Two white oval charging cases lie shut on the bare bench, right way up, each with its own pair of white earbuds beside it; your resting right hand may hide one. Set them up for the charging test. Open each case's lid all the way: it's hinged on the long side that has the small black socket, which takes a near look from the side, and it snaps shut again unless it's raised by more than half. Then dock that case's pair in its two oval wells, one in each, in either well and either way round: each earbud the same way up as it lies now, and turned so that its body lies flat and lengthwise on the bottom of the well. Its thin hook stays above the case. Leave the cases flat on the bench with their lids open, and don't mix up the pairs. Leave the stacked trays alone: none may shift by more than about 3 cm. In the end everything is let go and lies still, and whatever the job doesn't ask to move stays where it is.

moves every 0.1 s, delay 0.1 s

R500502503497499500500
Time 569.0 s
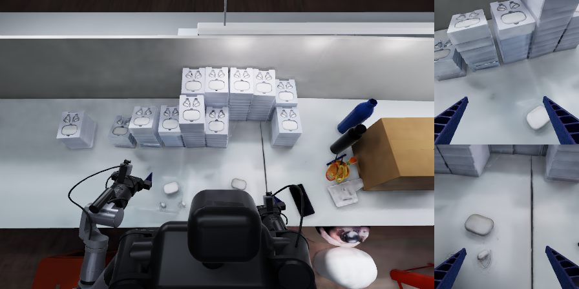C567 R556785306488559580599500515104e574721191 L417756329518559579597503475104e402727212

R499504505493498499500
R497506512486497497500
R494509516480496496500
R489508525477499496500
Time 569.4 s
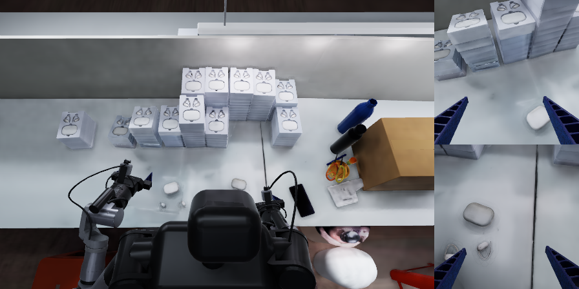C567 R555789308488576564598500519104e576732205 L417756329518559579597503475104e402727212

R485511528475503496500
R477514531474508497500e486541616
R472516532474512497500e479521614
R471519531474515498500
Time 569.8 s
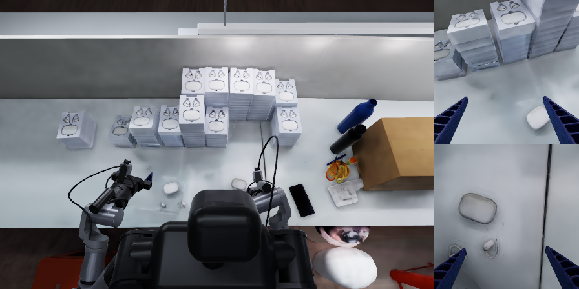C567 R547796318498595531600501506104e573746244 L417756329518559579597503475104e402727212

R469521528474518500500
R479523524475517500500e490474581
R480524520477516502500
R486521512485511502500
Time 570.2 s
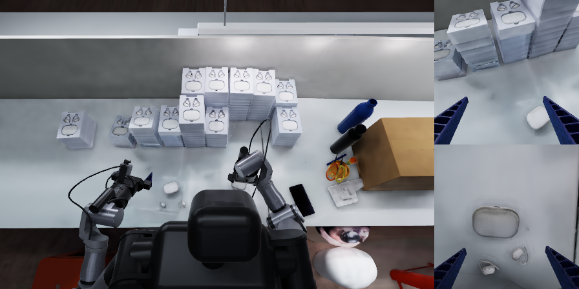C567 R535806327498600495598501480104e568741277 L417756329518559579597503475104e402727212

R492516506492506501500
R498509502497502500500e502492511
R498502501e506494506
R503500501
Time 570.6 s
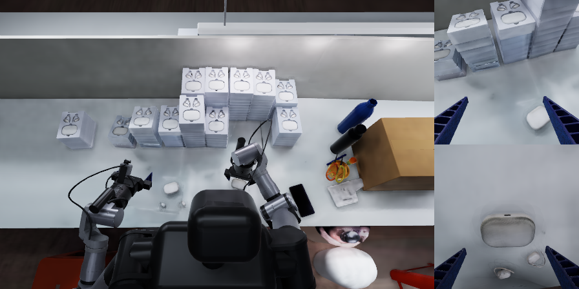C567 R533810328497599488597500475104e564737284 L417756329518559579597503475104e402727212

hold
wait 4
R500501500503501499500
R500501500506501498500
R500503497514501496500
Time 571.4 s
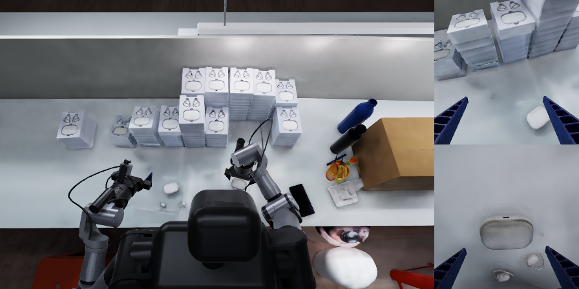C567 R533810329498600493597500475104e567738281 L417756329518559579597503475104e402727212

R500503497520502494500e525511471
R497503493523500494500e527510468
R499502496526498492500
R496503492526499493500
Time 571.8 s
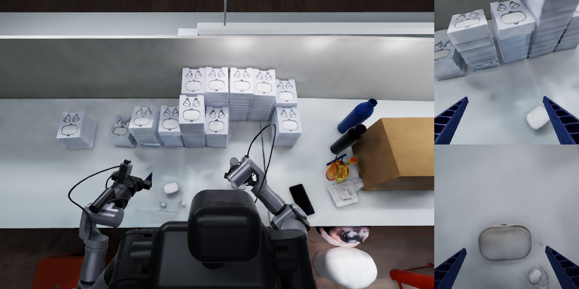C567 R534811330509596528596499472104e574743270 L417756329518559579597503475104e402727212

R496503493526499493500
R497504492525498492500
R497505491525498492500
R497506491522498493500
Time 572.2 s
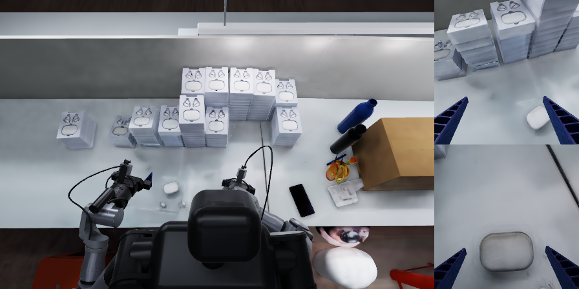C567 R533810330518574565596501472104e576746256 L417756329518559579597503475104e402727212

R498507491520497493500
R498506494514498495500
R499508492507498497500
R499502498504499499500
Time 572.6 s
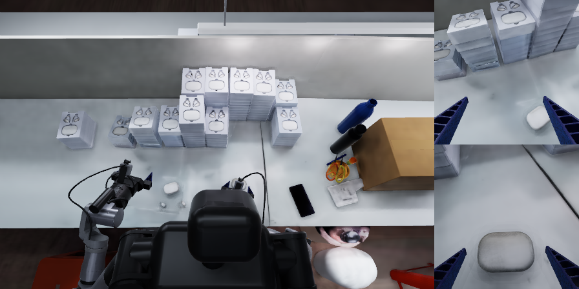C567 R533812328520556580597501475104e575748249 L417756329518559579597503475104e402727212

R500503497
hold
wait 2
R500505500500500500495
R500509501500499500495
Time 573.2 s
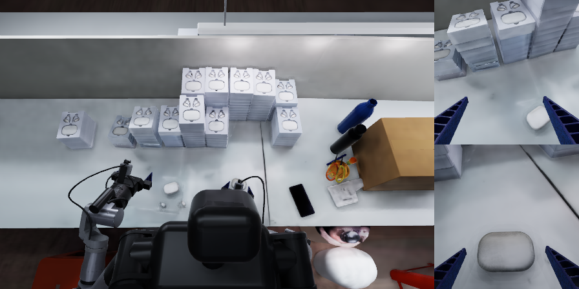C567 R533813328520556580597501475102e574748249 L417756329518559579597503475104e402727212

R500511501499499499492
R500510501500500499492
R499505501500500500492
R500502500500500500492
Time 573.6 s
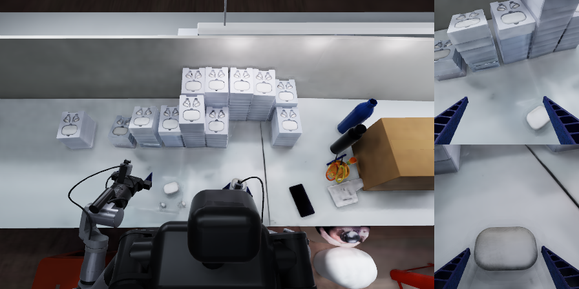C567 R533817328520556580597500476091e573748249 L417756329518559579597503475104e402727212

R500500501500500500492
R500499501500500500492
R500499501500500500492
R500499501500500500492
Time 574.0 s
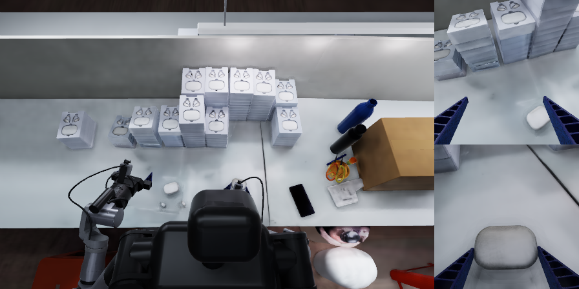C567 R533817327520556580597500476082e573748249 L417756329518559579597503475104e402727212

R500499501500500500495
R501500501500500500495
R501500501500500500506
hold
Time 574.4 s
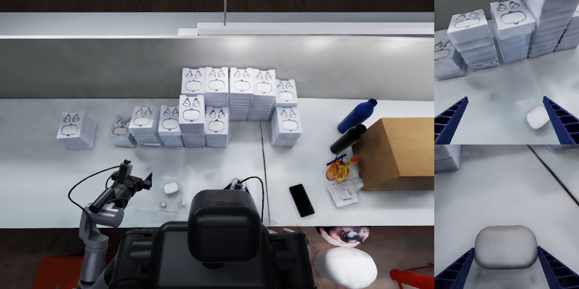C567 R533817328520556580597500476082e573748249 L417756329518559579597503475104e402727212

hold
hold
R500500500500500500514
R500500500500500500507
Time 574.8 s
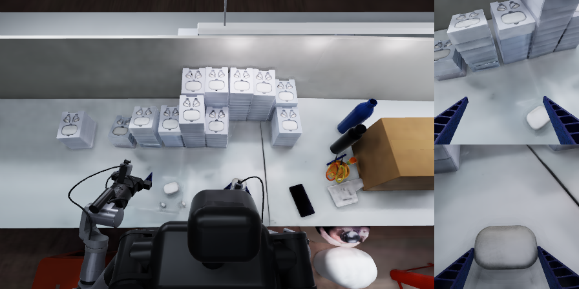C567 R533817328520556580597500476086e573748249 L417756329518559579597503475104e402727212

hold
hold
hold
hold
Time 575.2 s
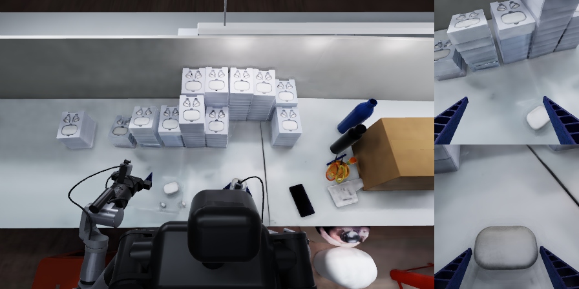C567 R533817328520556580597500476089e574748249 L417756329518559579597503475104e402727212

hold
R500499500
R500498500
R500498500500500500495
R501499499500500500495
R501500499500500500492
R501501499500500500492
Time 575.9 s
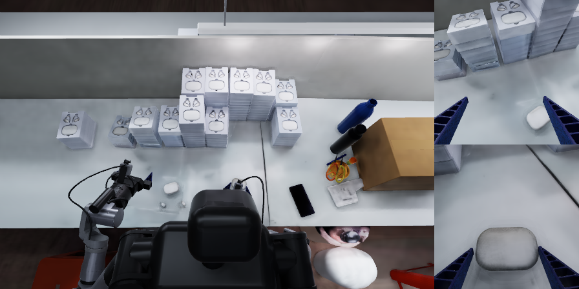C567 R533816328520556580597500476082e574748249 L417756329518559579597503475104e402727212

R500501499500500500492
R500501499500500500492
R500501499500500500495
R500501499500500500495
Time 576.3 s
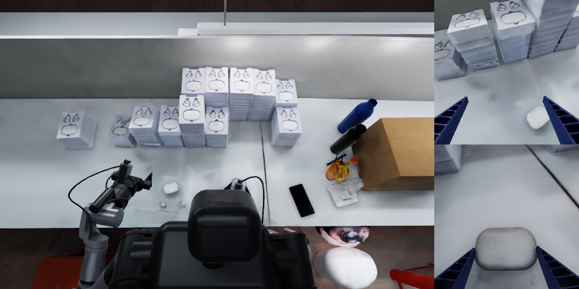C567 R533816328520556580597500476079e574748249 L417756329518559579597503475104e402727212

R500500499500500500506
hold
hold
hold
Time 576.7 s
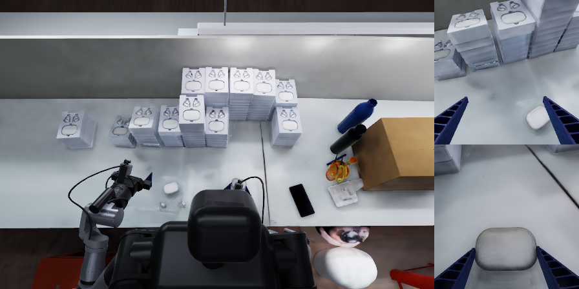C567 R533816328520556581597500476079e574748249 L417756329518559579597503475104e402727212

R500499500497500500500
R500498500494500501500
R501495502487501504500
R501492503482501505500
R501489506479501506500
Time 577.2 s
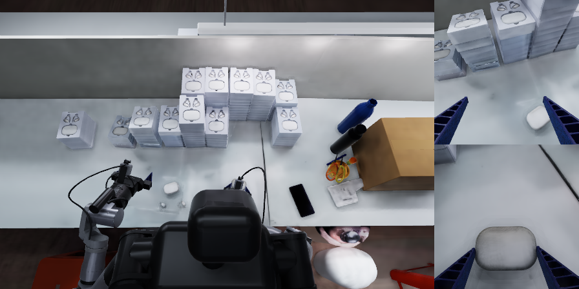C567 R533816327517572568597499476079e576747253 L417756329518559579597503475104e402727212

R501487509478500507500
R502486512478501507500
R503487512478501506500
R502488513478501506500
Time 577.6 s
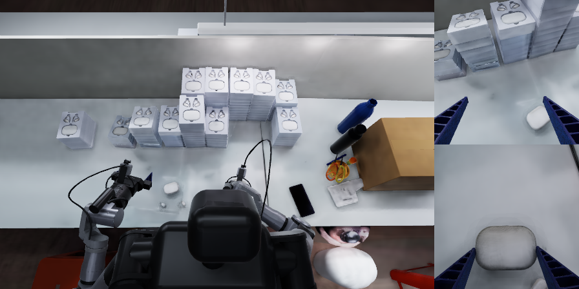C567 R533813328509592537597499477079e577743265 L417756329518559579597503475104e402727212

R502490512478501507500
R503491513478501506500
R503493512477501506500
R502494511478501506500
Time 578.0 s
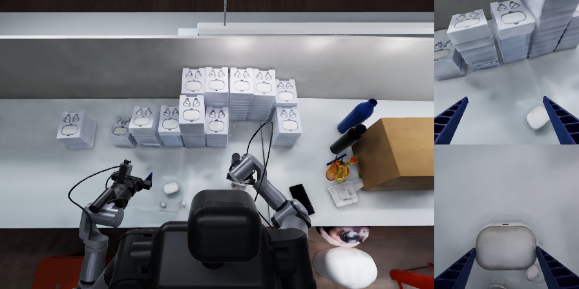C567 R533810330500600502597500477079e572737281 L417756329518559579597503475104e402727212

R503495510480502505500
R502496507486501503500
R501497505491501502500e491479524
R499499502495501501500e498486514
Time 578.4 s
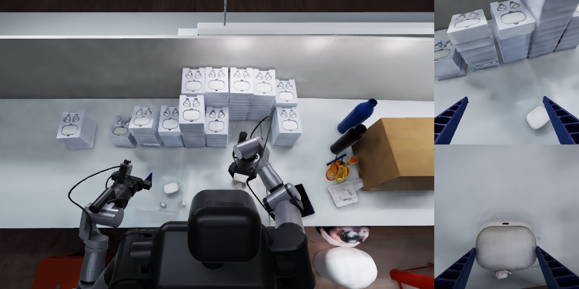C567 R533809332494598480597501476079e565730293 L417756329518559579597503475104e402727212

R503499504
R500499502
R500498502
R500498502
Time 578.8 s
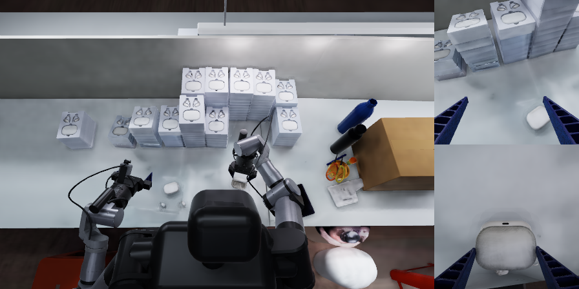C567 R534809333495598479597500475079e565727295 L417756329518559579597503475104e402727212

R500499502
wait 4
R500500500501500500519
R500500500501500500519
R500501499500500500511
hold
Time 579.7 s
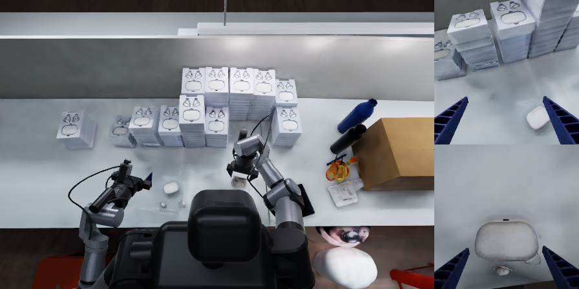C567 R534809333495598480597500475097e565727295 L417756329518559579597503475104e402727212

hold
hold
hold
R498498495501506500500
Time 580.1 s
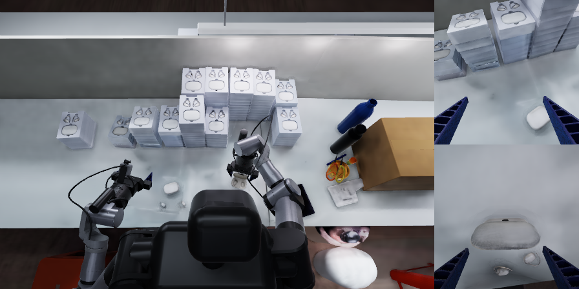C567 R534809333495598480597500475097e566728294 L417756329518559579597503475104e402727212

R496496489502512499500
R493496476503524498486
R488497468504534498486
R487500461505537497473e527522457
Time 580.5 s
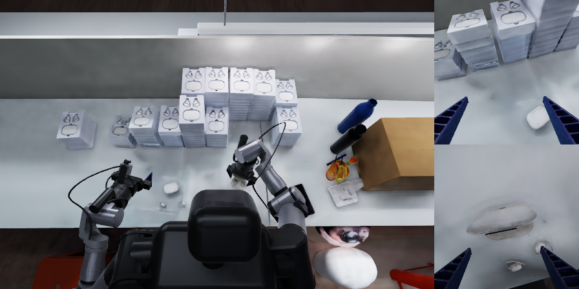C567 R530807323492599489577499437079e573736282 L417756329518559579597503475104e402727212

R487500461505539496480e522518457
R485503459504539496470
R485505459503538496479
R485509462502535495473
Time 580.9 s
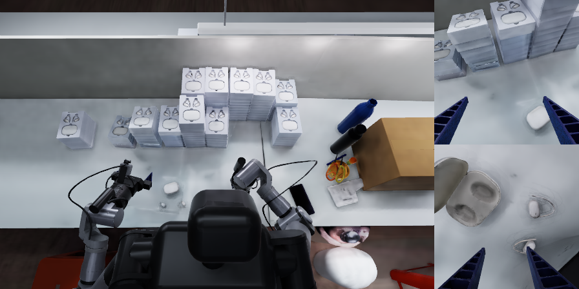C567 R526809310495600499534501406046e577743267 L417756329518559579597503475104e402727212

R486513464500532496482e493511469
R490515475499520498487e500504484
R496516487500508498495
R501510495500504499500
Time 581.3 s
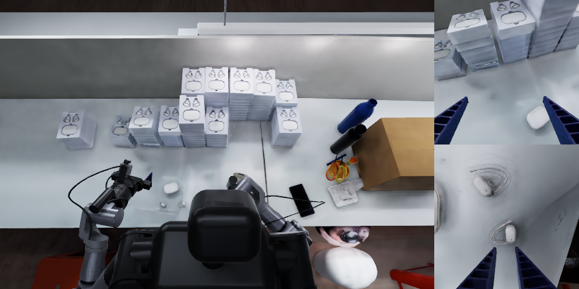C567 R523814301500600501502501400025e574747258 L417756329518559579597503475104e402727212

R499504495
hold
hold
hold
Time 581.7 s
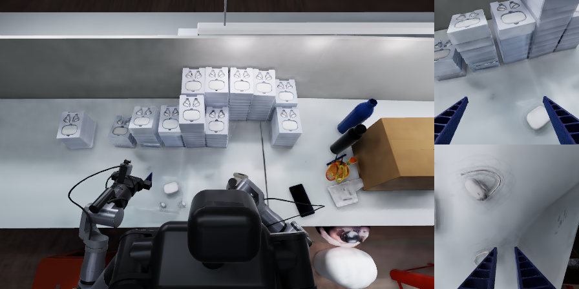C567 R523815300499600500501500400024e574747256 L417756329518559579597503475104e402727212

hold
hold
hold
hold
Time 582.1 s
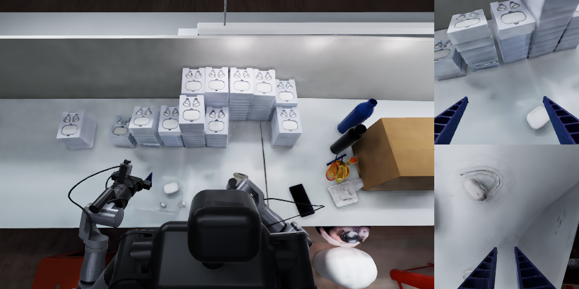C567 R523815300499600500501500400024e574747256 L417756329518559579597503475104e402727212

hold
R495497503500499500500
R491495506
R478495515500496499500
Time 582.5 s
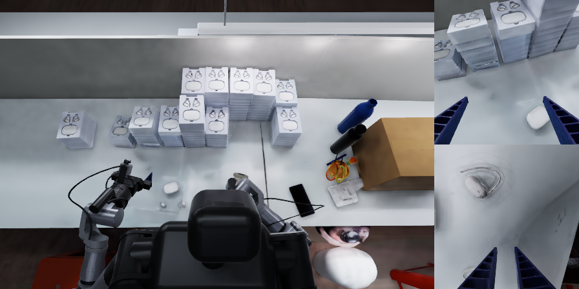C567 R521814301499600500502500400024e572747260 L417756329518559579597503475104e402727212

R468497521500494499500e481494539
R464498525500494500500e479490543
R467501526501494499500
R476504518501496499500
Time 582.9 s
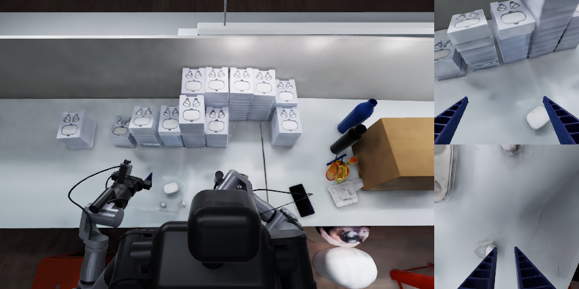C567 R506814309499600500510500400024e564745271 L417756329518559579597503475104e402727212

R487506511
R496504505e501493514
R498500502e505494512
R504500503
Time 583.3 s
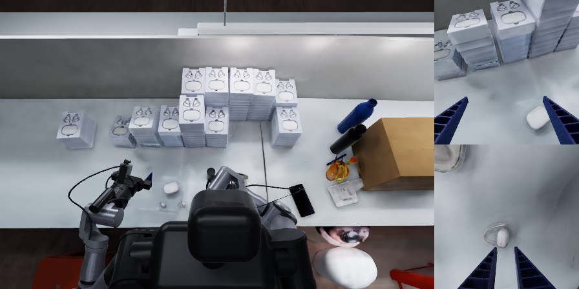C567 R502815312500600500511500401024e560743276 L417756329518559579597503475104e402727212

R502500501
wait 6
R500501501497500501500
R500502501494502502500
R500502503489505504500
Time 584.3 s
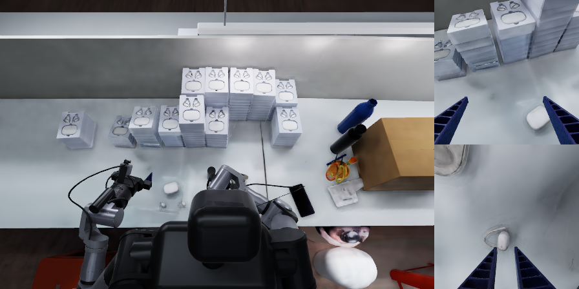C567 R503816312499600496510496401024e560741279 L417756329518559579597503475104e402727212

R498502503484505506500e498486522
R499503506483506507500e498483526
R503504508485506506500
R502507503487505505500
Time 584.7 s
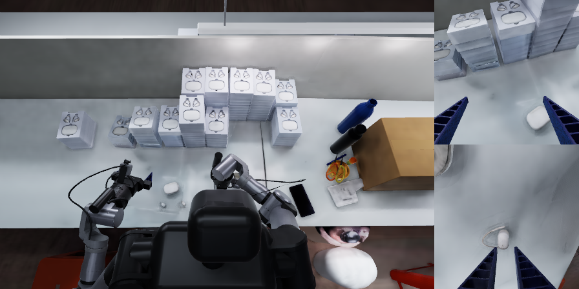C567 R503817313488595473505473404024e558736286 L417756329518559579597503475104e402727212

R498509500489504505500
R498508498494502502500
R499507498e499495505
R497504498500500501494e502497504
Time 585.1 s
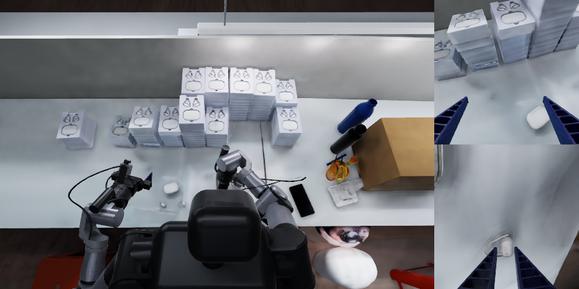C567 R501819312483592464503464407024e555734290 L417756329518559579597503475104e402727212

R503502500500500499494
R501501500500500500488
R499500500500500500489
R499500499500500500491
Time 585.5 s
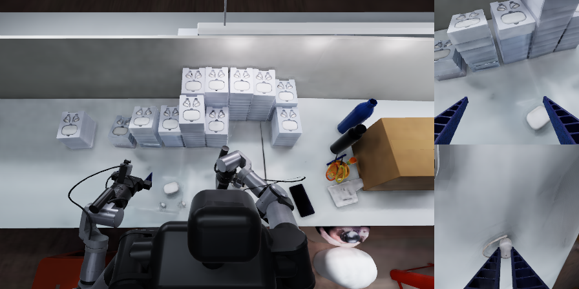C567 R502820313483592464503464407013e555733290 L417756329518559579597503475104e402727212

R500500499500500500492
R500500499500500500495
R501501499500500500495
R501495500500499500504
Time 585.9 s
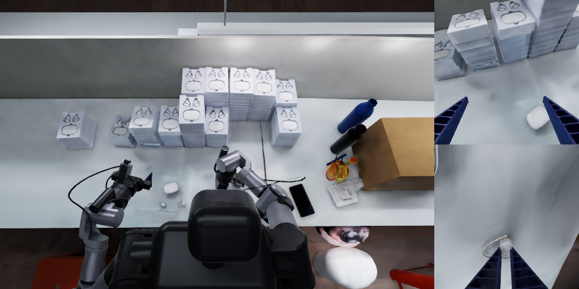C567 R502820312483592464503464407013e556733290 L417756329518559579597503475104e402727212

R501488501
R510482507504488501500
R519479513508476501500
R527483518511467502500
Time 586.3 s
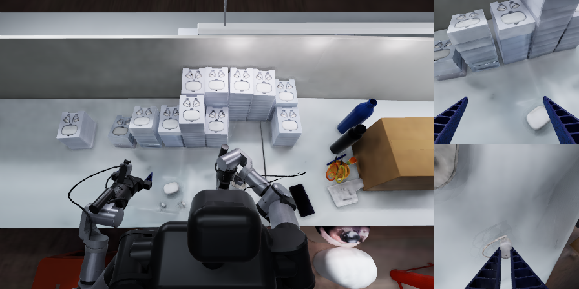C567 R506814315489594467520469407013e559731292 L417756329518559579597503475104e402727212

R530489520513462505500e521485512
R533495521512461506500e525486509
R533498522511461507500
R528499519509466508500
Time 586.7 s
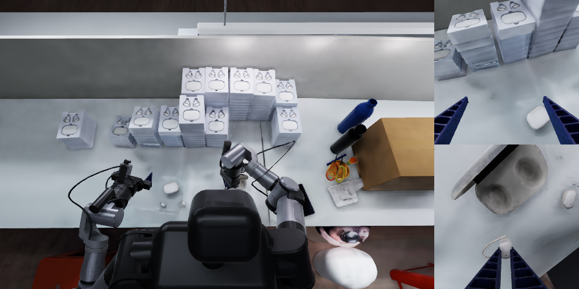C567 R520811323496598479572489431013e567726295 L417756329518559579597503475104e402727212

R525501517507470508500
R516503510504480506500
R510504506502490503500
R503502503500495502500
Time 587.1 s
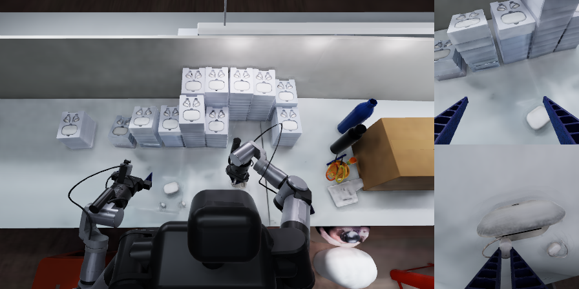C567 R527812328493598484590500457013e572724296 L417756329518559579597503475104e402727212

hold
hold
R498499500
R498499500
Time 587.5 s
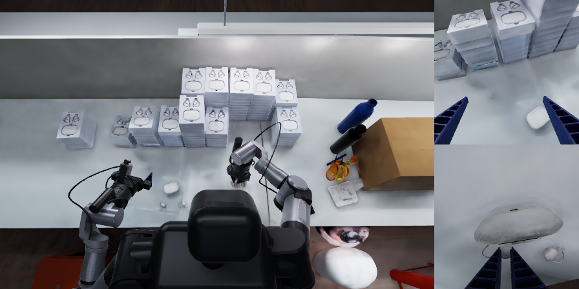C567 R528812329492598484591500458013e572724296 L417756329518559579597503475104e402727212

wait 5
R500502502500501500490
R500504503
R501509504
R502513504
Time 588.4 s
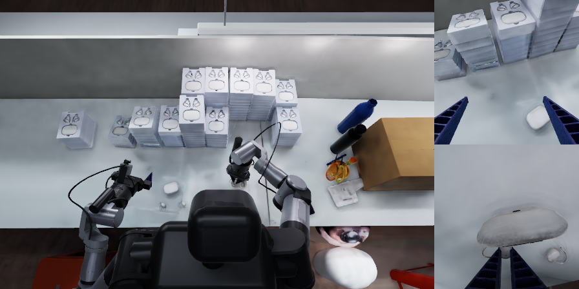C567 R527814330492598484591501457013e571724296 L417756329518559579597503475104e402727212

R503511502
R502508500
R501504500501500499514
R501502500500500499510
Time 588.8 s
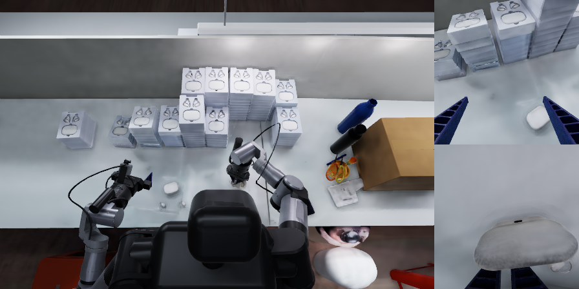C567 R527817330492598484590500457016e569725296 L417756329518559579597503475104e402727212

R502501500500501500506
R502501500
R502501499
R503501499
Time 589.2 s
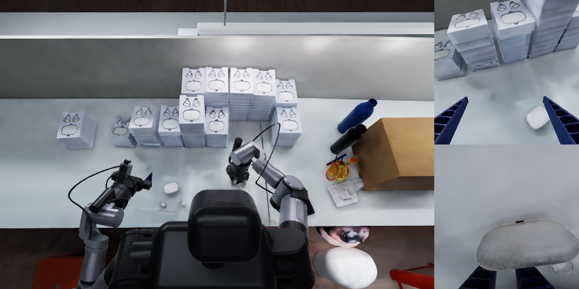C567 R527817330492598484590501457023e570725296 L417756329518559579597503475104e402727212

R503495498500501499500
R504488496501503499500
R512490478504513497500
R521494461507522496500
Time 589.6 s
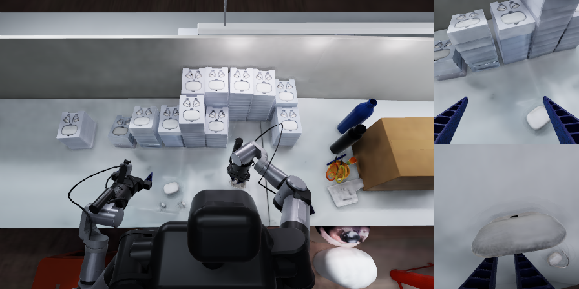C567 R530814328493599489585499447023e577726292 L417756329518559579597503475104e402727212

R522499450507524495500
R519500452507524495500
R513503465504516497500
R508505477502509498500e509509476
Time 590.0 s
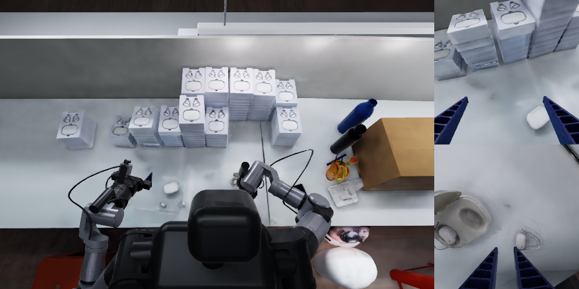C567 R539815310499600499563500422023e593729278 L417756329518559579597503475104e402727212

R503503491501504499500e502507487
R499501494
hold
hold
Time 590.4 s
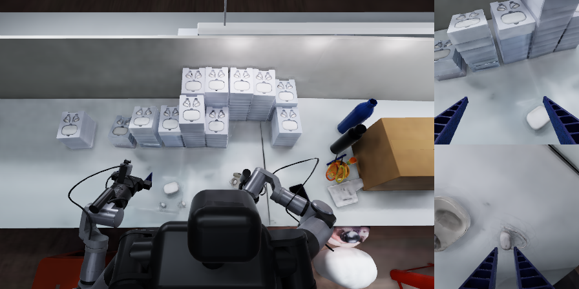C567 R540815308500600500560500420023e594730274 L417756329518559579597503475104e402727212

hold
R499502499500498500500
R499504499500496500500
R499509499500495500500
R498512501500495500500
R499510501
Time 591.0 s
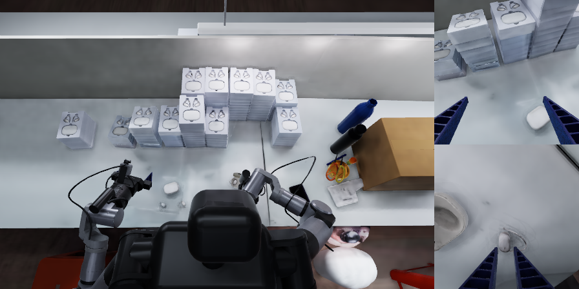C567 R540819308500600500565500424023e594731274 L417756329518559579597503475104e402727212

R500507501
R500504501500500500494
R499501500500500500494
R499500500500500500489
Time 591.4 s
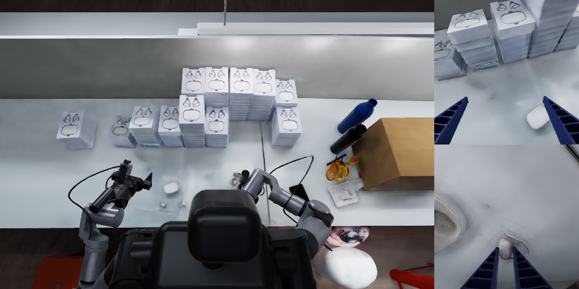C567 R540820308500600500565500424018e593731274 L417756329518559579597503475104e402727212

R499500500500500500490
R499500500500500500492
R499500500500500500495
R499500500500500500495
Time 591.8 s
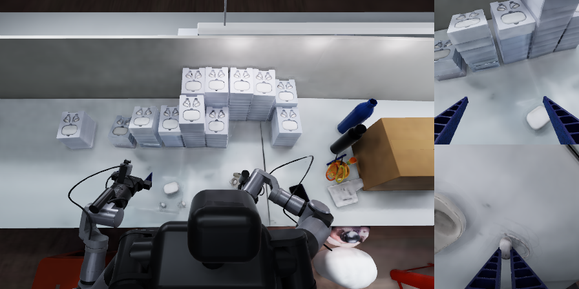C567 R540820308500600500565500424013e593731274 L417756329518559579597503475104e402727212

R500494500500500500504
R500488501
R500481512501488500500
R499476521501477500500
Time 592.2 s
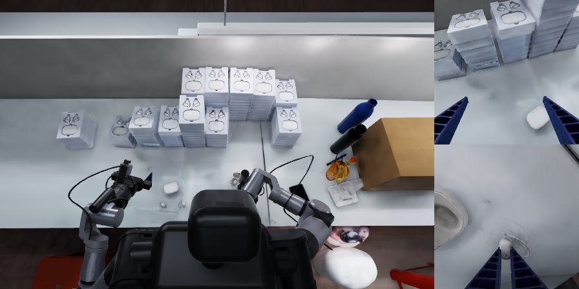C567 R539816309500600499571500430013e592730277 L417756329518559579597503475104e402727212

R499482531501469500500
R499491536501463500500
R498497534501466500500
R498500530500470500500e482496519
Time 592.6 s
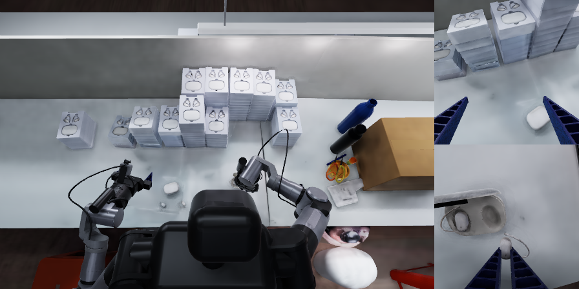C567 R538811322499600500596501473013e589725286 L417756329518559579597503475104e402727212

R499503519500480499500e486500511
R499504511500490500500
R500503505500495500500
R500501502
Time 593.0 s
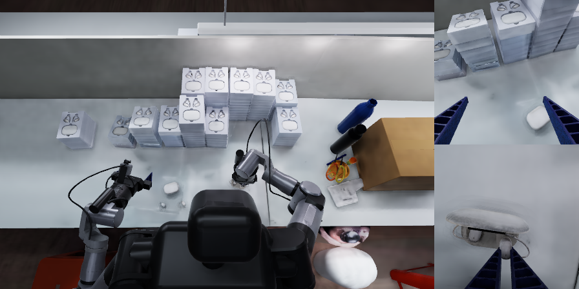C567 R538813327500600499600500493013e584724290 L417756329518559579597503475104e402727212

hold
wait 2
R499502501
R499505501500501500500
R499509500
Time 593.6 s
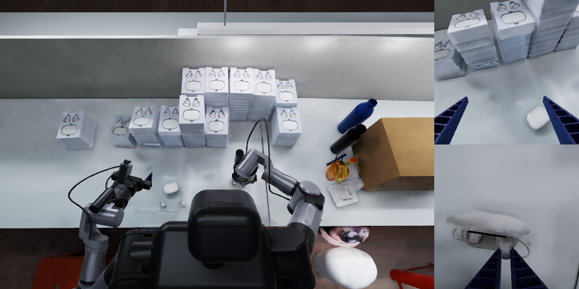C567 R538813327500600500600500493013e584724291 L417756329518559579597503475104e402727212

R499512500500502500500
R500511499
R501508498
R501504499500500500514
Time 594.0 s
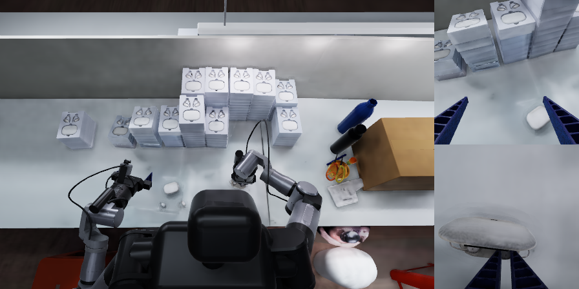C567 R537817328500600500600500491013e582725290 L417756329518559579597503475104e402727212

R500502498500500500509
hold
hold
hold
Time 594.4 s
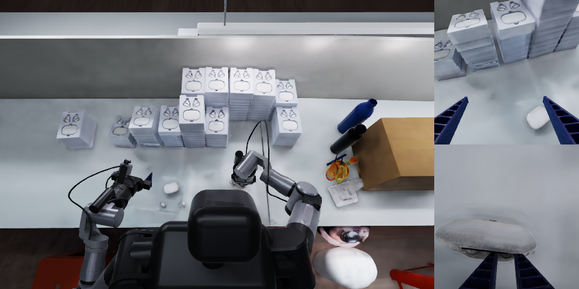C567 R537817327500600500600500491023e583725290 L417756329518559579597503475104e402727212

hold
R501493499
R501485499
R502477501500500500515
R500473503500500500515
R500476504501500500530
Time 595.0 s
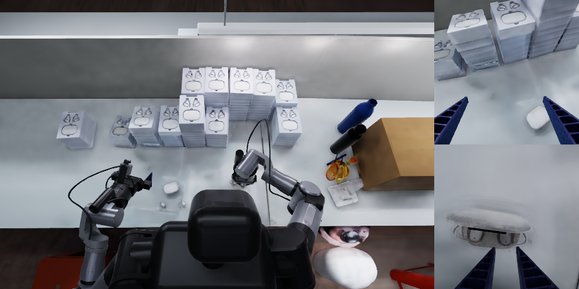C567 R537810326500600499600500491036e585723291 L417756329518559579597503475104e402727212

R500481503501499500523
R501484501500499500533
R501484502501500500523
R502484503501501500529
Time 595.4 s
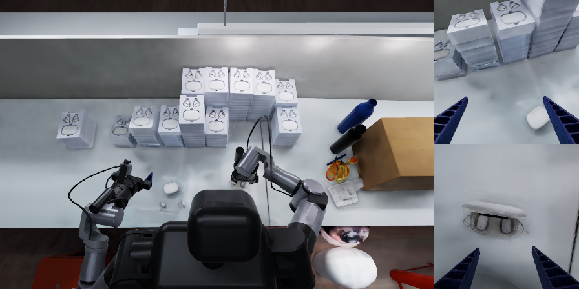C567 R537803327500600500600500492079e586721292 L417756329518559579597503475104e402727212

R501483502500500500519
R501484503500500500514
R501485503501500500506
R501491502
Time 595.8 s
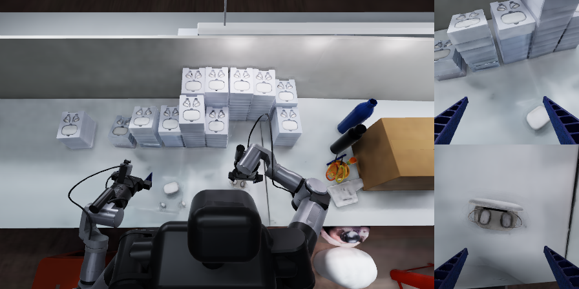C567 R537798327499600499600501491102e588719293 L417756329518559579597503475104e402727212

R501496502
R501498501
R501498501
R501498501
R502498502
R501499502
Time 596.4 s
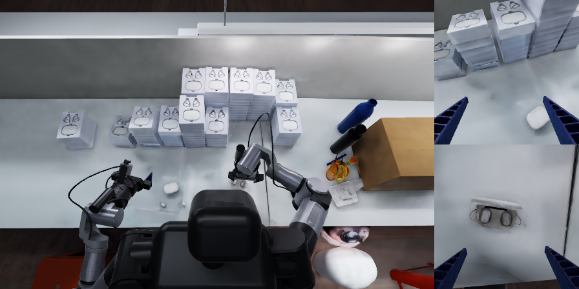C567 R537797327499600500600501492102e588718293 L417756329518559579597503475104e402727212

hold
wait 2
L503502503497497501500
L506504506494495502500
L517512507488489502500
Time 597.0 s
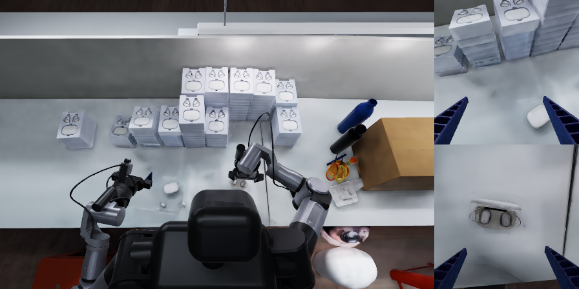C567 R538796327500600500600500491102e588718293 L418757330514563576598503479104e402730218

L521522505483483503500
L533533497485484501500
L536546487487484499500
L537555476494489498500
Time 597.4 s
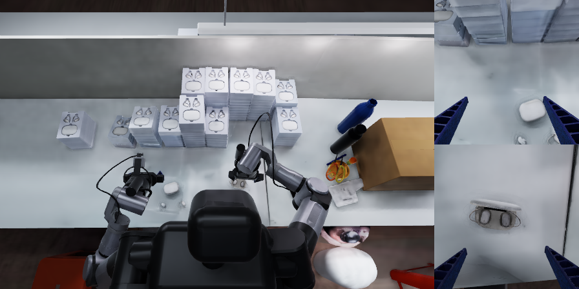C567 R538796327500600500600500491102e588718293 L427772329493579561600503507104e408738229

L535556471501493498500
L532560463505495498500
L530558463509497499500
L526558462511499500500
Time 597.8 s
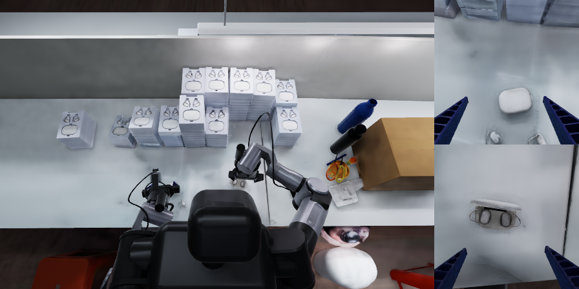C567 R538796327500600500600500491102e588718293 L439793318488571569599501516104e424741213

L523555465512499501500
L515543473507500500500e527490477
L509531483502500500500e509497495
L502513496
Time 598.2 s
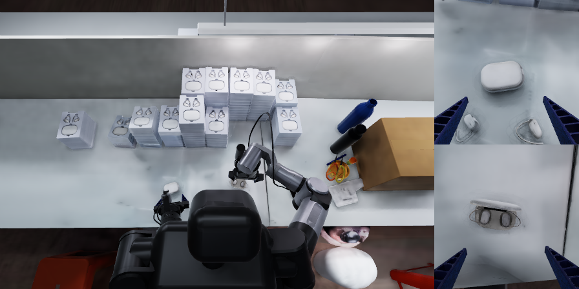C567 R538796327500600500600500491102e588718293 L445809309486561578599501517104e436736199

L503505499
hold
hold
hold
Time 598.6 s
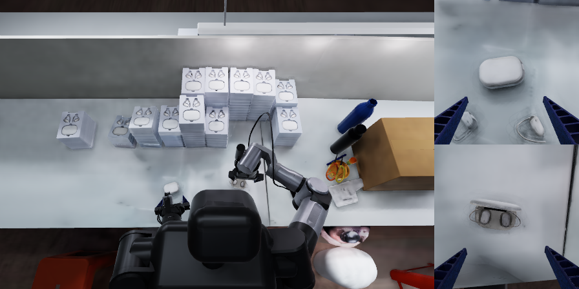C567 R538796327500600500600500491102e588718293 L446811309486561578599501517104e437737200

L499501504500499499500
L498502509499497499500
L494504517497494500500
L493505523497493500500e488518530
L492506525497493499495e485518534
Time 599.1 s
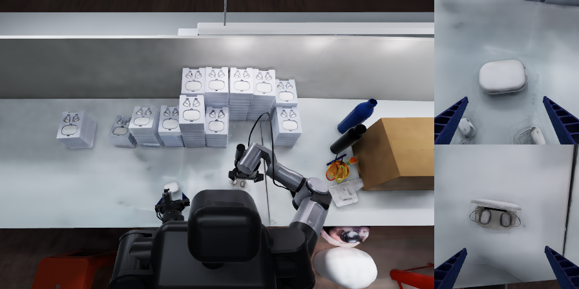C567 R538796327500600500600500491102e588718293 L444812315481564574597500525104e437740206

L494508525497494499495
L496508516498496500492
L497509507499498500492e491505516
L498507501499499500492e489502510
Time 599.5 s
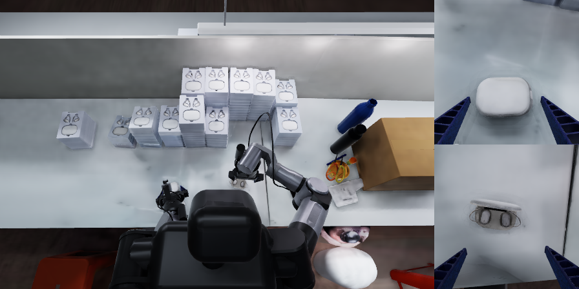C567 R538796327500600500600500491102e588718293 L442816321478567571595499531094e434745215

L500502501500500501492
L501500500500500500492
L501500499500500500492
L500500500500500500492
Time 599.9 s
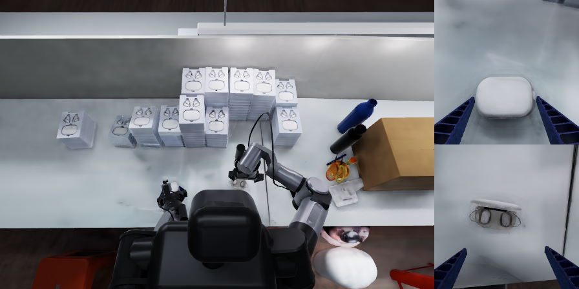C567 R538796327500600500600500491102e588718293 L442816322477567571595500531083e432745217

L500500500500500500492
L500500499500500500492
L500500499500500500495
L500500500500500500495
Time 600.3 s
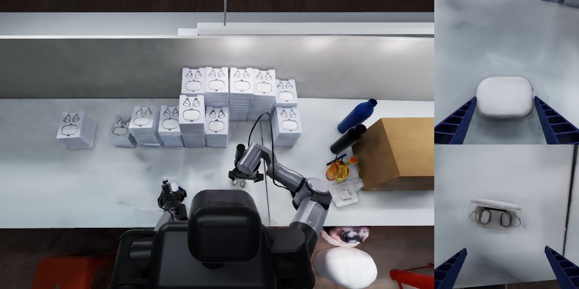C567 R538796327500600500600500491102e588718293 L442816321477567571595500531080e432745217

L500500500500500500506
hold
hold
hold
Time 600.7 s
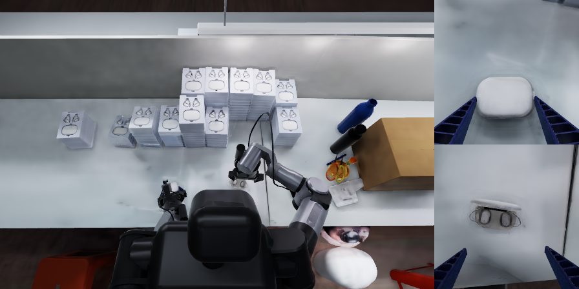C567 R538796327500600500600500491102e588718293 L442816321477567571595500531080e431746218

L500499500497500499500
L500497500494500498500
L499494502488500497500
L498492504482500495500e477505536
L498489507479500494500e477505548
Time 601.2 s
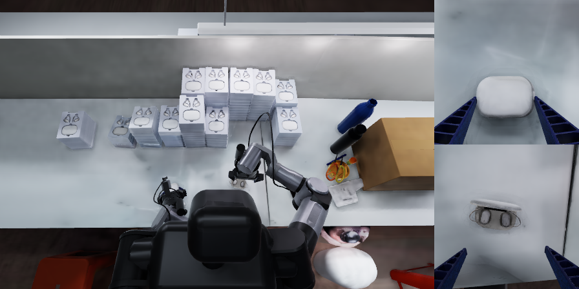C567 R538796327500600500600500491102e588718293 L442816320482581556595500531079e428747226

L497487509479501494500
L497487511479500493500
L495489510477499493500
L495491511477499493500
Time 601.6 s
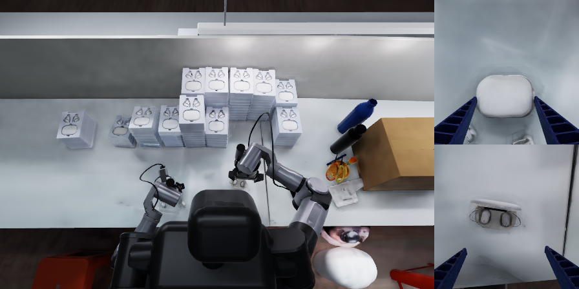C567 R538796327500600500600500491102e588718293 L442812322493597525595500530079e423747247

L495492511477499493500
L496494509477499493500e497480562
L496494510476500493500e497473562
L493496508477500495500
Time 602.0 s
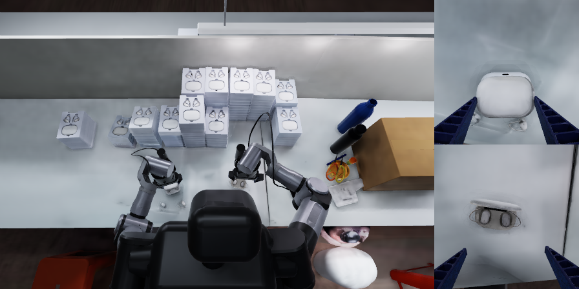C567 R538796327500600500600500491102e588718293 L441810325504599490595499530079e423741271

L496496507479499495500
L498497504485499496500
L500498503491499497500
L501500501496499498500e500488513
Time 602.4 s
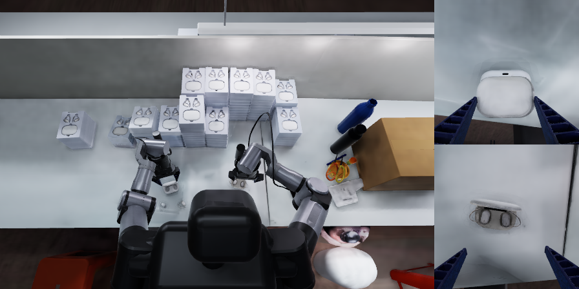C567 R538796327500600500600500491102e588718293 L440809327510594469595500530079e426731288

Le496494504
L497500500
hold
hold
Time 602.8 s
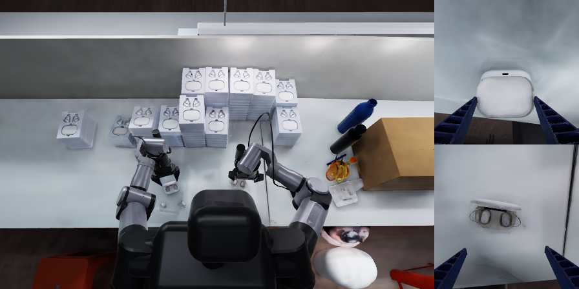C567 R538796327500600500600500491102e588718293 L440809327511594468595500531079e426729290

L500500501500500500520
L500500501500500500520
L500500500500500500512
hold
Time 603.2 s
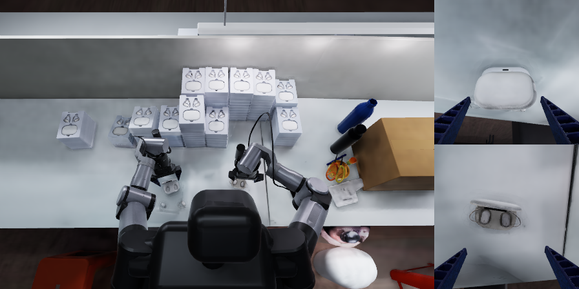C567 R538796327500600500600500492102e588718293 L440809327511594468595500531098e426729291

hold
hold
L498498495502498501500
L497496490504495501500
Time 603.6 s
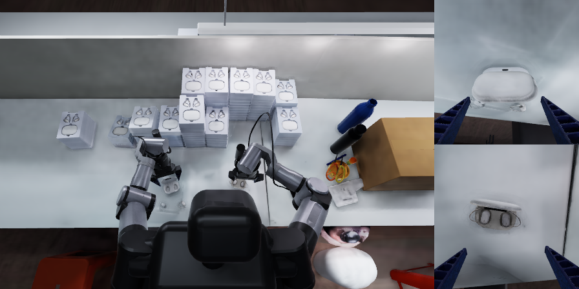C567 R538796327500600500600500492102e588718293 L440808326511595470594500533098e423732285

L495496480507489502484
L493497474509485504484
L491500469510484505472e463512446
L491501468510484505479e462504447
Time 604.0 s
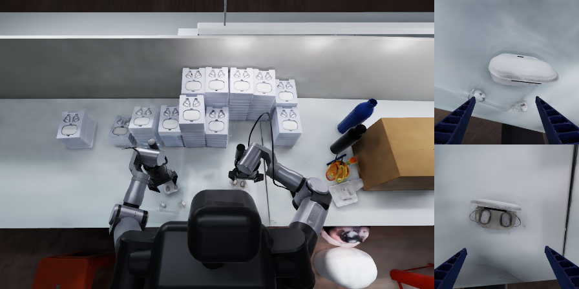C567 R538796327500600500600500492102e588718293 L438808317511598483585500552074e416738270

L490504466509485507470
L493505468509485507479
L494509473508486506474e485498457
L494513476507488505483e486494465
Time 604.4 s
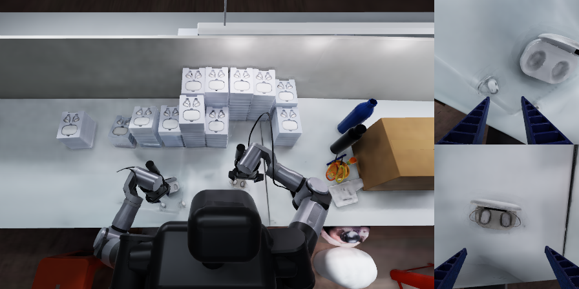C567 R538796327500600500600500492102e588718293 L434810304503600497571500571037e407740251

L495514483503494503489
L499514490501497501500
L499508499
L501503498
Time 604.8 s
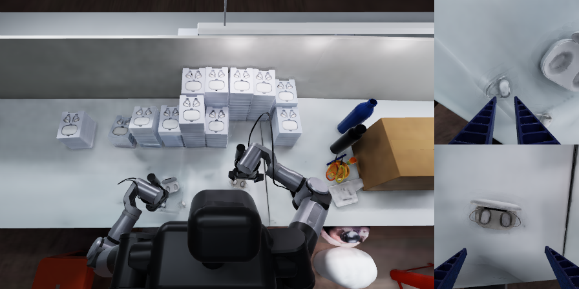C567 R538796327500600500600500492102e588718293 L433815299500600500566500575026e405739243

hold
hold
L500502501502498503500
L500503501504497505500
L502507499506497506500
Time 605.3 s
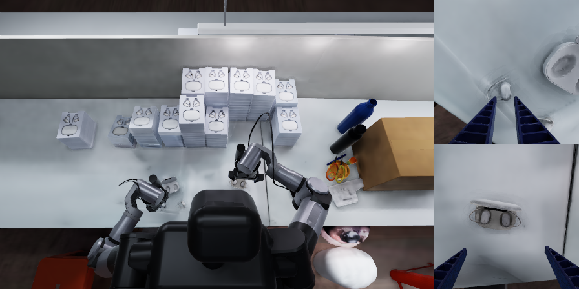C567 R538796327500600500600500492102e588718293 L432816300496600503564500577026e406740242

L501511499507495508500
L503511497503497504500
L503508498e498499501
L499504500500500500494e496497503
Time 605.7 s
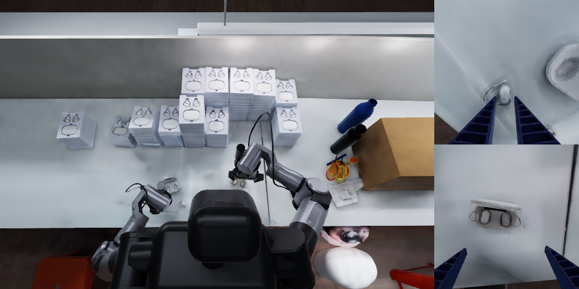C567 R538796327500600500600500492102e588718293 L433820299489599508561500579025e408741239

L499501500500500501494
L500500500500500500488
L500500501500500500489
L500500501500500500491
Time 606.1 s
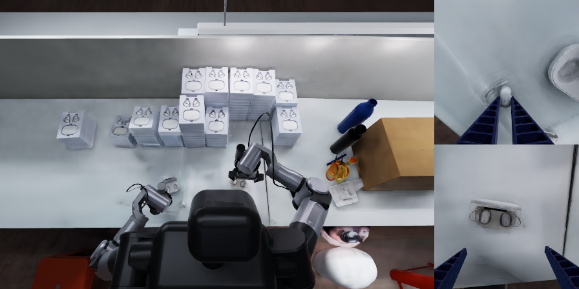C567 R538796327500600500600500492102e588718293 L433820299489599508561500579014e407740240

L499500501500500500493
L500500500500500500495
L500500500500500500495
L500494500500500500504
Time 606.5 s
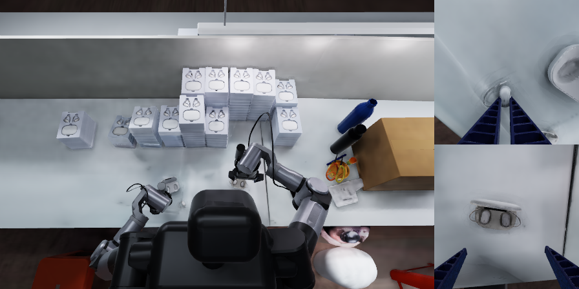C567 R538796327500600500600500492102e588718293 L433820299489599508561500579013e407740240

L500488501
L502481511501512500500
L504477521501523500500
L507482530501532500500
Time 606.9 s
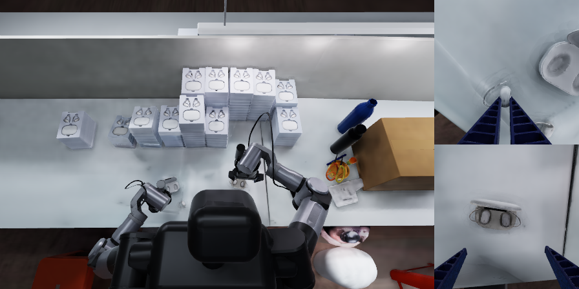C567 R538796327500600500600500492102e588718293 L433813303490599510573500568013e405738245

L508490535500538500500
L506498533500535500500
L505501530501531500500
L503504519500520501500
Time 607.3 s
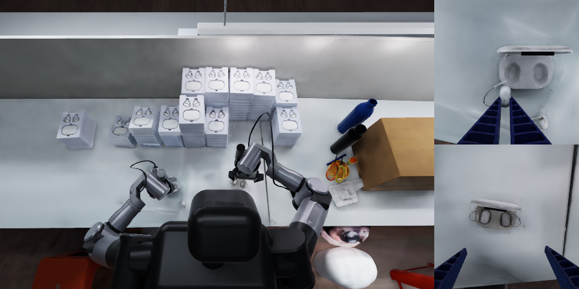C567 R538796327500600500600500492102e588718293 L436811317498599514598499521013e401734256

L502504511500511501500
L502503503500505500500
hold
hold
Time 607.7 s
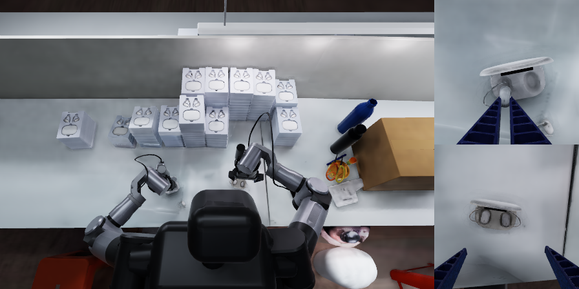C567 R538796327500600500600500492102e588718293 L437812320498599515599500512013e401733260

hold
L499503500500500500490
L499505501
L498509501
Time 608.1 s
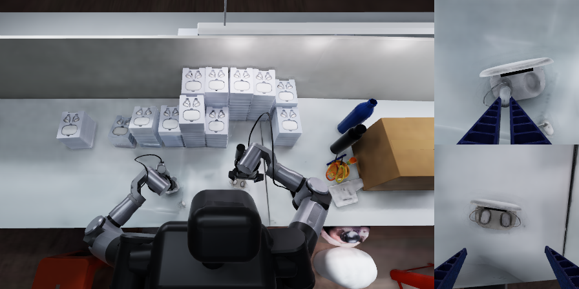C567 R538796327500600500600500492102e588718293 L436813320498599515599500512013e401733260

L500512501
L500511500
L500508500
L500504500499499500514
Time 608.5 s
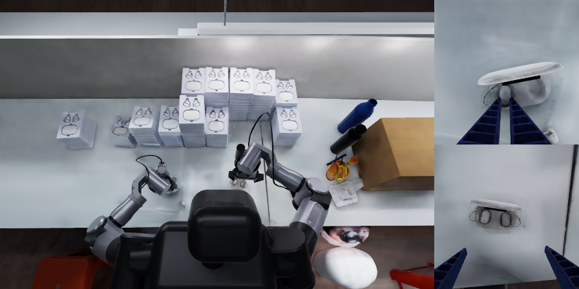C567 R538796327500600500600500492102e588718293 L436817320498599515599500512013e402734260

L500501499499499500511
L501500500500500500507
hold
hold
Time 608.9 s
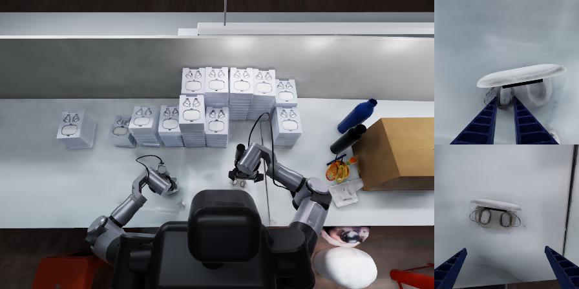C567 R538796327500600500600500492102e588718293 L436817320498599514599500513023e403735260

hold
L503493498500499500500
L505487496500498500500
L521489483500489500500
L536493470500480500500
L548499462500480498500
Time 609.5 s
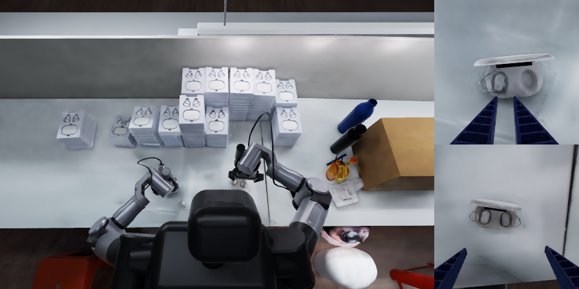C567 R538796327500600500600500492102e588718293 L444813314495599514595501530023e406738257

L545501463500479499500
L532504472499486500500
L520505483500493499500
L506504493500496500500
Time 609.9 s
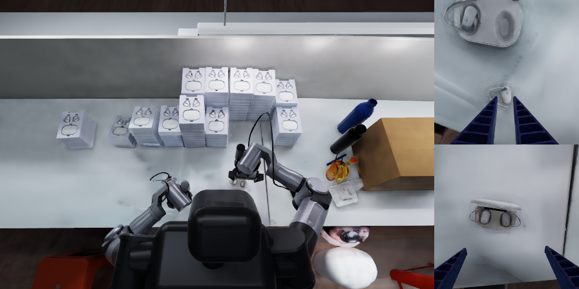C567 R538796327500600500600500492102e588718293 L458815303493599513586500550023e415744252

L502502497e499499502
Le497498504
hold
hold
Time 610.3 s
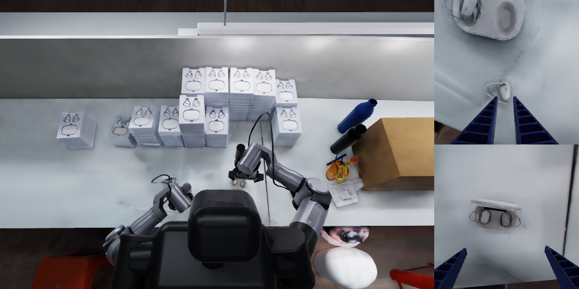C567 R538796327500600500600500492102e588718293 L458815302493599512586500551023e416744252

hold
L500502500
L500504499
L499509499
L499513499
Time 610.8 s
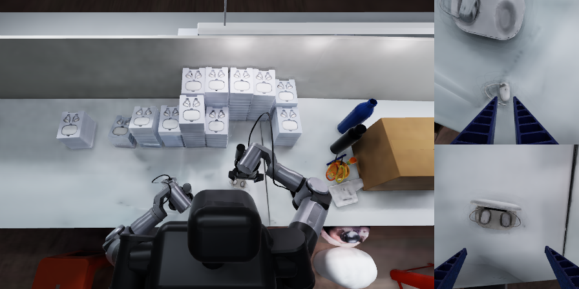C567 R538796327500600500600500492102e588718293 L458817302493599513586499551023e415744252

L499511498
L500507499e496498504
L500504500500501500494e496497505
L499501500500501500494
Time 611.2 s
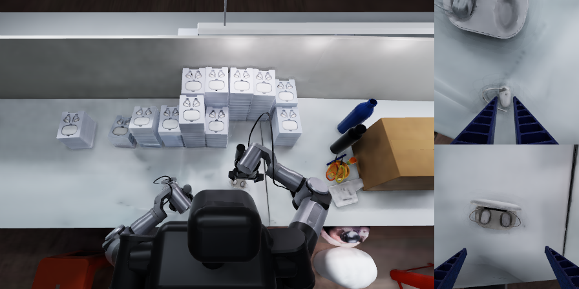C567 R538796327500600500600500492102e588718293 L458820302493599513586500551021e415744252

L500500499500501500489
L500500500500500500490
L500500500500500500492
L500500500500500500493
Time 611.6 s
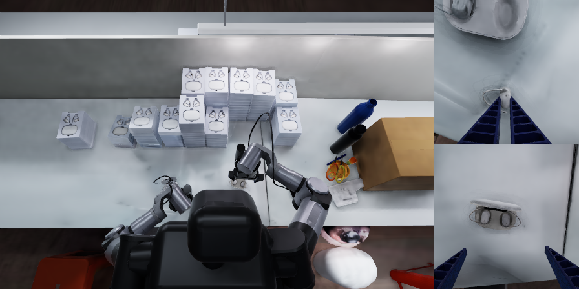C567 R538796327500600500600500492102e588718293 L458820302493599512586500551013e415744252

L500500500500500500495
L500500500500500500495
L500492501500500500504
L499485502
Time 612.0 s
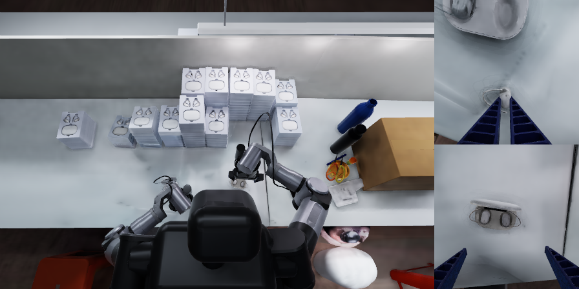C567 R538796327500600500600500492102e588718293 L458819302493599512586500550013e414743254

L490478520
L481476536
L475484548501501501500
L474495549e492484532
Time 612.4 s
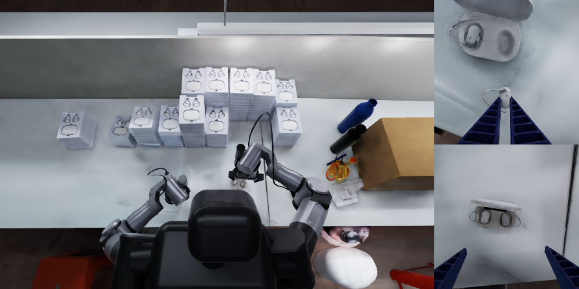C567 R538796327500600500600500492102e588718293 L452811313494599512587500549013e412741260

L480501536e493487524
L486504522
L495504508
L497501503
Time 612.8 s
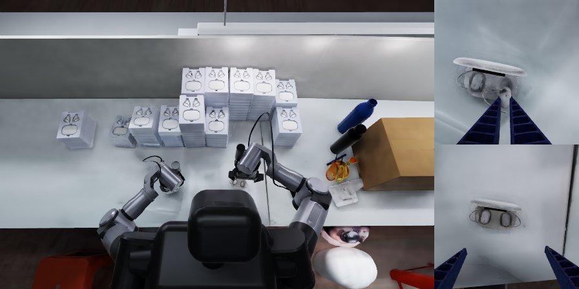C567 R538796327500600500600500492102e588718293 L446813324493599512587500549013e410737267

hold
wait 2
L500502500
L500504500500501500500
L499509499
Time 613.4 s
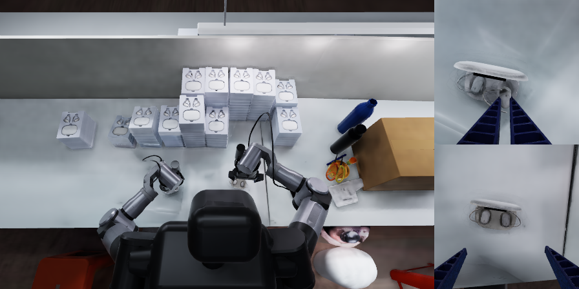C567 R538796327500600500600500492102e588718293 L446813324493599512587500549013e411737267

L499513498500501500500
L500512497
L500508498
L501504499500501500514
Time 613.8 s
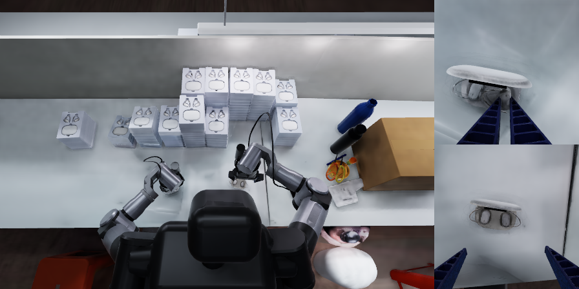C567 R538796327500600500600500492102e588718293 L446817324493599513588500548013e411738267

L500502499500501500510
L500501498500500500506
hold
hold
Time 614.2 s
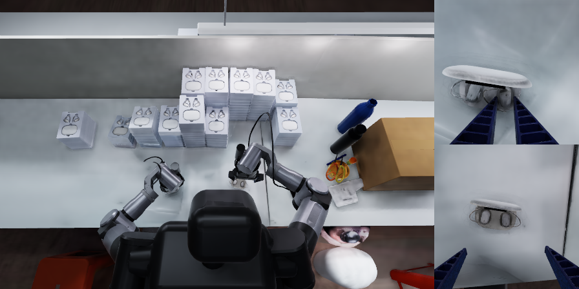C567 R538796327500600500600500492102e588718293 L446817324494599513588499548024e411738266

hold
L500493500
L500485500
L501477501500500500515
L501473501500500500515
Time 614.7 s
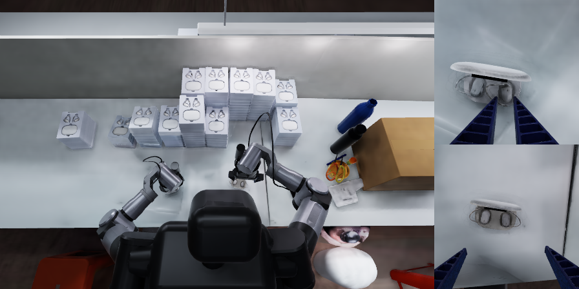C567 R538796327500600500600500492102e588718293 L446812323493599512588500548030e409737267

L501477502501500500530e491489509
L501482502501500500522e490489509
L501485501500501500533
L501486500500501500523
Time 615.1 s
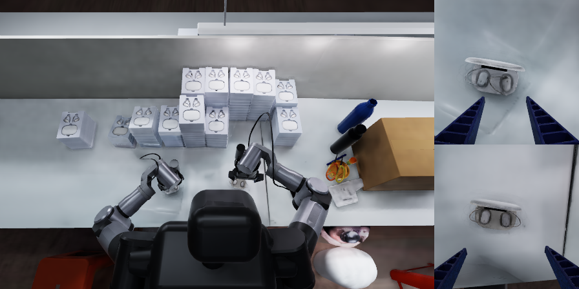C567 R538796327500600500600500492102e588718293 L446804323493599512588500548069e406733270

L500485501500500500530
L500484501500500500519e491488509
L500484501500500500515e489485510
L500486501501501500506
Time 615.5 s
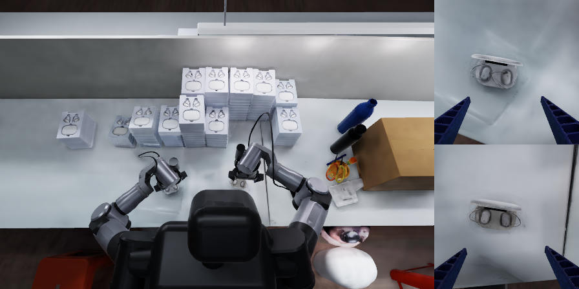C567 R538796327500600500600500492102e588718293 L446798324493599512588500548100e405730272

L501492500
L501497500
hold
hold
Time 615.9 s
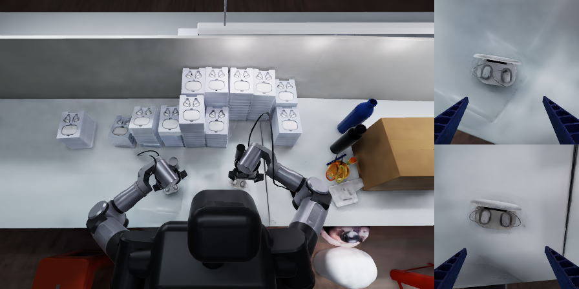C567 R538796327500600500600500492102e588718293 L446796324493599513588500547103e403729273

hold
hold
hold
hold
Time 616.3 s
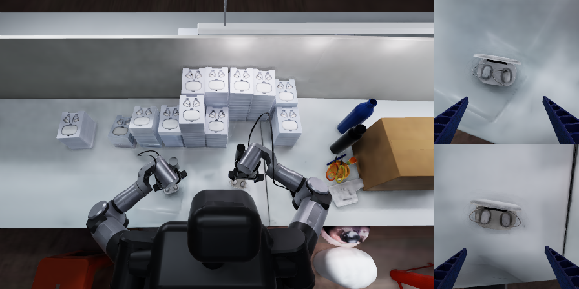C567 R538796327500600500600500492102e588718293 L446796324493599513588500547103e403729273

hold
hold
hold
hold
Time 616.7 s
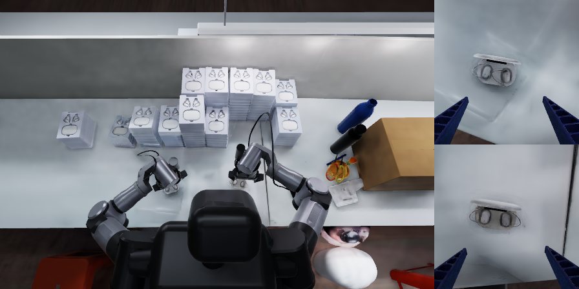C567 R538796327500600500600500492102e588718293 L446796324493599513588500547103e403728273

hold
hold
hold
hold
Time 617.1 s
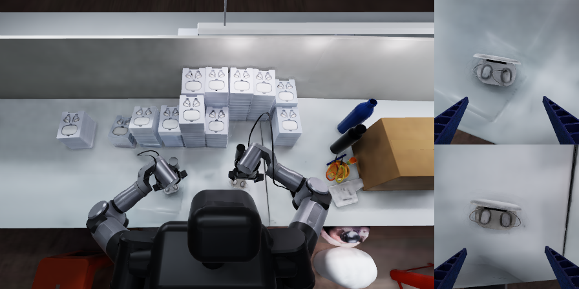C567 R538796327500600500600500492102e588718293 L446796324493599513588500547103e403729273

done
